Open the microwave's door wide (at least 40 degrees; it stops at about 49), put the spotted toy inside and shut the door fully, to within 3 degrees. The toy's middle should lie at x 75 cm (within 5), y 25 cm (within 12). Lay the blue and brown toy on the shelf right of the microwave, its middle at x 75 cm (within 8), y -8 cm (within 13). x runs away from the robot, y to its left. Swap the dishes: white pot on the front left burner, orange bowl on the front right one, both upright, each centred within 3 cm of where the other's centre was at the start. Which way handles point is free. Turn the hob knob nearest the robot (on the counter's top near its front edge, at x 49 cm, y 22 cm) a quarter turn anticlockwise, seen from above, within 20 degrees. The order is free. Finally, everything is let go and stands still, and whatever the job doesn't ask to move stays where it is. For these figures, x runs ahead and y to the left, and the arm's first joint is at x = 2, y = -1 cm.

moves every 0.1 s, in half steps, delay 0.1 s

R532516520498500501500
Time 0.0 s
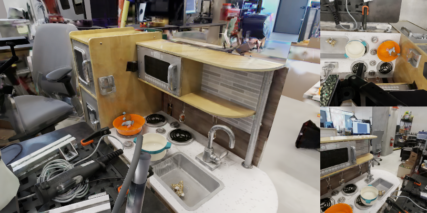C527 R439508410504598518433489574088e369445299

R566530538494500502500
R610556566492500500500
R649576585490502501500
R670586596489502499500
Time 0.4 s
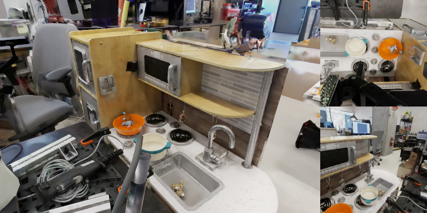C527 R448514415505598518434490575088e375440308

R678592604491504498500
R677592606494506493493
R675588607499508488493
R673586605505508480484
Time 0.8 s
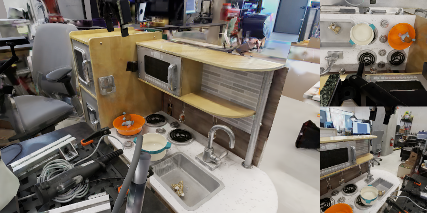C527 R472528428509598515436494577081e393432328

R668582605510510475490
R661580602513508472482
R657578599513508472490
R632578583510506477487
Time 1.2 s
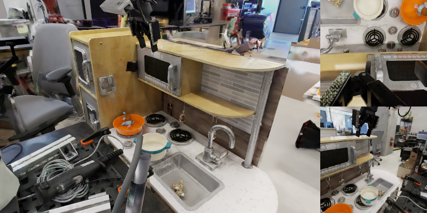C527 R495541441523595520439498579060e412433343

R610578570508506483500
R583580557506504490500
R569580548504504493500
R547568531503502495500
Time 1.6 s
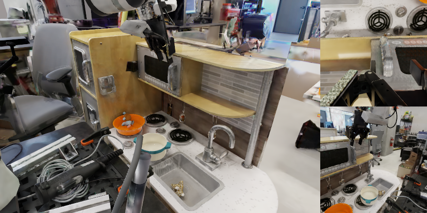C527 R507554448529593522440499580055e425438353

R529556517499500498500
R517530510
R515508509
R515494510
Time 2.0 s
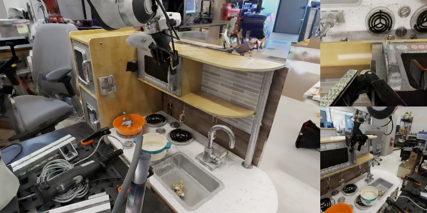C527 R509562449528594522440499580055e431441357

R515490509
R513492509
R512494507
R510496506
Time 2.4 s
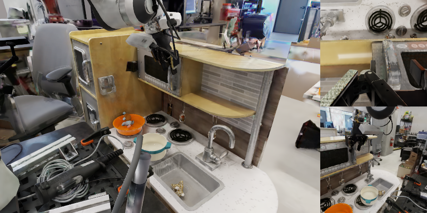C527 R510561450529593522440500580055e431441357

R507498504
R505500503
R503502503
hold
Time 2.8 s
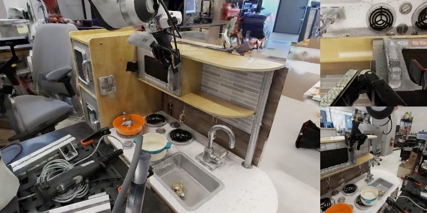C527 R511560450530593522440500580055e431442357

hold
hold
hold
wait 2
R499498498500500500481
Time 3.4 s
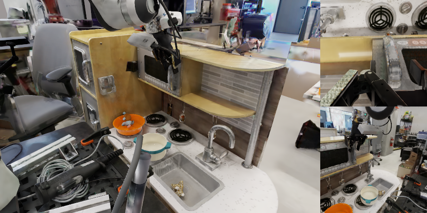C527 R511561450530593522440500580055e431442358

R499498498500500500481
R499498498500500500474
R499498498500500500484
R499498498500500500487
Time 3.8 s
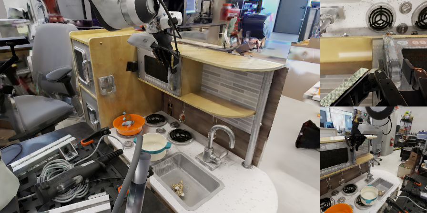C527 R511561450530593522440500580026e431442358

R499498498500500500494
R499498498500500500489
R499500498500500500493
R499498498500500500480
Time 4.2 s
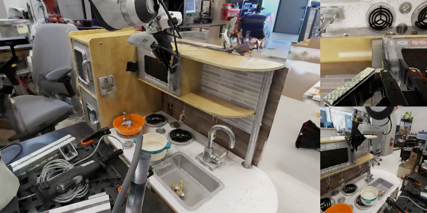C527 R511561450530593522440500580020e431442358

R499498498500500500481
R499498498500500500481
hold
R468494473502518499490
R435490449504536499490
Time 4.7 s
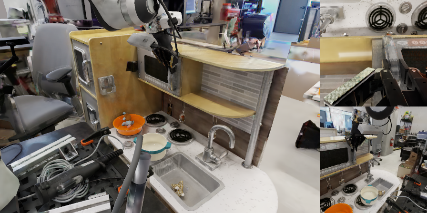C527 R511561450530593522441500581020e430441357

R402490433504552499490
R378490423502560499490
R366490430502560499490
R364490439501560502490
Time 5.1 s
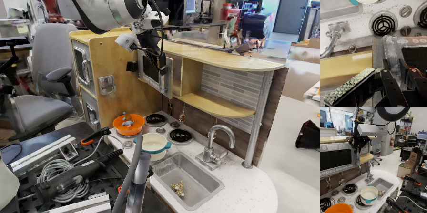C527 R497561444536592515463500593020e422438354

R365490451500558500490
R368490460500558500490
R366492471500558500490
R367492481498558501490
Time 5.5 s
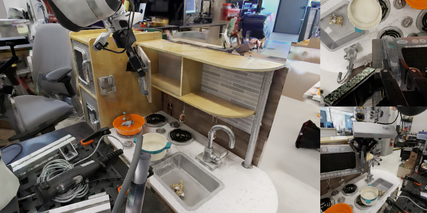C527 R478561439537593505490499600020e414434350

R375494496498554501490
R383498510496552501490
R406498512496536501490
R425498514499522502490
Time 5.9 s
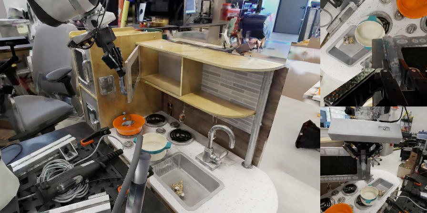C527 R461561440538592495515499599020e409434349

R455498510497510503490
R472498505497504503490
R480498503
R482498503
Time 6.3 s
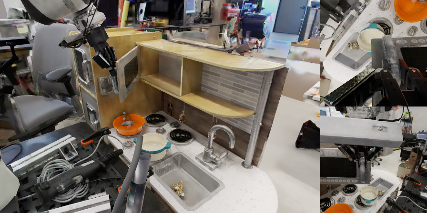C527 R457561441538592495519498598020e408434349

R482498503
R482498503
R484498502
R490498503
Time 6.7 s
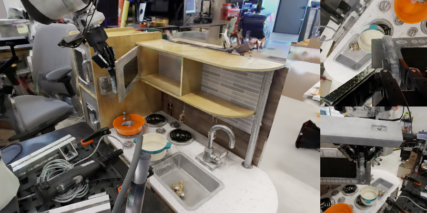C527 R456561441537593494520499598020e408434350

R496498501
hold
hold
R504498499
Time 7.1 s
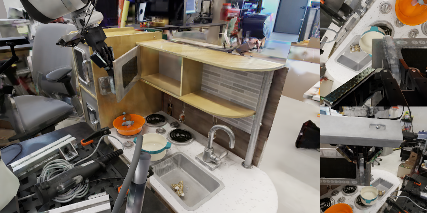C527 R455561442537593493520500598020e408434350

R504498499
R504498499500500500540
R504498499500500500540
R504498499500500500540
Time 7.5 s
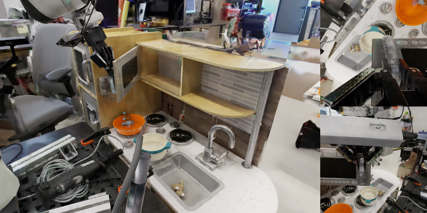C527 R455560442537593493519500598030e408434350

R501502498500502500531
R476476494499502502521
R451448494497500503512
R452408461492488508500
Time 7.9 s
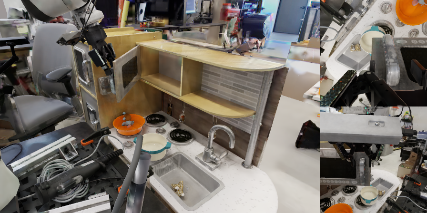C527 R453559442536593491519502598060e406433347

R464380425487474514500
R511378383482464519500
R553390356479458522500
R595458357478454525500
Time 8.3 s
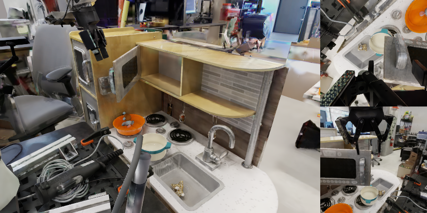C527 R451541431529595486503513599060e401432337

R621522371478450525500
R625596403481454524500
R624646430483460521500
R625670455486462518500
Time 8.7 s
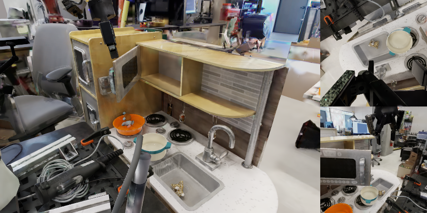C527 R468545414519597482478522595060e403432332

R628678466484462517500
R628678466484462517500
R630674466484462517500
R629672470488462516500
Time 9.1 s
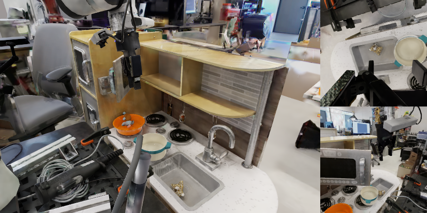C527 R483569407512597478458525587060e416435346

R627674471492460517500
R619682479498458517504
R610688485505456517500
R600694494511454518510
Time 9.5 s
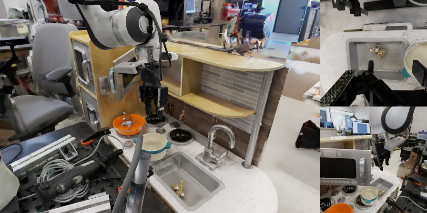C527 R499592402507597477438522575065e434445360

R590698503517454518507
R583696509521454517511
R579692510523456517506
R570670508520462513508
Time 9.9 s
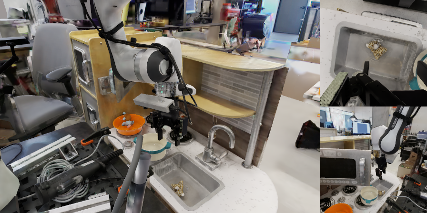C527 R510617399501599484420510559078e452461366

R562650508518470512500
R542606501512482507505
R526570497507490504500
R515538500506496500500
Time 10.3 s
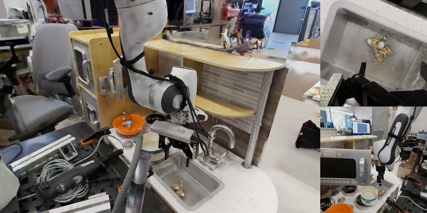C527 R516635397496599488413502548083e465475365

R508520506
R504510509
R504510507
R503510505
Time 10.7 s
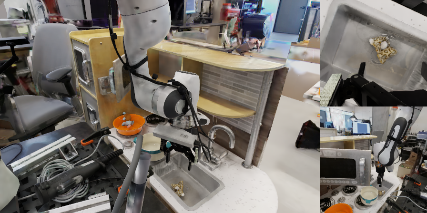C527 R517636398496599489412502547083e466477365

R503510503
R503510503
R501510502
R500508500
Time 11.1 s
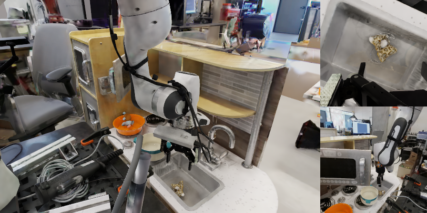C527 R517637398496599490412501548083e467478365

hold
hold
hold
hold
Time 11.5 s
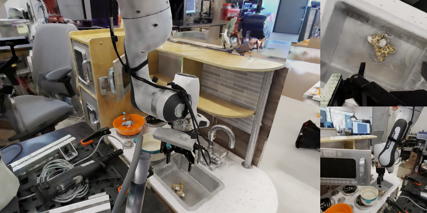C527 R517638398497600491412501548083e467478364

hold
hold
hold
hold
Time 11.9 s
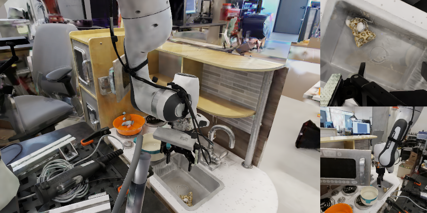C527 R517638398497600491412501547083e467478364

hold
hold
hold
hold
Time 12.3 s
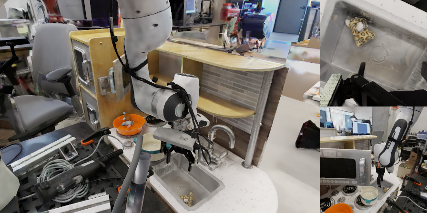C527 R517638398497600491412502548083e467479365

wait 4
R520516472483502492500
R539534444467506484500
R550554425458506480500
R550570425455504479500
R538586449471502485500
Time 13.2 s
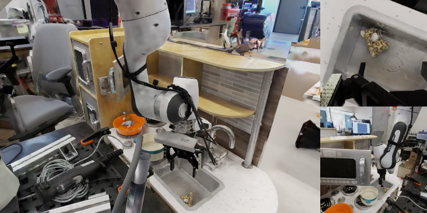C527 R522641389504597476415515550083e466483371

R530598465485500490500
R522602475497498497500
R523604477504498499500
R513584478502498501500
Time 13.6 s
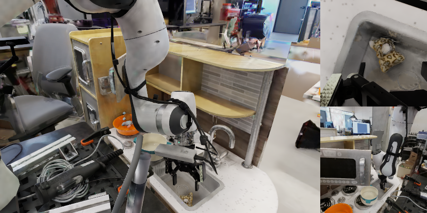C527 R523653384506595471415520549083e466492376

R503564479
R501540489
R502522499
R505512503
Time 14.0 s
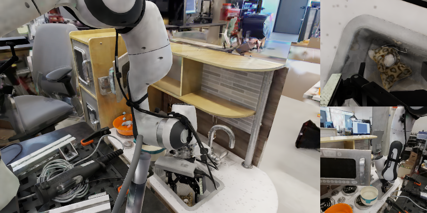C527 R523660381505595471416520550083e468499375

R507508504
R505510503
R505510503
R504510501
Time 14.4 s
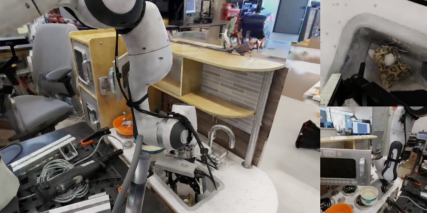C527 R523660381505596471415520550083e468499375

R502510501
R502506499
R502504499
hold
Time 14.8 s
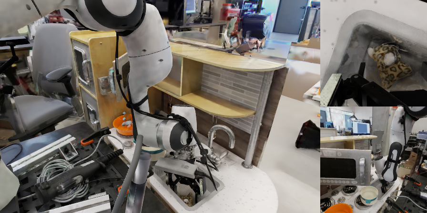C527 R524662381506596471415519548083e468500376

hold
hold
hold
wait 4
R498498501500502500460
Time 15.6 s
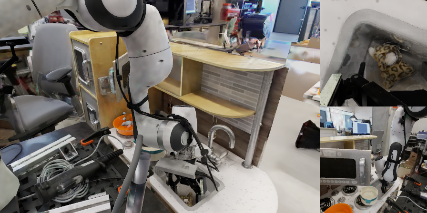C527 R524662381506596471415520548083e469500376

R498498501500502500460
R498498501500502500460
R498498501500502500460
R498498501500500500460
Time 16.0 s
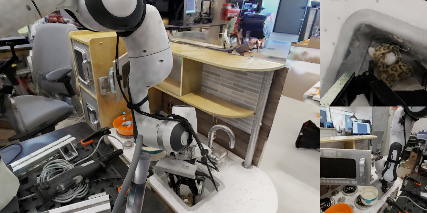C527 R524662381506596472415520549051e469500376

R498498501500500500460
R498498501500500500460
R498498501500500500460
R498498501500500500460
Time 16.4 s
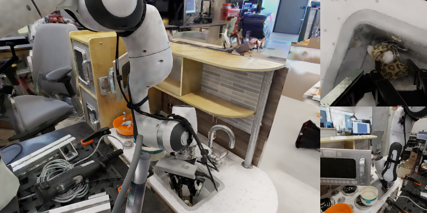C527 R524662381506596472415520549043e468499376

hold
R489464505499500502490
R478432510497500505490
R474396519
R469368523497500505490
R467368525497500505490
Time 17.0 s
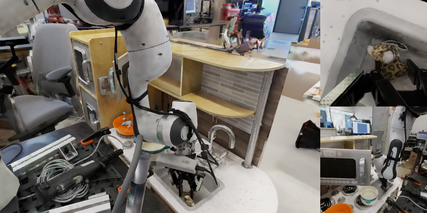C527 R524653384507596472415520549043e466493376

R468378521498500507490
R475412515497502505490
R487442512
R488470503
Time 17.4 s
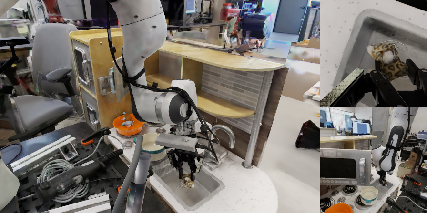C527 R524639389507596472415520549043e463483375

R487486499
R484492496
R484492496
R484492496
R484492496
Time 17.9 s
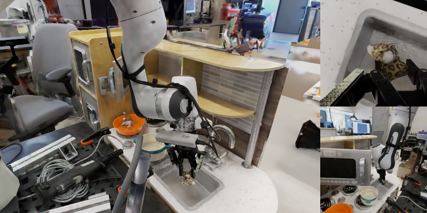C527 R524638389507596472415520549043e462481375

R489492499
R492492500
R496492499
R499494498
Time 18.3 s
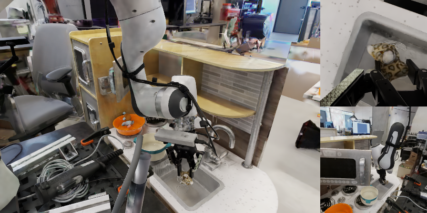C527 R522638389505595471415519549043e462480375

R499498496
hold
hold
hold
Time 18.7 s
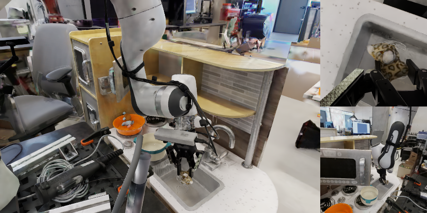C527 R522637388505595471415519549043e462480374

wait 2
R503500503
R486460495498492499490
R468420490493484498490
R447366487489476499490
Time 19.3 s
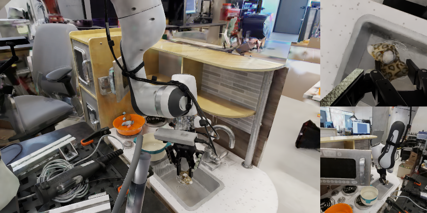C527 R521635388504596471414518547043e460475373

R431324483485472498490
R423300483483470498490
R421292482483470498490
R417298491494476502490
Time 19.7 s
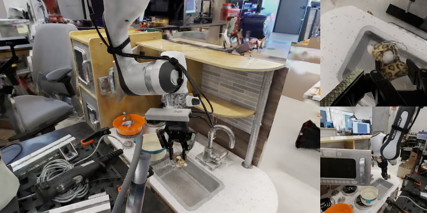C527 R513611389508594466408520534043e448459368

R416308502505482505490
R429330527533500508490
R437352552557516514490
R458384559571528517490
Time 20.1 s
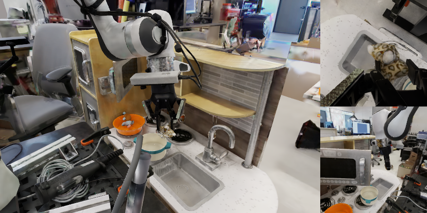C527 R502586394505597477406512533043e433442356

R478410559572534516490
R492432556572536514490
R496444557570536513490
R495446559568536515490
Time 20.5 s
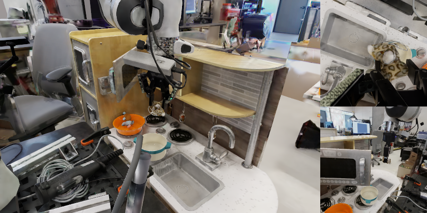C527 R497573403492598516414485549043e424436346

R493444560569536517490
R495440561569534519490
R494438562569534519490
R500444579572532514490
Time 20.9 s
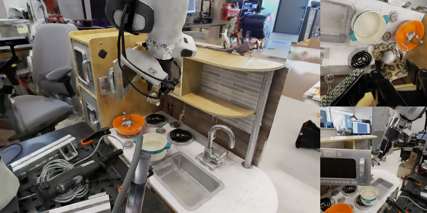C527 R495565413488585552427457553043e421435343

R507452595573530510490
R518478632567522495490
R528504662557514481490
R535544681536504464490
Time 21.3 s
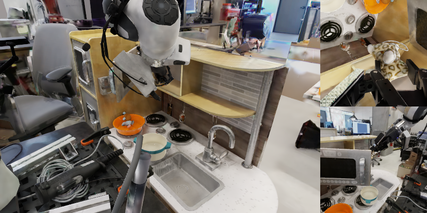C527 R495557430498558581433439542043e423436345

R541574694521496453490
R546588691512494451490
R553592685510496450490
R566586663511504449490
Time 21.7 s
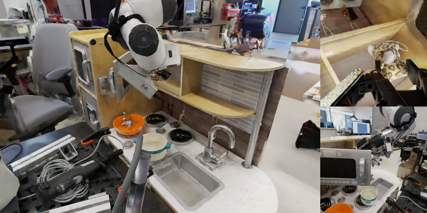C527 R496561457508545589419451532043e432442356

R576580646513510449490
R578578630512512451490
R578574622512514453490
R565574607506510467490
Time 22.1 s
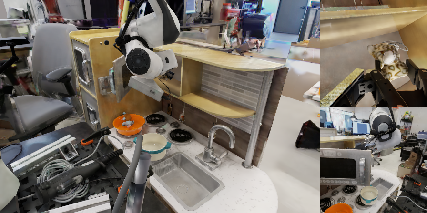C527 R504567477523532592410470533043e441453369

R552574594501506481490
R533562572498502494490
R521548555498500501490e501554558
R515538533e493538545
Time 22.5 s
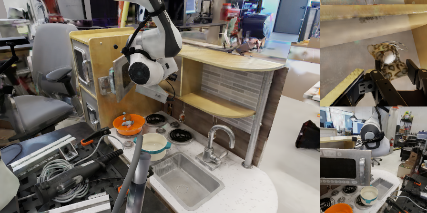C527 R508573488527527592409475534043e444461377

R510532522
R508528514
R509528510
R510530506
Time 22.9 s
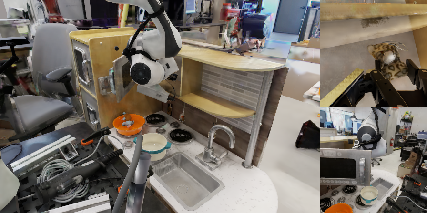C527 R508573490527527592409476533043e444463379

R510530506
R508528506
R504522507
R502512506
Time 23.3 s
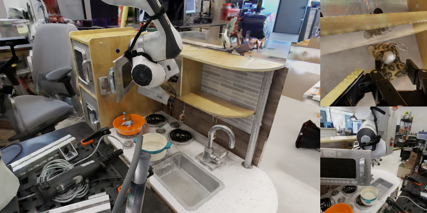C527 R509576490527528592409475534043e444464381

R501506502
R499506496
R498506494
R498506494
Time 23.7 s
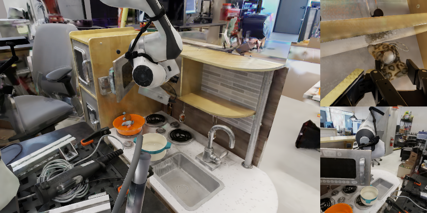C527 R510576491527528592409475534043e444465382

R498506494498500501530
R498504494498500501530
R498504494498500501530
R499498498500500500522
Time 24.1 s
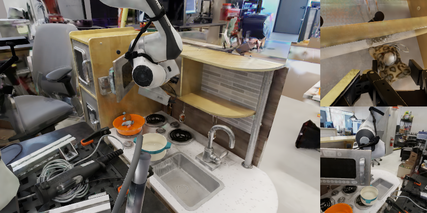C527 R509578490527530592410475535060e444465382

R485472465502498499513
R469448430505496497500
R455434398503496503500e455412438
R443420377502494508500e446394419
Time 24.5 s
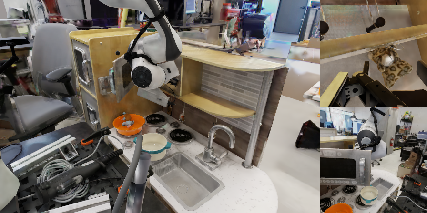C527 R508578485527531591410475535073e442462379

R417418357489488521485
R391418345480482534485
R374418335470476543472
R368414328463476547483
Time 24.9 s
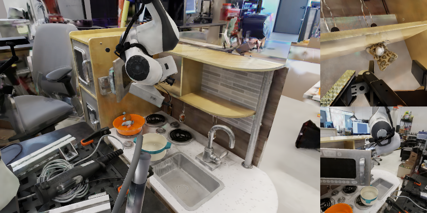C527 R499571467516543589412465533057e435449368

R365390349464478545468
R362370371466482542476
R373346426476486533473
R382332467481490524483
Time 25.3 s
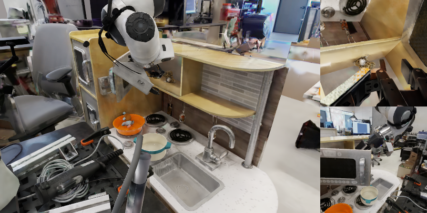C527 R485557450496560580419452532022e421437351

R379340511482490519480
R371358536477488516490
R356430559467484515489
R345494572458480513500
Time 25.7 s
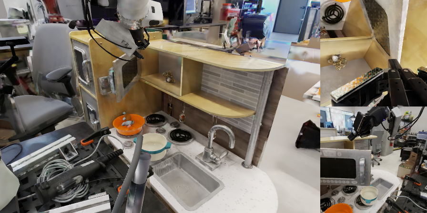C527 R469534455486567573422447533002e409432340

R366556566453492504500
R391594558453504494500
R447606528461524479500
R490604503469538469500
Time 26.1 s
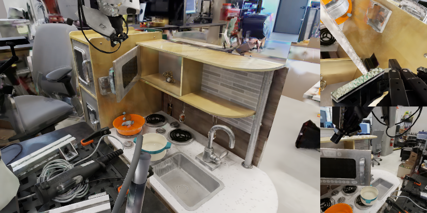C527 R451541465488581557422457545000e406432343

R507582486478530473500
R502562477483518482500
R498538478489506490500
R499522480493502496500
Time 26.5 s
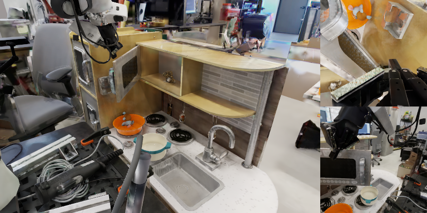C527 R452551465505586550425470559000e408433349

R495514481493500498500
R493512481494498500500
R493512481494498500500
R495512481496496499500
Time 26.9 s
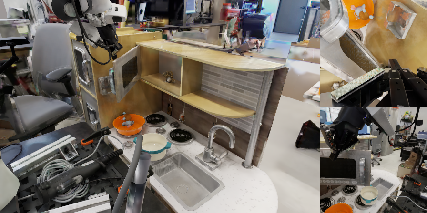C527 R453551465506586550425471560000e408434349

R495510481
R494506487
R496500491
R497496495
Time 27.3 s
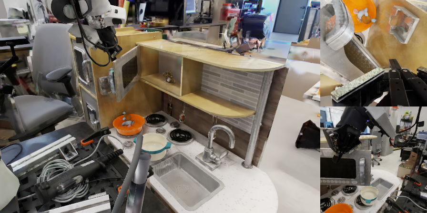C527 R452553463506587548425472560000e408434349

R499494496
R499494498
R499496498
hold
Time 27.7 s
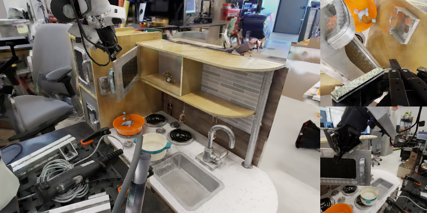C527 R452553463506587549424473559000e408433349

hold
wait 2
R532506498
R569512496501502504500
R608512492502504501500
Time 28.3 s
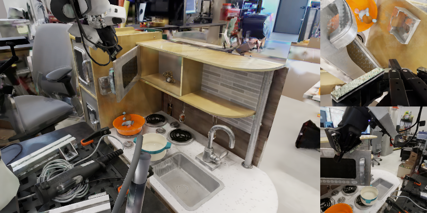C527 R454553462506587548424473559000e408433348

R631512496504506501500
R643514510506510498500
R646516521506512498500
R644518536505514497500
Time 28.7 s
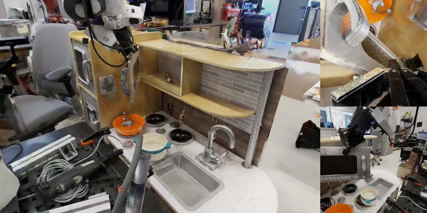C527 R473552458510586550426473561000e413434350

R643520547503512497500
R625518552504512499500
R609518552504512499500
R592518552502510499500
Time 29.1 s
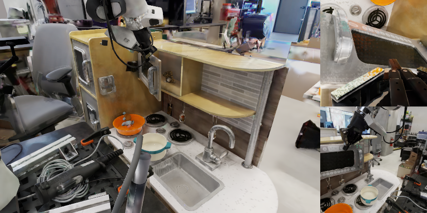C527 R490552461514585551430472565000e420437356

R582518553501508498500
R561518544500506500500
R545516536
R530514527
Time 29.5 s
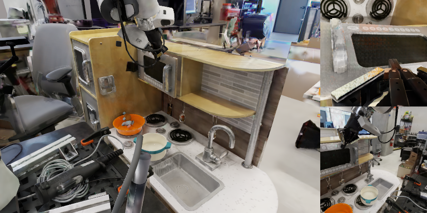C527 R498553465516584552431472566000e424440359

R522510519499502498500
R517510516
R514512515
R514512515
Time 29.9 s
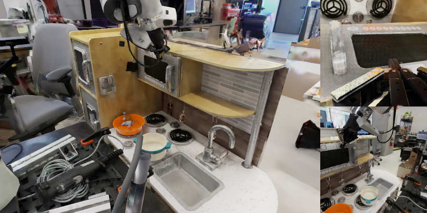C527 R499553466516584552431472566000e425441361

R514512515
R514512513
R511510511
R508508508
R505502505
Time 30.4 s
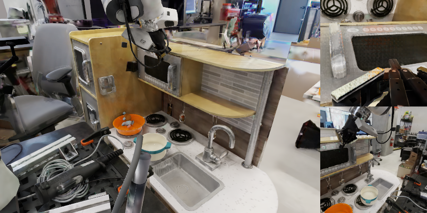C527 R500554467516584551431473567000e426442362

R505498503
R505494503
R506494500
R506494500
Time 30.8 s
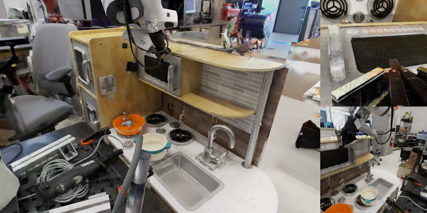C527 R500555468516584551431473567000e426442363

R469492483
R433490466500498494500
R403540476496476493500
R375590488490452494500
R383640510484430496500
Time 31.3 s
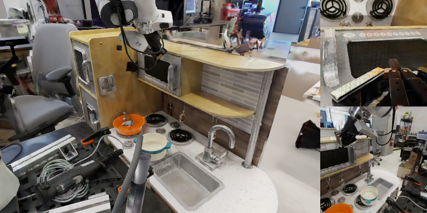C527 R491559468515584551425476561000e426443365

R409674532481420497500
R426690540487418497515
R432694549493418498515e616610573
R430684547502422499534e628622555
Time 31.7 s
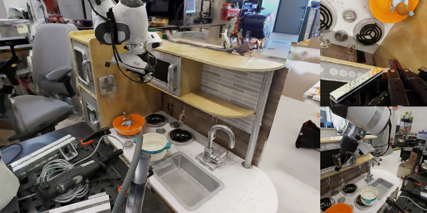C527 R478584472499589545406484530012e434452373

R427674546509426502525
R434646538513436503540
R438624533514444505535
R449584518509460504535
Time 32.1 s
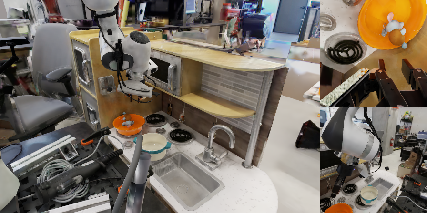C527 R468610476483589543402483497041e448467380

R458552505505474503526
R469518502503484503517
R478496502502490501508
R483484505504492501500
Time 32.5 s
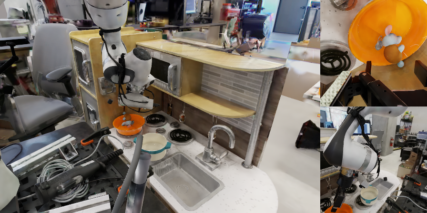C527 R464618476479588542402482489067e453475382

R485484504502492501500
R482484503502492501500
R484486500502494501500
R483486498502494501500
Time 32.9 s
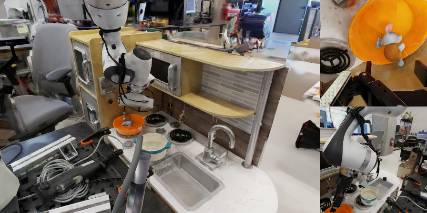C527 R464618477479588542402482487067e453476382

R486488495
R492490492
R497492488
R499494488
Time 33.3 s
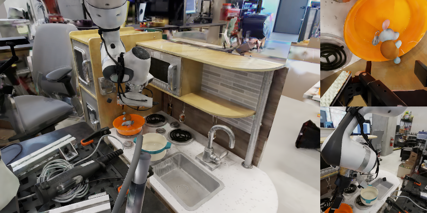C527 R463617478478587543403483485067e453475382

R497494488
R496494493
R495496497
R496498501
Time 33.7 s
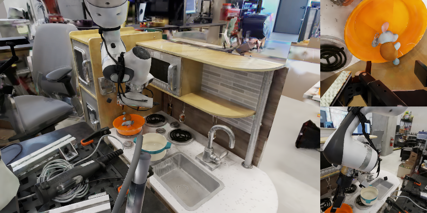C527 R463616476477588543403482485067e453475381

hold
hold
hold
hold
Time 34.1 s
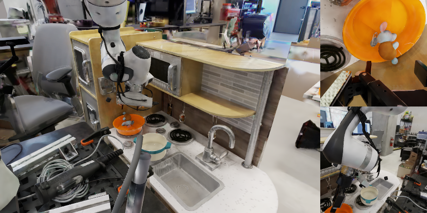C527 R462616476477587543403482485067e451475382

R498536523491492488500
R494572547484482477500
R490596563485484475500
R485608576491492480500
R482598558496498491500
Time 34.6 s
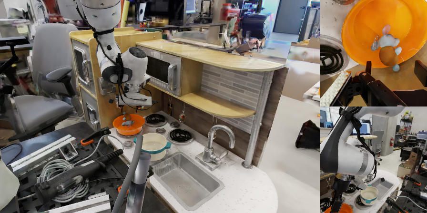C527 R458623481481591535403488478067e446478389

R493586535499500496500
R511562518
R522540513
R523526515
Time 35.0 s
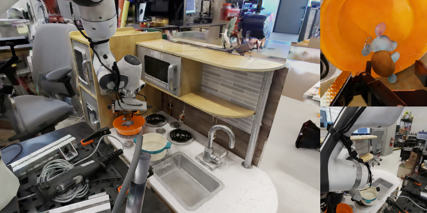C527 R455631483480592534403487478067e443485395

R521520515
R519520516
R516520514
R513520511
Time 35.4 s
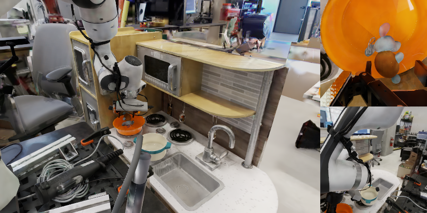C527 R456632484481592534403488477067e444486395

R508516508
R503510505
R501502504
R499496502
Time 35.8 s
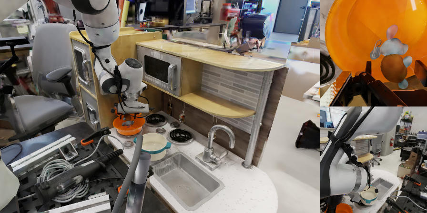C527 R458634485482592535403490478067e445489396

R498494501
R496494501
R498496499
R497496497
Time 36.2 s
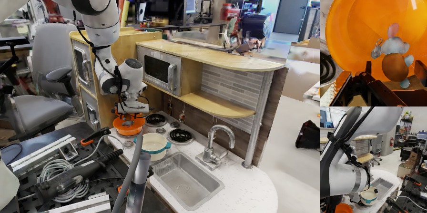C527 R457634485482592535403490479067e445489396

R499496496
R499496496
R499496496
R499496496
R499496496
R499496496
R499496496
R499496496
R497498497
R497498497
R497498495
R497498497
R499498496
hold
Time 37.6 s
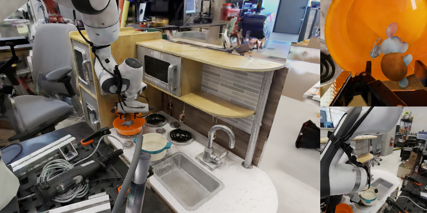C527 R457634485482592535403489478067e445488395

hold
hold
hold
hold
R500502500500500500460
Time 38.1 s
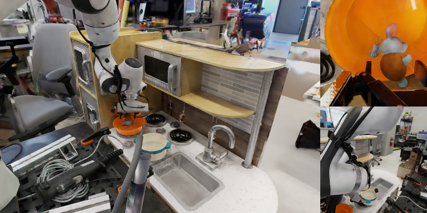C527 R457633485482592535403489478067e445488395

R500502500500500500460
R501502502500500500460
R501502502500500500460
R501502502500500500460
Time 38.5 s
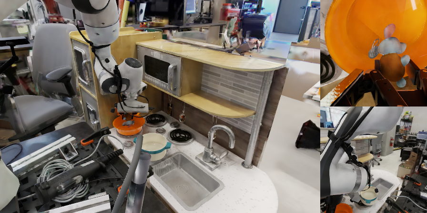C527 R457633485482592535403489478037e445488395

R501500502500500500464
R501502502500500500470
R501502502500500500471
R499464480499500502473
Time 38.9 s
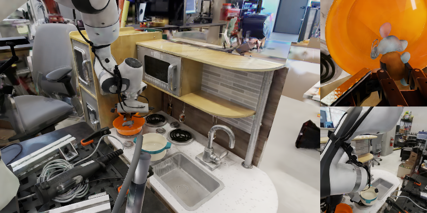C527 R457633485482592535403489478028e445487395

R497424457499498504473
R504396445499498504473
R509378440
R513400455499498502490
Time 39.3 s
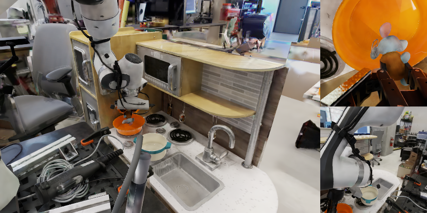C527 R459624481482592535403489479028e445480391

R514430474500500500490
R503462487
R494486491
R490498492
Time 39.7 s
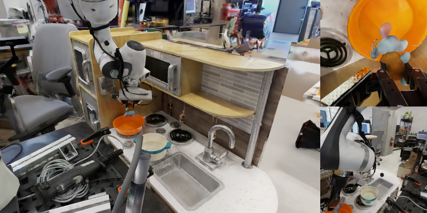C527 R462615479483592536403490479028e444472387

R492500494
R493498498
R496496499
R496496501
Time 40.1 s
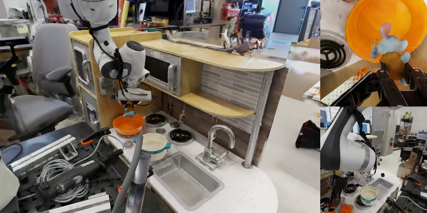C527 R461616478483592535403490479028e444472387

R496496501
R496496501
R496496501
hold
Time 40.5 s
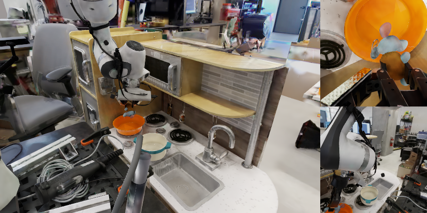C527 R461615478482592536403489479028e444472387

hold
hold
hold
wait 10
R505474465495506503490
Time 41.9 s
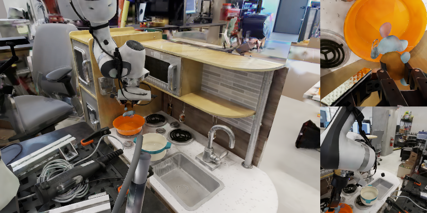C527 R461615478482592535403489479028e443470386

R511448431487512506490
R523414391483518507490
R532384363479526508490
R538368353482530509490
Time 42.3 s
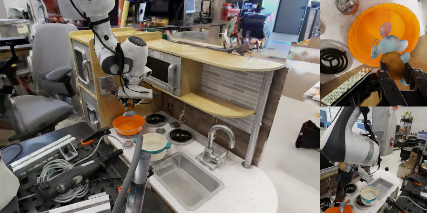C527 R465608467482593531402486485028e440462381

R541364349484532508490
R552370358496536509490
R560378368508540508490
R577388378522548507490
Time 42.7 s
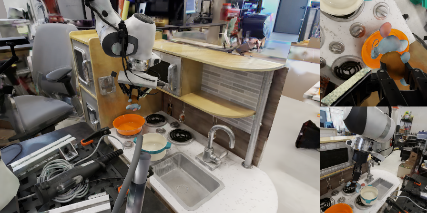C527 R474589448483594531402481503028e433447366

R594396384531552506490
R605402389536554505490
R612404392540556504490
R627412402543556499490
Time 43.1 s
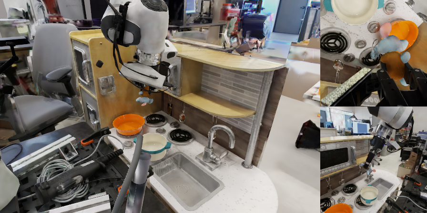C527 R490574431492586551407475528028e428439352

R640418409545556497490
R665446421545554490490
R687470432544554486490
R699494447542550479490
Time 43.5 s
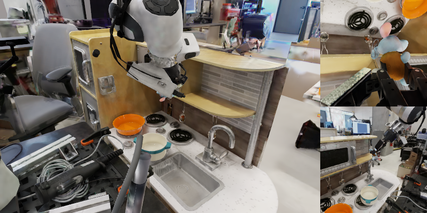C527 R512562418514571570418469548027e428437344

R707514462538548473490
R689540502528538466490
R667560539517530462490
R635572574507520463490
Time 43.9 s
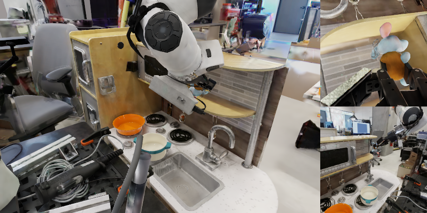C527 R538559414542551575425472560027e437441345

R609578593502512467490
R584578592496506478490
R567576582495504489490
R547564562498502499490
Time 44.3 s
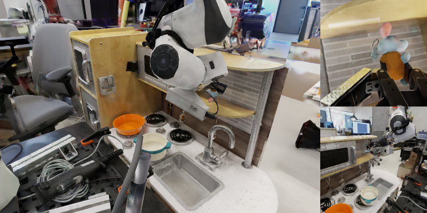C527 R549565426553542574425482564027e448449351

R535552545499500504490
R523544525497500505490
R518536512495500505490e520526522
R512534507495500505490e517522518
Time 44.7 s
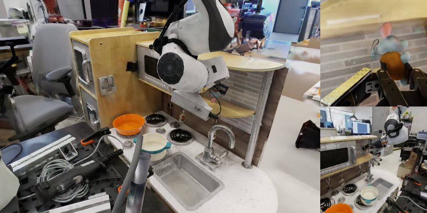C527 R552568432553540575425482563027e452453354

R509534504496500507490
R507534504498502507490
R507534502498502507490
R507532502496502507490
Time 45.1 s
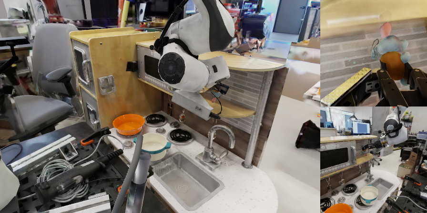C527 R553569432553541574425482563027e453454355

R507524502497500505490
R504514501
R502504501
R498504499
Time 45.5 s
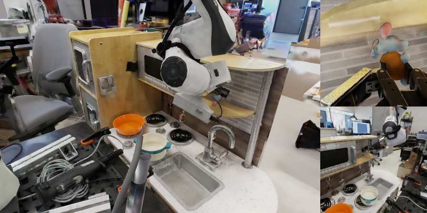C527 R554571432553542574426481564027e454456356

R495504497
R495504497
R495504497
R495502497
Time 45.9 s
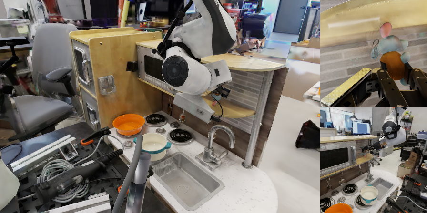C527 R554572433552543574425481564027e454456356

R495502497498500501532
R495502497499500502532
R495502497499500502532
R496502499500500500523
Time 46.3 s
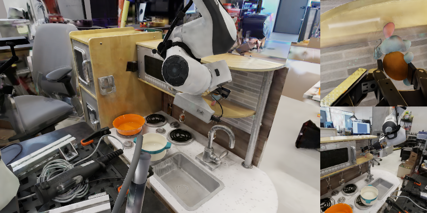C527 R554572432552544574425481564046e454456356

R468478473504498499513
R442454445505496497500
R415444421502492499500
R397436401501490502500
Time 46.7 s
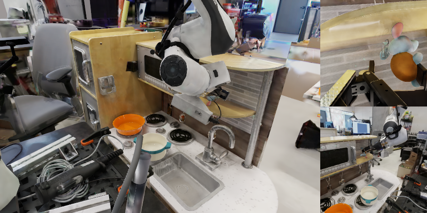C527 R550573428550546573425481563059e451453354

R371450395487478507500
R349468397474466511500
R348496424462450506500
R358518448454440500500
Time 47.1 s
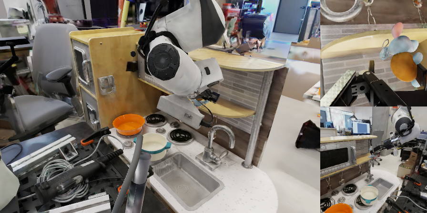C527 R532572413536558573416485553059e443445348

R389538480455434493500
R414552502456432489500
R425556514460430488500
R428560517460430488500
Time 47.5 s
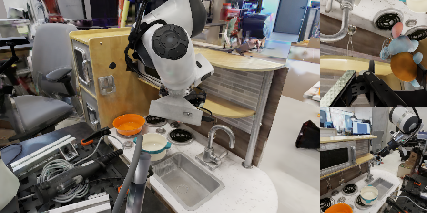C527 R518579410514575565403498522059e440443348

R429566515462430487500
R431568512462430487500
R433574512463430485500
R434578509465428484500
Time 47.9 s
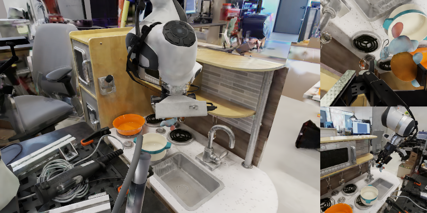C527 R507590411498587550401506485059e441445353

R434584509467426484493
R436588507467426484493
R437590504467426484492
R438592502465428486500
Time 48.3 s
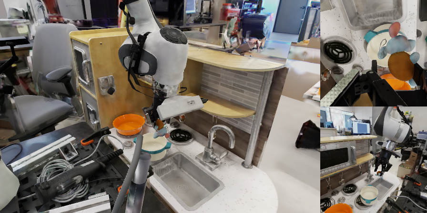C527 R498602413490595530415507448051e442450362

R442588501467432486495
R447584502470438487500
R453562504478456493500
R456542505485472500500
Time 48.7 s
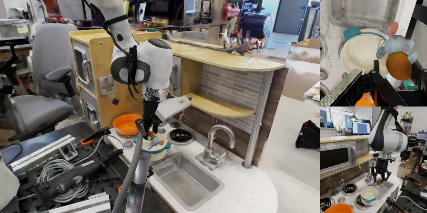C527 R488614414490599511437502422046e442455371

R476520502494486502500
R493506498499494502500
R502500493
R504498493
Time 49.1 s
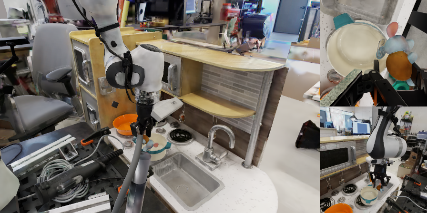C527 R485617415490599507442500419046e440457376

R502498493
R500498494
R498498494
R499498496
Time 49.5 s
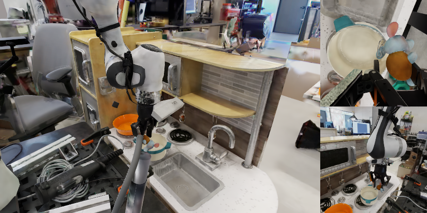C527 R485617414490599507442500419046e440457375

R497498497
R496498499
R494498502
R495498503
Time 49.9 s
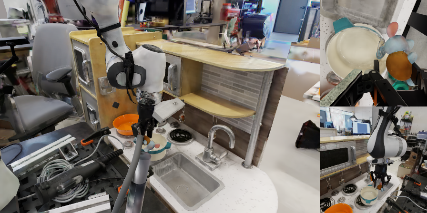C527 R485617413490599507442500418046e441457375

R497498503
R497498503
hold
hold
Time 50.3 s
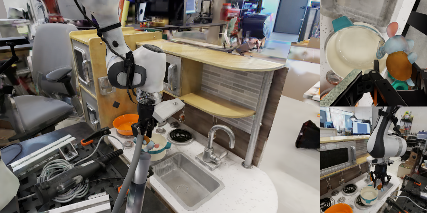C527 R485617414489599507442499418046e441458375

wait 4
R499536511
R501574520504502499500
R499602521
R504622515
R501608502
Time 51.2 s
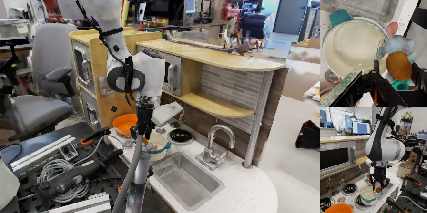C527 R483625416487599509442500418046e445462377

R496586493495502497500e538568527
R501556496
R507532502
R512520507500500494500
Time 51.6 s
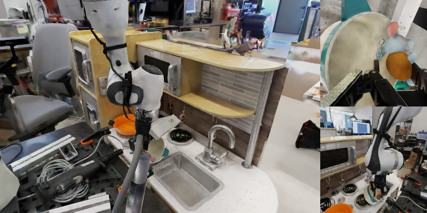C527 R481633415486599508442498419046e449469380

R512516505500500494500
R512516505498500494460
R509516504498500494460
R509516504498502494460
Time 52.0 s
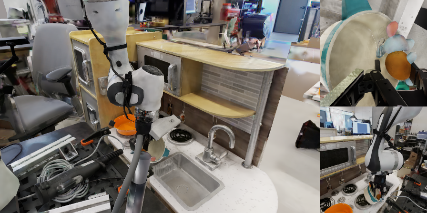C527 R481633414486599508442498419033e450469380

R510516508498500494467
R514514513500500494474
R512514513500500494474
R511514511500502494474
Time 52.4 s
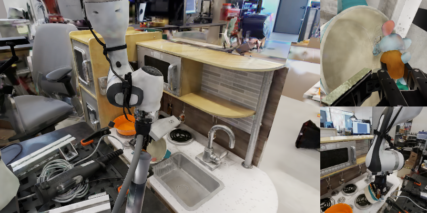C527 R481634414486599507442498418026e450469380

R511514511
R505472505498502494490
R499430496495502495490
R505422505498500494490
R506420509
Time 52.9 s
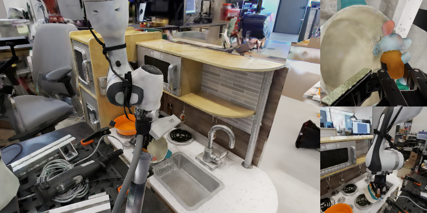C527 R483631415489599507442499419026e448467379

R496438499
R490460484
R485478473
R484486469495502503490
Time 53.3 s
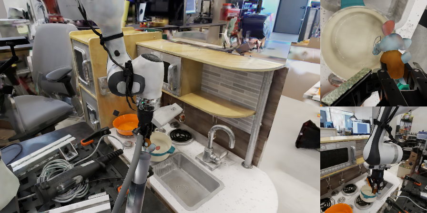C527 R485624419490599509442502419026e445463378

R482488472495500503490
R483488474
R486486479
R490488486
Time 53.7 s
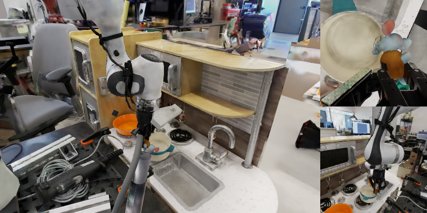C527 R483624416489599508442500419026e444462378

R495490495
R498496499
hold
hold
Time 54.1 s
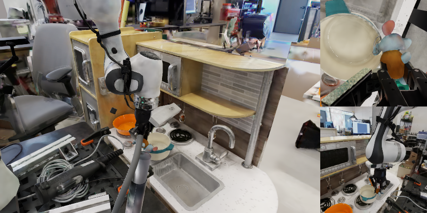C527 R482622415489599507442499419026e443460377

R502504501
R502504501
R502504501
R502504501
R502504501
R502504501
R502504501
R502504501
R502504501
R502504501
R502504501
R502504501
R502504501
R498464494500502500490
R493424487498502501490
R496384486503520505490
R497352488511536511490
R505350495523558515490
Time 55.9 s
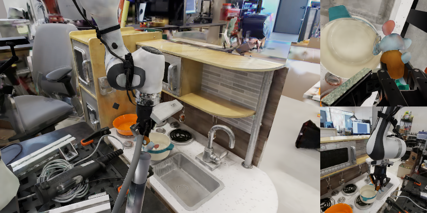C527 R484614415488599508437498422026e440455373

R514362496532574519490
R521384492534580520490
R525400491532580520490
R527410493532580520490
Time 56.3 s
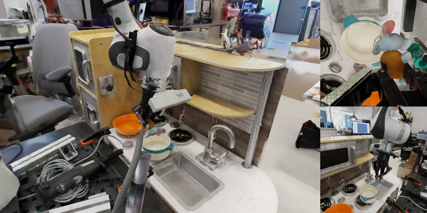C527 R491597414487595527413502451026e436446362

R526412495532578519490
R534410497536576517490
R545410497538576517490
R563408496541572514490
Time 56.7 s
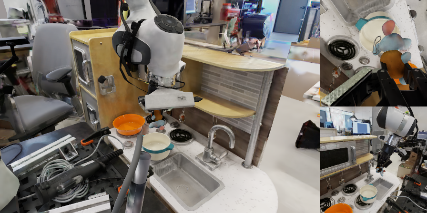C527 R499587413493589546401499488026e434442355

R575410495544570511490
R591414493548568508490
R605416491549568506490
R619424487550566503490
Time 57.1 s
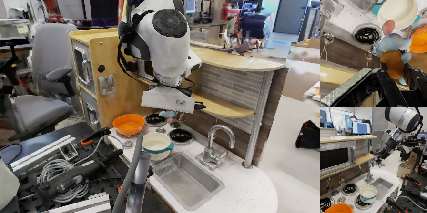C527 R512576412508577563403491524026e433440349

R628430485550566501490
R635436487549566499490
R640440490549566497490
R639468523539554490490
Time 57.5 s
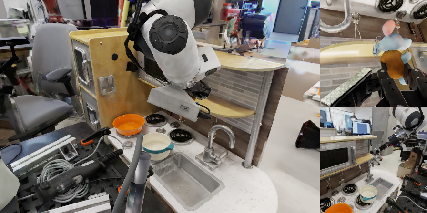C527 R531565409532560574417480552026e436441347

R634494554528542482490
R616522585514524476490
R598544604505510472490
R572552599501504479490
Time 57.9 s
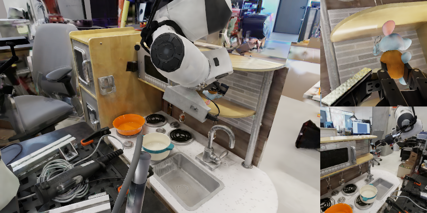C527 R548563417549546574425480563026e443446351

R555550583498502486490
R545546561497502490490
R539540548498504494490
R529530538
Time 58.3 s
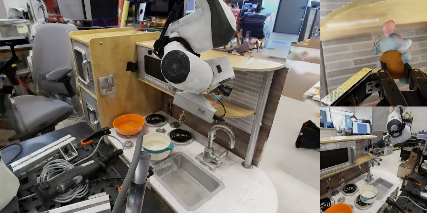C527 R554569427551543574423484562027e450453358

R517524533502502499490
R509518525
R504512515
R501506510
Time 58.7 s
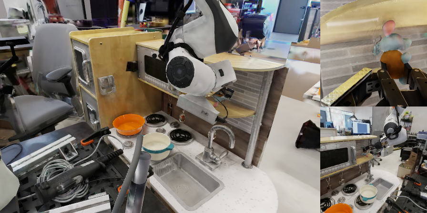C527 R556571430551542575423484562027e453456360

R500506508
R498506509
R498506509
R500506506
R499506504
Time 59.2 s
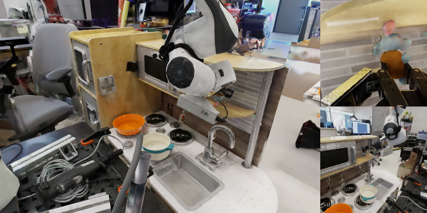C527 R556571431551542575424483562027e453456360

R500506500
R499506498
R499506498
R499504498
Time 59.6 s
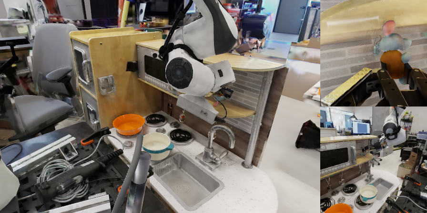C527 R556571432552542575424483562026e453457360

R499504498
R499508498
R499512498
R499516498
R499520498
R499522498
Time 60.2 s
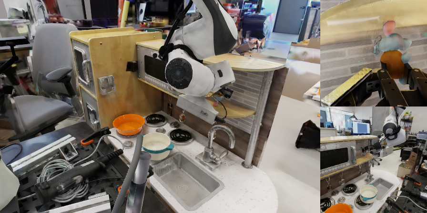C527 R556572432552542575424483562026e453457360

R500500500500500500490
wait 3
R499506498
R499510498
R499512498500500500514
R499516498500500500510
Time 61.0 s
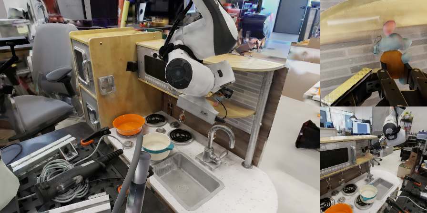C527 R556572432552541575424484563026e453457360

R498518501500500500524
R496520501501500502517
R494522502501500502525
R490522503501498502516
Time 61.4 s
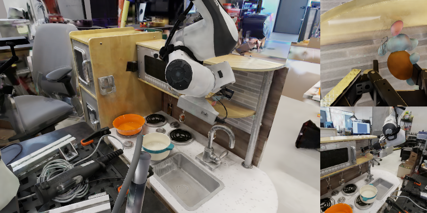C527 R557572432553541574424484563051e454458361

R490522503501498502528
R488522503500498500520
R488518503500498500511
R490514503
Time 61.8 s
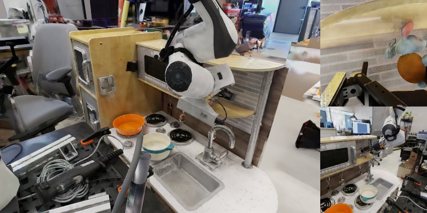C527 R557574432553541574424484563078e454458361

R490512501
R490512501
R490510501
R490510501
R492510500
R492510500
R492516500
R492522500
R488526503
R486530504
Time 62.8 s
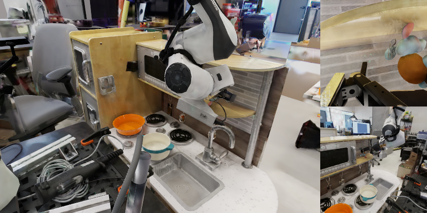C527 R557575433553541574424484563078e455459361

R484532508
R484532510
R491512513
R494492518
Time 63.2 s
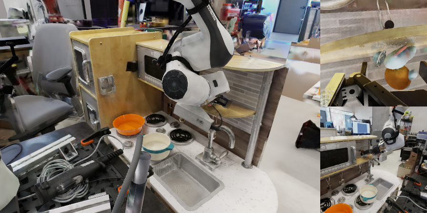C527 R553582433552543574424484563078e456461363

R498482523e486496518
R501478518e484494517
R501480518
R502482516
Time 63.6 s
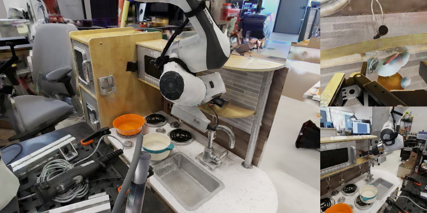C527 R552582436552543574424484563078e455462365

R504482514
R504484514
R502484514
R505482511
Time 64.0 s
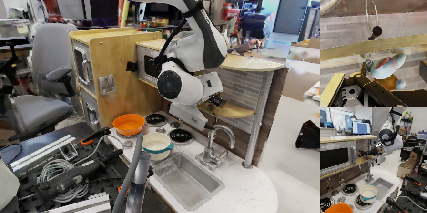C527 R550583438551543574424483563078e455462366

R506482509e485496514
R509480504e487496514
R511480501
R509478504
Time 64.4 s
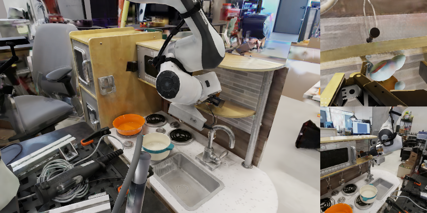C527 R550583439552544574424485563078e454462367

R511478501
R509480502
R504484501
R500490500
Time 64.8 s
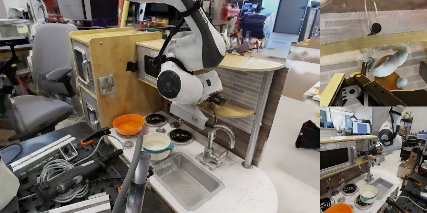C527 R552581439552542574424484563078e453462368

R498492501
R496494499
R498494499
R498494499
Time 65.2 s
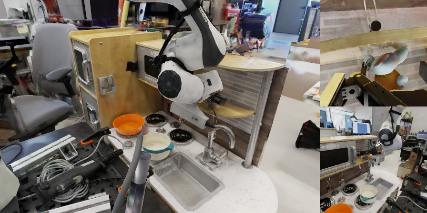C527 R552581439552541575424484563078e453462368

R497496497
R497498497
R495500497
R495502497
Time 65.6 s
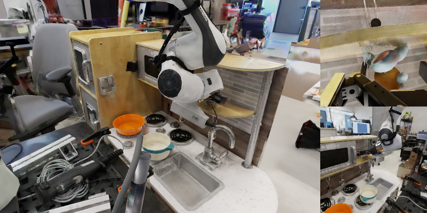C527 R552580440552541575424484563078e452461367

R495502497
R470474473500498500500
R447446448502496499500
R424430423499494502500
R410422408495492505500
R385440392481480513500
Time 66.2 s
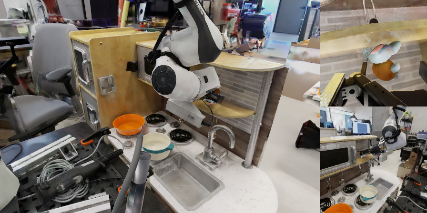C527 R545575432551543574424483562078e447454363

R366460382468470519500
R360496400453456517500
R365522426444446508500
R385548464442438501500
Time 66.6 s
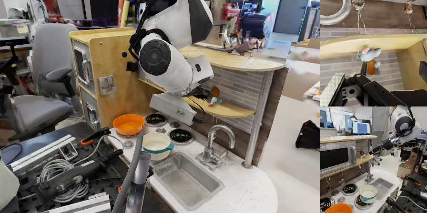C527 R526572417533561572414488549078e438444354

R405570492443434494500
R420580511444432492500
R428586519446432490500
R436594517447432489494
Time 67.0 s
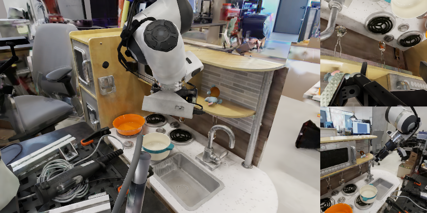C527 R511581415511578561402499519078e435443355

R440600514449432489494
R445608510453432486487
R451612509455430485492
R453616508455430485485
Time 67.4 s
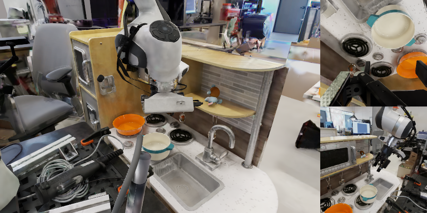C527 R499594416497591542402504483063e435446363

R455618508454428483492
R461612510459434484486
R466608511461438485493
R473582513473456491489
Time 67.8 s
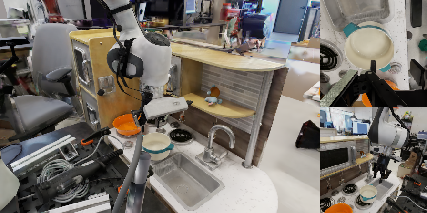C527 R487609416490597520414502449050e435452373

R477558516482470494494
R495534514491484496500
R513518511495490497500
R523512510497496497500
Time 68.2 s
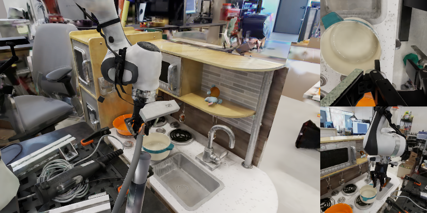C527 R481615417489599512421498439044e434456379

R525510510
R521510511
R518512512
R515512510
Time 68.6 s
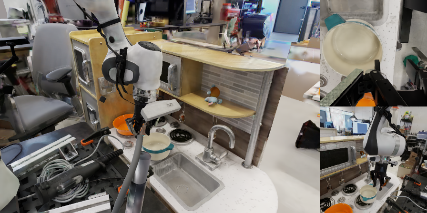C527 R483615417490599512421499439044e434456380

R510512508
R505508503
R502504501
hold
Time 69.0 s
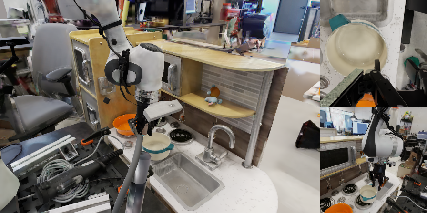C527 R485616418490599511421499438044e435458381

hold
R498496499
R498496499
R498496499
R498496499
R498496499
R498496499
R496496499
R496496499
R496496499
R496496499
R496496499
R496496499
R496496499
R500536508504498499500
R503574518505498497500
R501602520505498497500
R507624519
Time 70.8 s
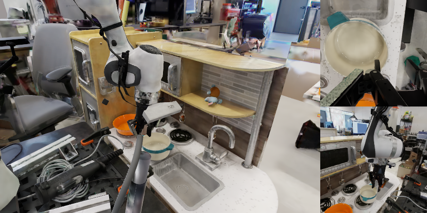C527 R483620419490599512421500438044e437461382

R505612511499500498500
R503592503498500499500
R505562505e532552519
R511538510e525534508
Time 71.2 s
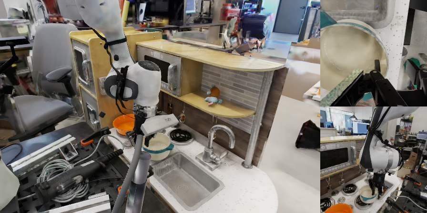C527 R481632418489599510422497438044e441468386

R514526513
R517520510
R517520508503500495460
R514520507501500496460
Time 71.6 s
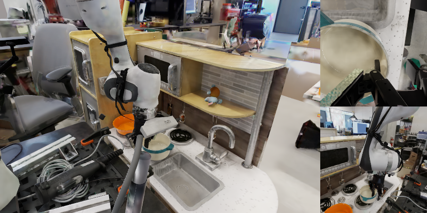C527 R481632419490599511421498438041e442469387

R510520506501500498460
R507518504499500498469
R505512503499500498479
R502506501500500500489
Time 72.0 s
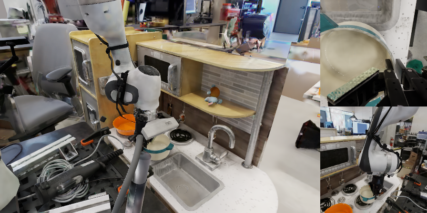C527 R483634419491599511421500438004e443471387

R498498501
R496500499
R487458491
R481416484497500503497
R487408491
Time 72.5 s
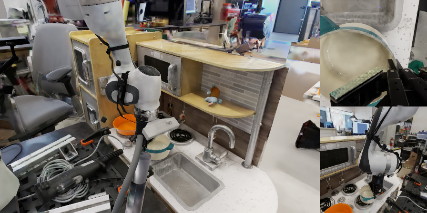C527 R483634420492599511422500438004e443470386

R491406498501500502497
R485426498
R479448491
R477466483498502507497
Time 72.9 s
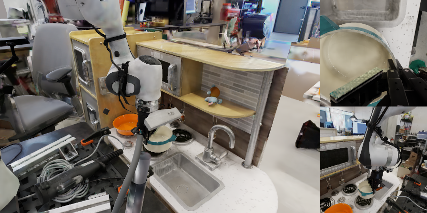C527 R485625422494599513422503437004e440465385

R476474481496502507497
R477474483498502507497
R482474488
R486478495
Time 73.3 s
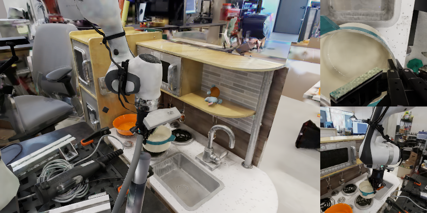C527 R484624420491599511422500438004e438463384

R491484498
R496494499
hold
R504506499
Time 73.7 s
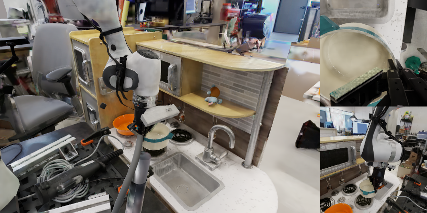C527 R482621419490599512421500438004e437461382

R504506501
R505506503
R505506503
R505506503
R505506503
R505506503
R505506503
R505506503
R505506503
R505506503
R505504503
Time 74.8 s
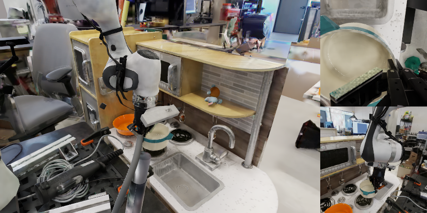C527 R482622419490599511421499438004e437461383

R502502501
hold
hold
hold
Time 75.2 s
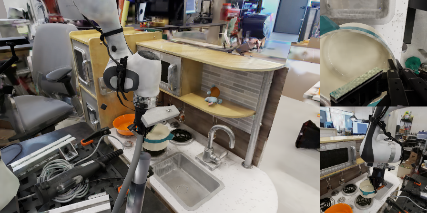C527 R482622419490599511421499438004e438462383

R531504477500510500497
R563510456500520500497
R602512417501536502497
R626514390503548503497
R639516374503556505497
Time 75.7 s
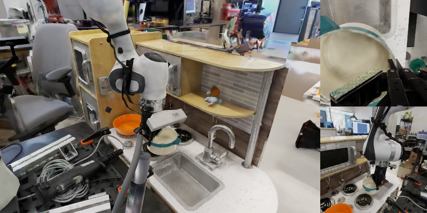C527 R494623410493599511414500448004e443463380

R642516372503558505497
R638518379503556503497
R633522386503552503497e575540453
R629528392503550503497e575548453
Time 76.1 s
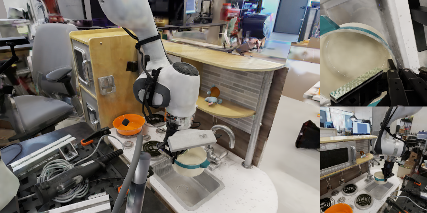C527 R516624387496599513403499474004e454467373

R626532390503548503497
R620534392503544503497
R614534398501540502497
R589550429502530501497
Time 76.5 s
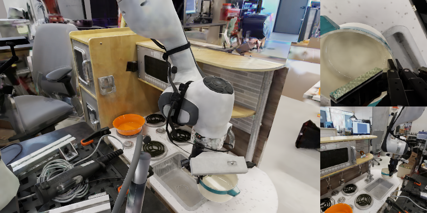C527 R535628368499599514400500497004e464474366

R567566457504520499497
R531568486502510499497
R502562501500502500497
R493542514
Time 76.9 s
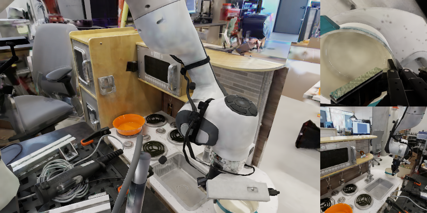C527 R541636360499599513400499504004e470481362

R496522518
R505506517
R504504515
R503504512
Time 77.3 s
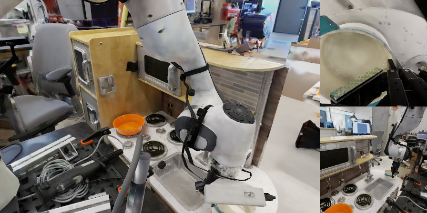C527 R541638361499599514400499504004e471484363

R503502505
R502502499
hold
hold
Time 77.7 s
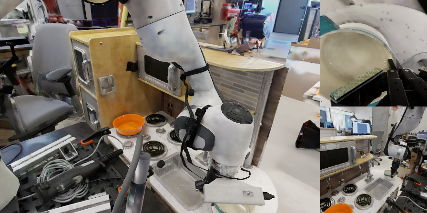C527 R541639362501599514400500504004e471484363

hold
hold
R500500500501500502537
R500500500501500502537
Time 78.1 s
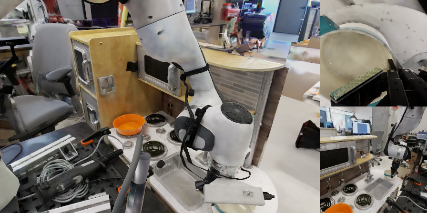C527 R541639362501599514400500504006e471484363

R500500500501500502534
R498500499501500502525
R487456491499502504515
R477414483497502505506
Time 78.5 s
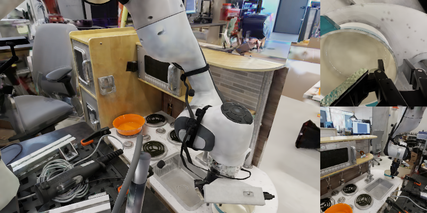C527 R541639362501599514400500504041e470483364

R450374513501512512500
R418346549507524517500
R388378610514538523500
R368420651517546526500
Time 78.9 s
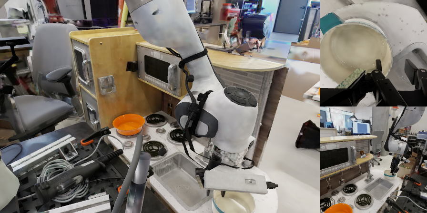C527 R539624367499599516401497512040e464475366

R356458666518548528500
R354478667516548529500e449452518
R358484660514548529500e455460516
R368482651512548528500
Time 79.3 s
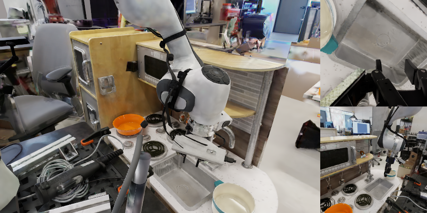C527 R520622395490596526407482533040e456468371

R379480646509548525500
R384482647504546524500
R383490651500544525500
R383496653498544525500
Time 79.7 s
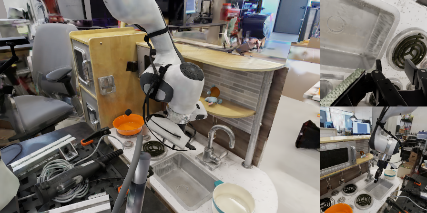C527 R504622419484593533420468551040e451467377

R385498652498544525500
R389500653498544525500
R405504635497538521500
R417506617499532519500
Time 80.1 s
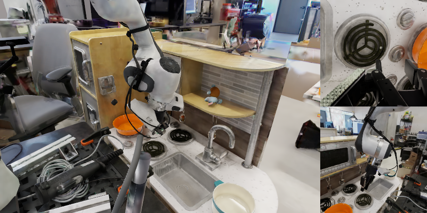C527 R485621443479590538436458564040e444468383

R437502581499520513500e487512520
R452498552499512511500
R475496523500508506500
R491496506499506504500
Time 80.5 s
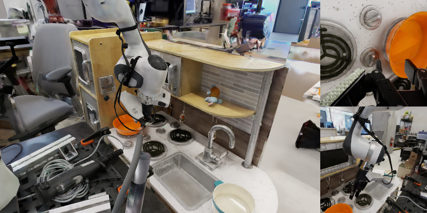C527 R476621454476589539443454568040e441469387

hold
hold
hold
hold
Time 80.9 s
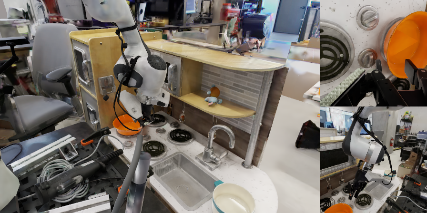C527 R476621454476589540444454569040e441469387

hold
hold
hold
hold
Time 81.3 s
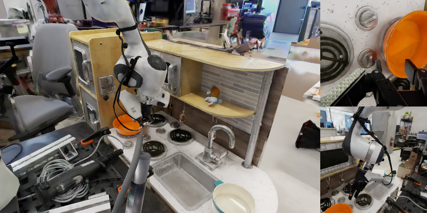C527 R476621454476588540445454570040e442469387

hold
hold
R499498496
hold
hold
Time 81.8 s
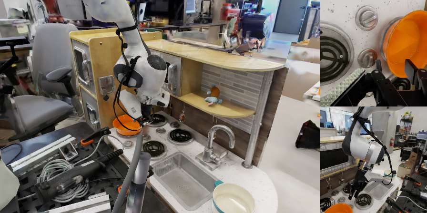C527 R476621454476589540445454570040e442469386

hold
hold
hold
hold
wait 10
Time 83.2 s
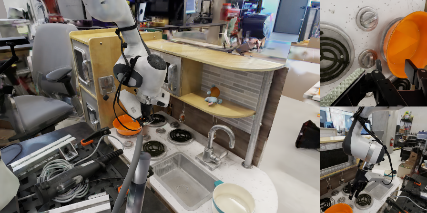C527 R476620454476589539445454570040e442470387

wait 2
R497536521501500498500
R497572542502500493500
R491596552502500493500
R489614559
R485602545502500499500
R486584533501500502500
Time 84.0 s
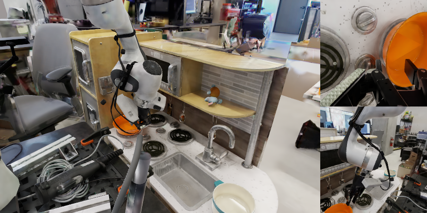C527 R472630459477589538444455570040e443476390

R496556524
R504536522
R508522521
R508518521
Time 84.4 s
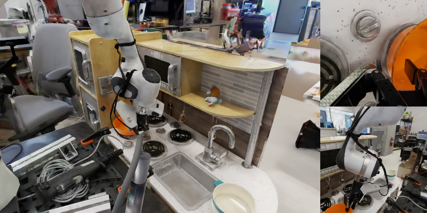C527 R470635459475589538444455570040e444481392

R507518517504502499460
R504520515504502499460
R504520514502500499464
R503518510501498498473
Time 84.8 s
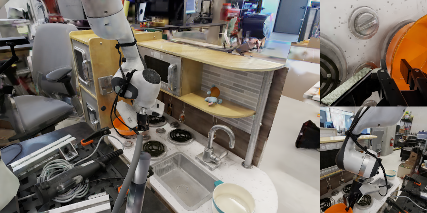C527 R471636461476589539445454570017e444482393

R502512506501498498483
R504504501499498498493
R503504495499500498495
R502506493
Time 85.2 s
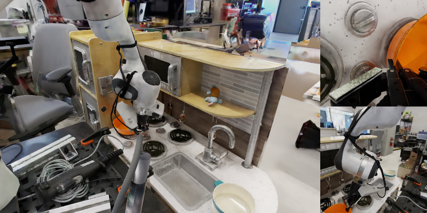C527 R471637462476589540445454569005e444483394

R499464480496500501500
R495424464492498502496
R503416472496498501496
R506412482499500502496
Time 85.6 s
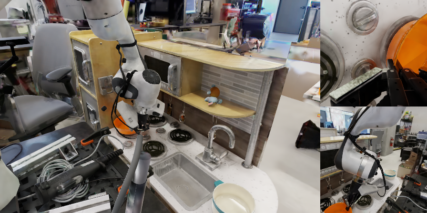C527 R473634461478589539443456570004e443481393

R496428486
R488446485
R482464480498498507496
R480472478496498507496
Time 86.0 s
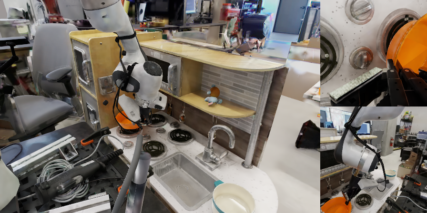C527 R475628462479589541443455569004e442477392

R480472478496498507496
R480472480498498507496
R483472484
R489476489
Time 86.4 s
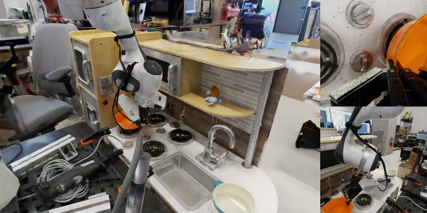C527 R473627461477589539444455569004e441475391

R494484493
R499494496
hold
R504506501
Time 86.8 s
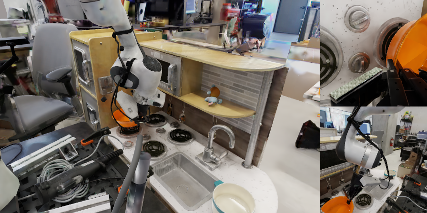C527 R472624460476589539444455569004e441472390

R505506503
R503506505
R502506506
R502506506
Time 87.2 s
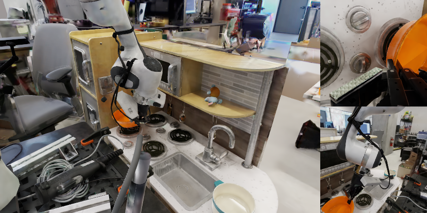C527 R472624459476589539444454569004e441472390

R502506506
R502506506
R502506506
R502506506
R502506506
R503504505
R503504505
R503502503
hold
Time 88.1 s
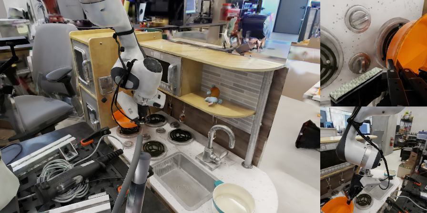C527 R472625460476589539444454569004e441473390

hold
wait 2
R516494465501502502496
R532488434503504503496
R558488390503508505496
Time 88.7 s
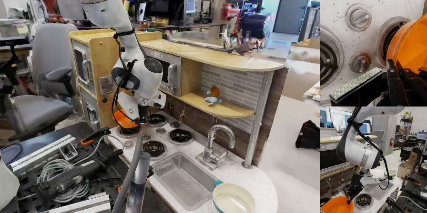C527 R474625458476589539444454569004e443473388

R574486356504512509496
R581482338504514509496
R585478335504514509496
R578482349504514507496
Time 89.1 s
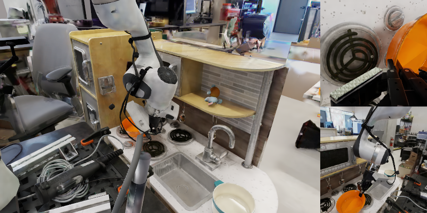C527 R489628437476588541449453572004e451473381

R570488366502512508496
R556514405503510505496
R544540439503508503496
R516552467499504502496
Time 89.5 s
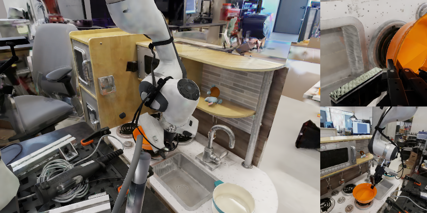C527 R500629419477587544455450574004e458473374

R500556484496502501496
R493542498
R497522503
R502508506
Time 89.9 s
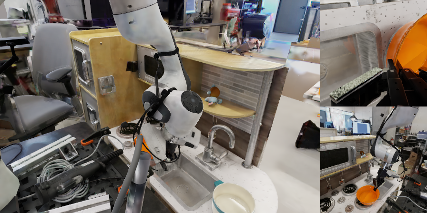C527 R500636416476587543456451575004e461477374

R504500507
R503498505
R503498505
hold
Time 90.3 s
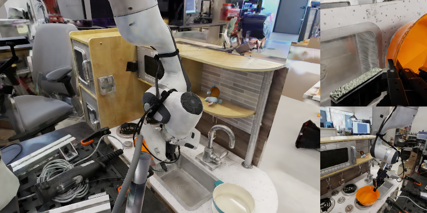C527 R500636417476587544456450575004e461478374

hold
R503500495
R502500493
R502500493
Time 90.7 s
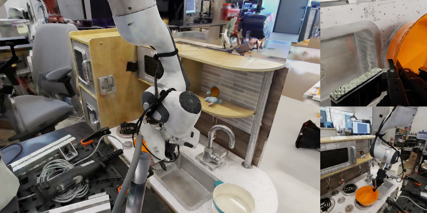C527 R500636417477587543456451575004e460478375

R501500496
hold
hold
hold
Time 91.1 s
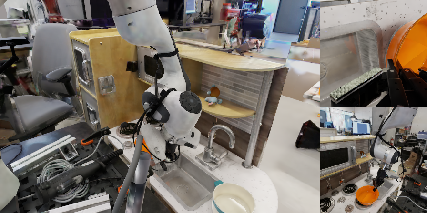C527 R501636417478587543456451575004e460478375

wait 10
R498498501500500500530
R498498501500500500530
R498498501500500500528
R498498501500500500518
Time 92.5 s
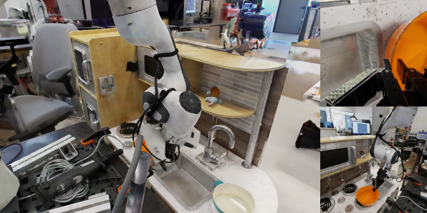C527 R500636417477587543456451575025e460478375

R497462482499500502509
R496424462497498505500
R482400457488472495500
R469384461480446487500
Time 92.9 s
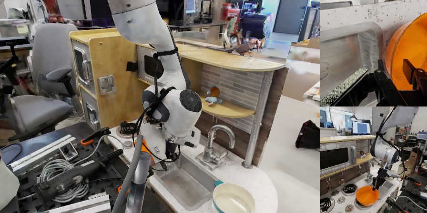C527 R501632413477588541452453575034e458474375

R451406488475430482500
R437434512472424480500
R431458522472422479500
R437472521472424479500
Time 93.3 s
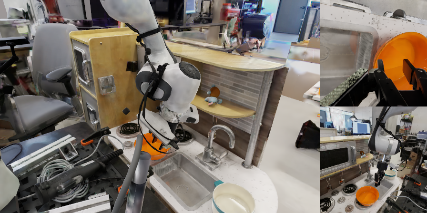C527 R494621414474594521423467555034e448465377

R442476517472424479500
R450474515474426478500
R456480520480422478500
R457484526484420479500
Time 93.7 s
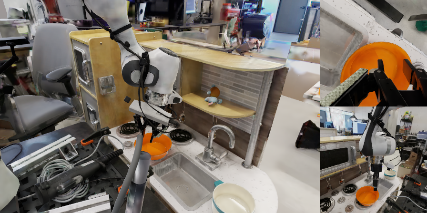C527 R485619419480598500404481522034e436463384

R455500535489418482500
R457512542493416483500
R461524549498416486500e477514523
R465536555503416487500e490524523
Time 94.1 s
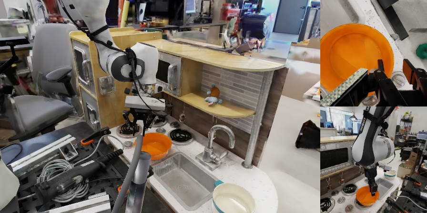C527 R476619427491599490402489481034e429463389

R468550560508416492500
R471560562511418495500
R471564563514418496506
R474568567514418496506
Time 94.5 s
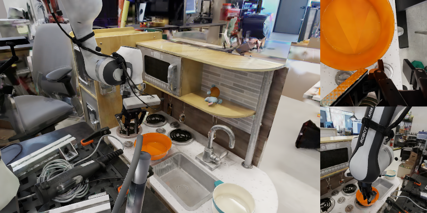C527 R468626436498600493419494442036e428466392

R479564568514422496505
R479562568514428496500
R484548550509450496500
R486532533503468497500
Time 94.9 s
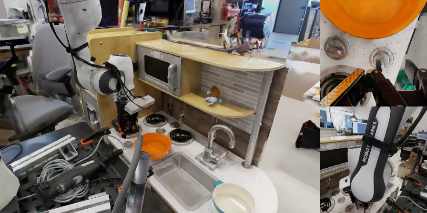C527 R462633444502600499445500416041e429471395

R497520519501484498500
R504510515501492498500
R510506516
R512508513
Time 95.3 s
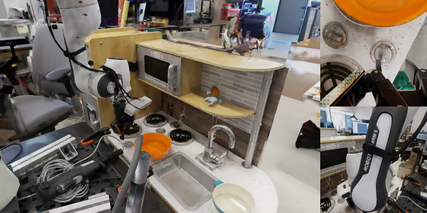C527 R461635445502600499450501414041e429473397

R511508511
R511508511
R510508508
R510508506
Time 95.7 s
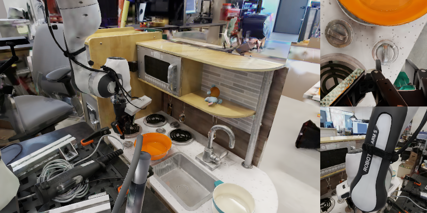C527 R461635446503600500451501413041e429474397

R507506502
R504504501
R502500499
hold
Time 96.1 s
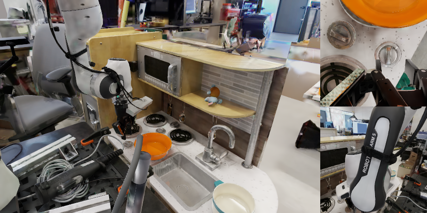C527 R462636446503600500451501413041e430475397

hold
R498496499
R498496499
R498496499
R498496499
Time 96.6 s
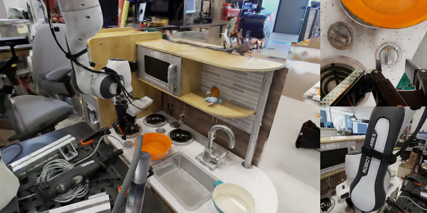C527 R462636446503600500451501413041e430475397

R498496499
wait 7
R500520506501498502500
R501544512503496503500
R500552506501498502495
R503556497500500500495
R506548498498500501488
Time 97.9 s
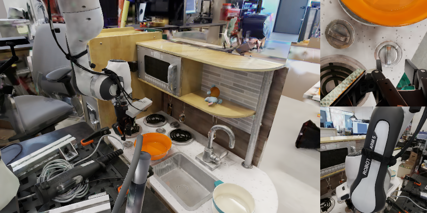C527 R461639446503600500451501413036e431477398

R507536502500500500491
R508524508500500500485
R509518510502500499492
R508518508500500500489
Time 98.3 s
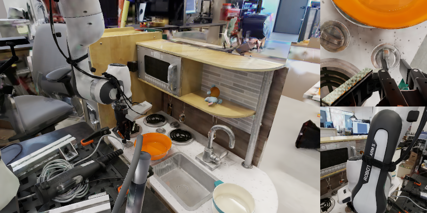C527 R461641445503600499451501413019e431479399

R508518508500500500495
R506518507500500500494
R505514503
R501508502501472502500
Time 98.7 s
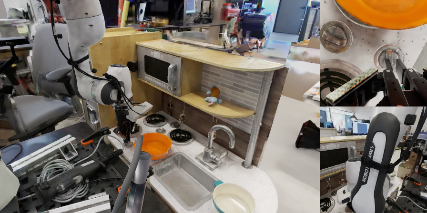C527 R462643446503600500451501413012e432480399

R496502501501446502500
R496498501501414502500
R496496501499392502500
R498496501499384502500
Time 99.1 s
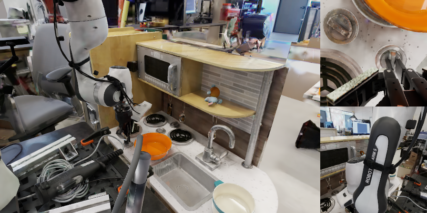C527 R462644446502600500483500401012e435481398

R498498501497382503500
R498498501497382503500
R498498501496382501500
R498500501496384501500
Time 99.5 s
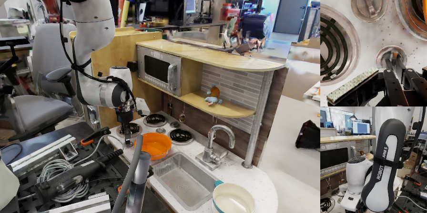C527 R463644446502600501541500409012e441482395

R496500501496386501500e545504474
R496498501494402502500
R496498501494416502500
R496496499496442499500
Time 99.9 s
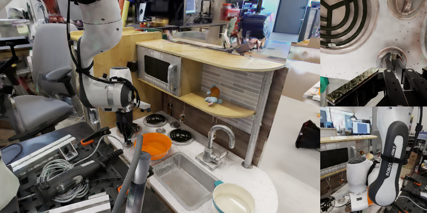C527 R463644447502600501581499441012e446483392

R495494495496464499500e520496482
R492494494496480499500e513494488
R494494491496488499500
R494496491496496499500
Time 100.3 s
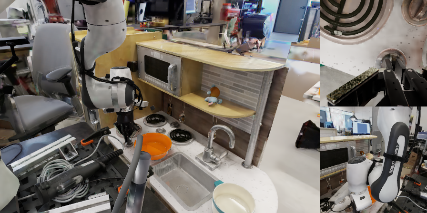C527 R463644447502600502588499453012e448483390

R494496491
R492496494
R492496494
R494496493
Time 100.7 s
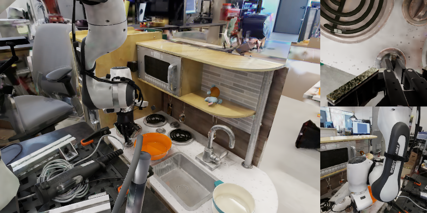C527 R463644447502600501589498454012e449483390

R497494495
R497494497
R498494499
R498494499
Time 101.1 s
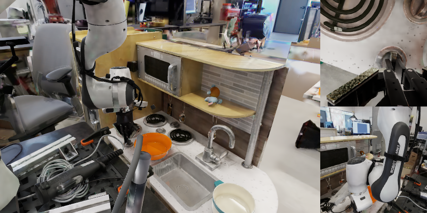C527 R463644446503600500589498454012e449483390

R498494499
R498494499
R499494498
R499494498
R499496498
R499498496
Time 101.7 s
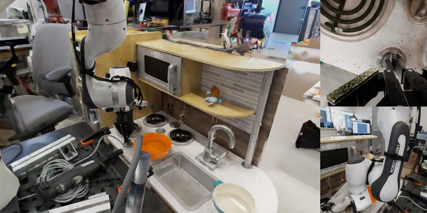C527 R463643447503600500589497454012e449483390

R498498494
R498500494
R499500496
hold
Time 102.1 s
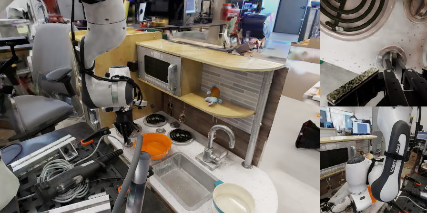C527 R462643446503600500589497454012e448482390

hold
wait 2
R502500499500500500509
R502500499500500500509
R502500499500500500507
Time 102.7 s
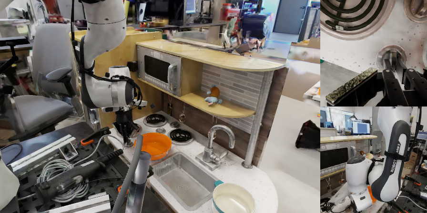C527 R462643446503600499589497454021e448482390

hold
R498456492499498502500e516466467
R492412484e519430439
R495354474497502505500
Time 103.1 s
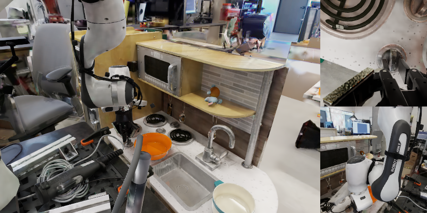C527 R461641446502600499589497455021e449478387

R502312467499508504500
R537340436501542502500
R563386409501574504500
R580444388500590506500
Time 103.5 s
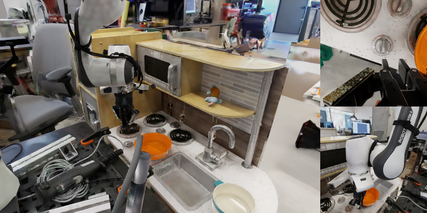C527 R466618441502600499580498441021e450464375

R583482385500592508500
R585498391500590508500
R585500397502588508500
R582496404502588508500
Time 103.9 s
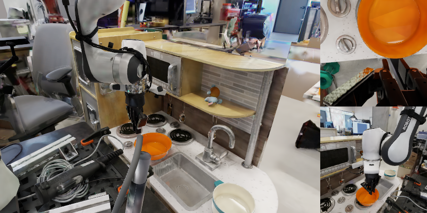C527 R480616422498600496545497411021e451458365

R585492405502588508500
R591492408504588507500
R598496408503588505500
R602504409504588507500
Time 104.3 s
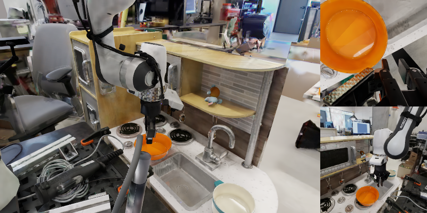C527 R493616406493600498502498400021e455457357

R605512410504588507500e544520439
R606516416506588507506
R609520420508588506506
R606528424510588508508
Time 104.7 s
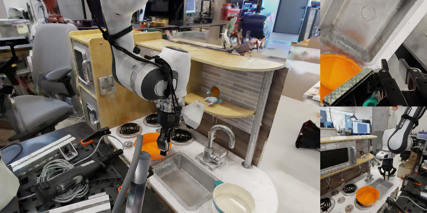C527 R507615390491600502459499409028e459458348

R607532426510588508500
R607534426510588508507
R609536426510588508500
R610536423510586508507
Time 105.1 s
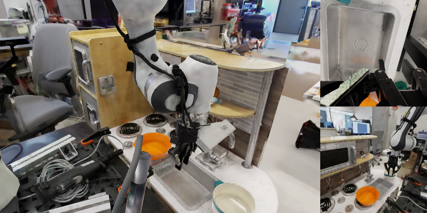C527 R520617376492599510423500436035e464461340

R612536423510586508500
R610534423510582508507
R607534426510578508500
R586526440507556504500
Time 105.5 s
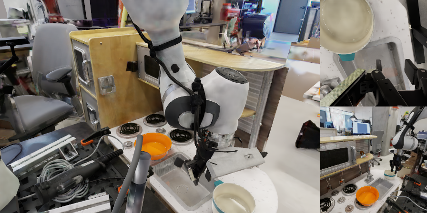C527 R534619362495599515404499473042e468465334

R564520454506534500500
R542516479504518499500
R528514495504510501500
R522514505504506501500
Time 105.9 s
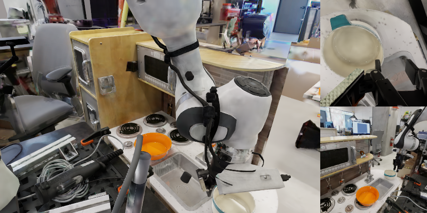C527 R540620355497599517401499486042e469467331

R519514508
R519514508
R519516508
R516514506
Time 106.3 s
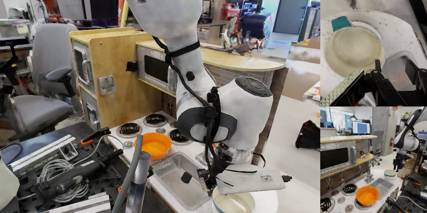C527 R541620356497598517401499488042e470468331

R512512505
R507508504
R503502503
hold
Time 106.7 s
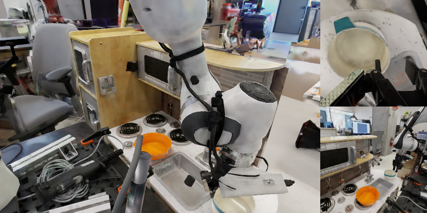C527 R542622356497598518401499489042e471470331

R498496501
R496496499
R496496499
R495496497
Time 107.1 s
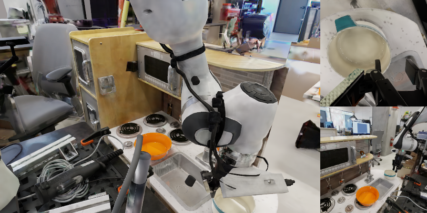C527 R542622356497598518401499488042e471470330

R495496497
R495496497
R495496497
R496496499
R496496499
R496496499
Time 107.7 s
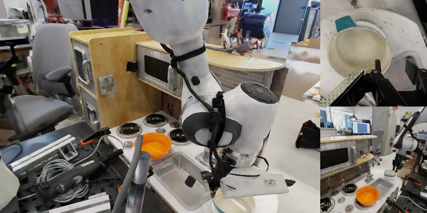C527 R542622356497598519401499488042e471470330

R496496499
R496496499
R496496499
R498496499
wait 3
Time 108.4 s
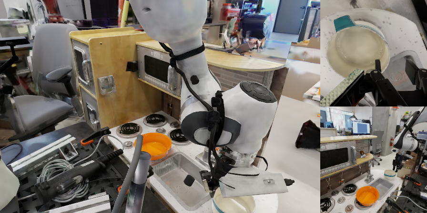C527 R542622356497598519401499488042e471470330

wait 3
R508538506499500498500
R514574513499498496500
R515602519
R520622522498500494500
R514610521
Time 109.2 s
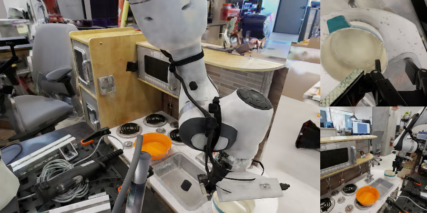C527 R540629357496598519401498487042e473474331

R509588518499500496500
R511558511
R519534508
R526522505
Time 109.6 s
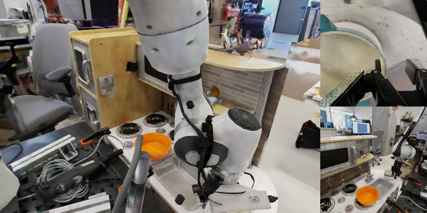C527 R538638359495598519401497488042e477481331

R526518505
R522520505498500494460
R518520504499500496460
R511518501498500499461
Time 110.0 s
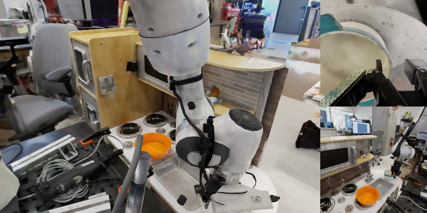C527 R540639360497598519401499488029e477482332

R506514500498500499471
R505506497498500499481
R503500495498500501491
R497500495498500501495
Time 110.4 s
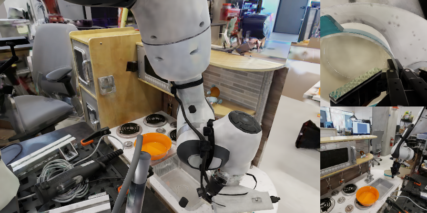C527 R542640360498598519401500488005e478484332

R495500495499500502495
R484458494499500504495
R476416494500502506495
R484408496499502504495
R493406498501500502495
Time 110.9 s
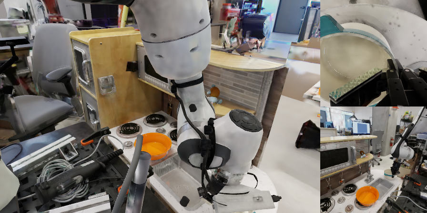C527 R542637360498598519401501488005e477482332

R489426499
R481450499
R475468498
R473476499
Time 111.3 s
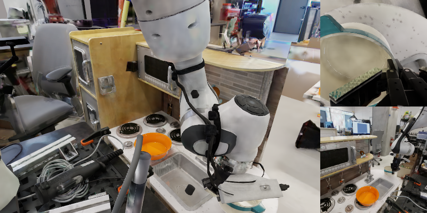C527 R544630360499598518401502487005e475477332

R477478500
R487480499
R494486500
R499492502
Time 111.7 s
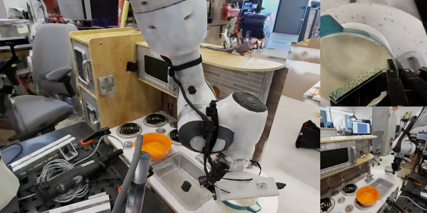C527 R541628359497598518401500487005e474474332

R501500504
R503504503
R503506503
R505506503
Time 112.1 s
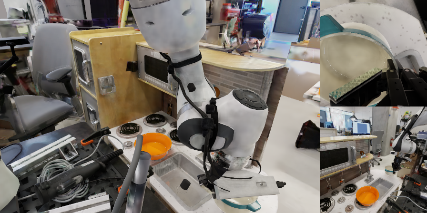C527 R540627360497598519401499488005e473473332

R505506503
R504506501
R504506501
R504506501
R504506501
R504506501
R504506501
R506504500
R506502500
R506502500
R506500500
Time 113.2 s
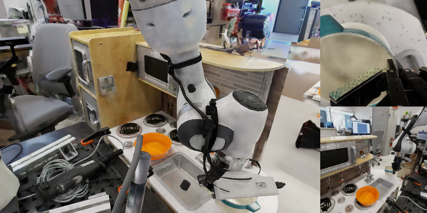C527 R541628360497598519401499488005e473474332

hold
hold
hold
hold
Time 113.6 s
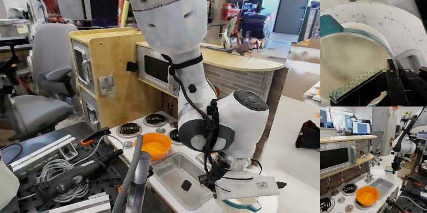C527 R541628360497598519401500488005e473474332

hold
R469488525498488499495
R439474549497476497495
R399460587497462495495
R366444612497454495495
R349434625495450495495
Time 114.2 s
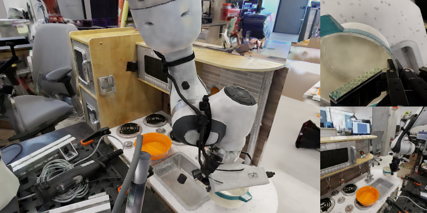C527 R533627371495598519403500475005e471471336

R343428626495452495495
R346434623495452495495
R350440620495454497495
R354452619495454497495
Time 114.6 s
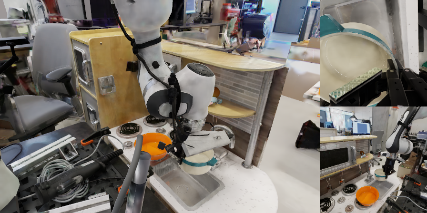C527 R512620394491598517413500451005e465464346

R358464622495454497495
R364480629495454497495
R370494636496454499495
R371500638496454499495e465506578
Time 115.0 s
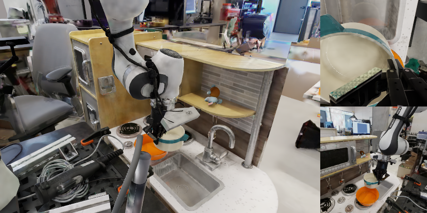C527 R491617417487598514427500431005e458461357

R373502639496454501495
R381510639496456501495
R390516641496456501495
R400526638496458499495
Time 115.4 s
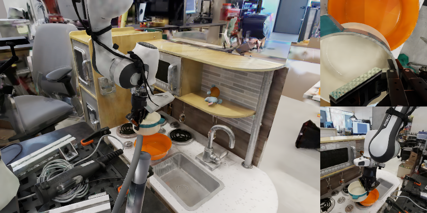C527 R471617439484598510446500416005e453463369

R406532639496460499495
R429546614496468499495
R449560590496476499495
R477578554497486497495
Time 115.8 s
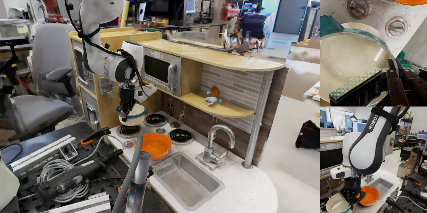C527 R457621458482598507463500407005e450470380

R499592527499494496495
R505584503499500498495
R502570491500502500495
R502544491
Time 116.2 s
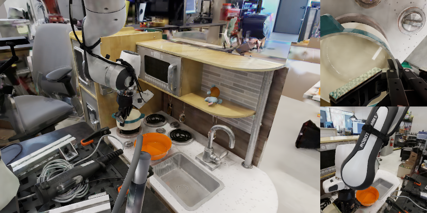C527 R455633460481598506464499407005e450478386

R503520497
R507506502
R509500502
R506502498
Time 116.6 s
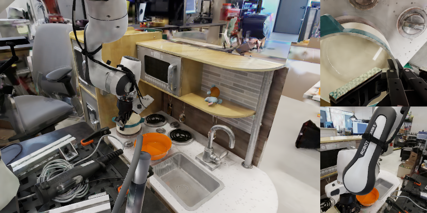C527 R455635460481598506464499407005e451481387

R505502497
R503502497
R503502497
hold
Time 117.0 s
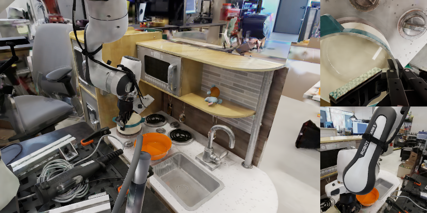C527 R455635460482598506464499407005e451481387

hold
hold
hold
hold
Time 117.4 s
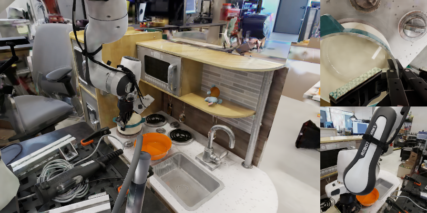C527 R455635460482598506465500406005e451481387

hold
hold
hold
R499498498500502500535
R499498498500500500535
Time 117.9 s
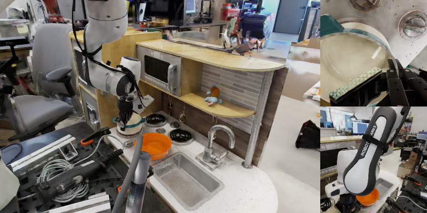C527 R455635460482598507464500407007e451481387

R499498498500500500533
R499498498500500500523
R499460488498500501514
R498422478497502503505
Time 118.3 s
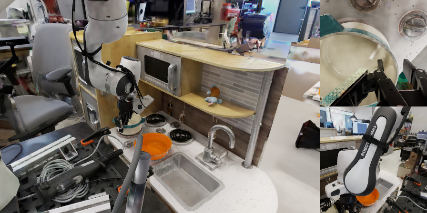C527 R455635460482598507464500407040e451479386

R506376467497516503500
R510340458495532503500
R512354451494556502511
R510380446492576500511
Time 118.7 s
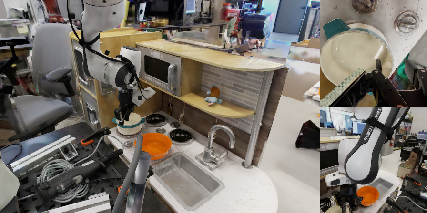C527 R459620459485598510452501412043e448470381

R499412442492582502515
R496434445494584502507
R495444452496582501512
R496444453496582501507
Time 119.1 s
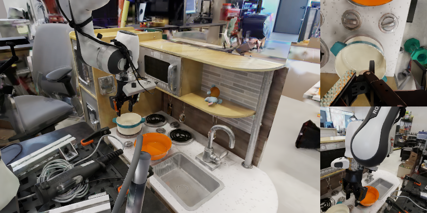C527 R460609452489599512420499440060e441457375

R497440455497580503512
R499438457497580503507
R499436457499580502512
R499436457499580502507
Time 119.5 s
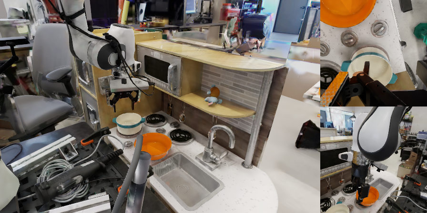C527 R461602447494599514403497476074e434451372

R495440458497574503511
R491442459497568503505
R493458473497546503507
R494472485499526504500
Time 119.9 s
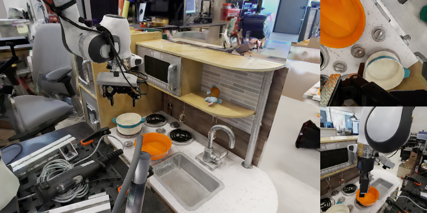C527 R462595442499599515401497511085e427445369

R494484493499512504500
R495492495499506504500
R495494495499504504500
R493494496
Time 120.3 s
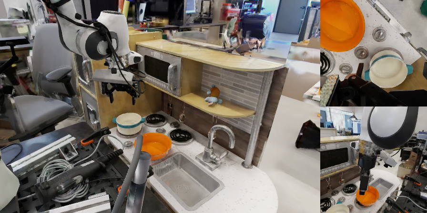C527 R462594441500599515401497515088e425444367

R493494498
R493494498
R493494498
R493496498
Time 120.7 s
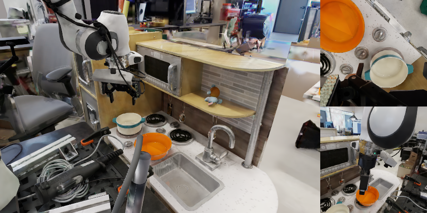C527 R462593441499599515402496517088e425444367

R493496498
R495498497
hold
hold
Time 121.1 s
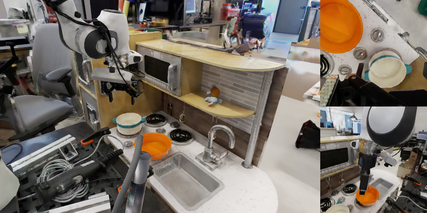C527 R461593441498599515401496517088e425443367

hold
hold
hold
hold
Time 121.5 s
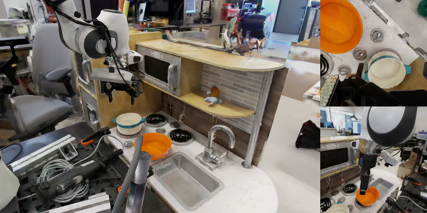C527 R461593441498599515401496516088e425443366

hold
hold
hold
hold
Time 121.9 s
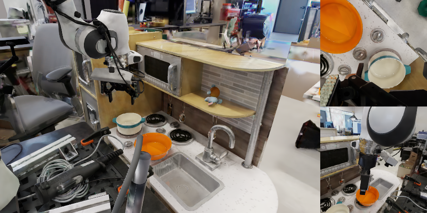C527 R461593441498599515401496516088e425443366

hold
hold
hold
hold
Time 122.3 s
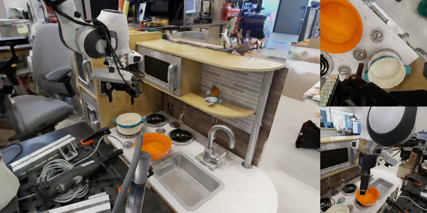C527 R461593441498599515401496516088e425443366

hold
hold
hold
hold
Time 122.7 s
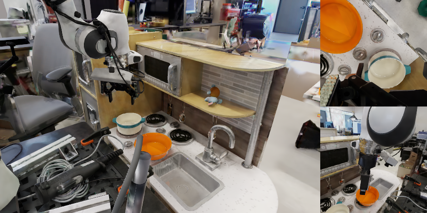C527 R461593441498599515401496516088e425443366

done
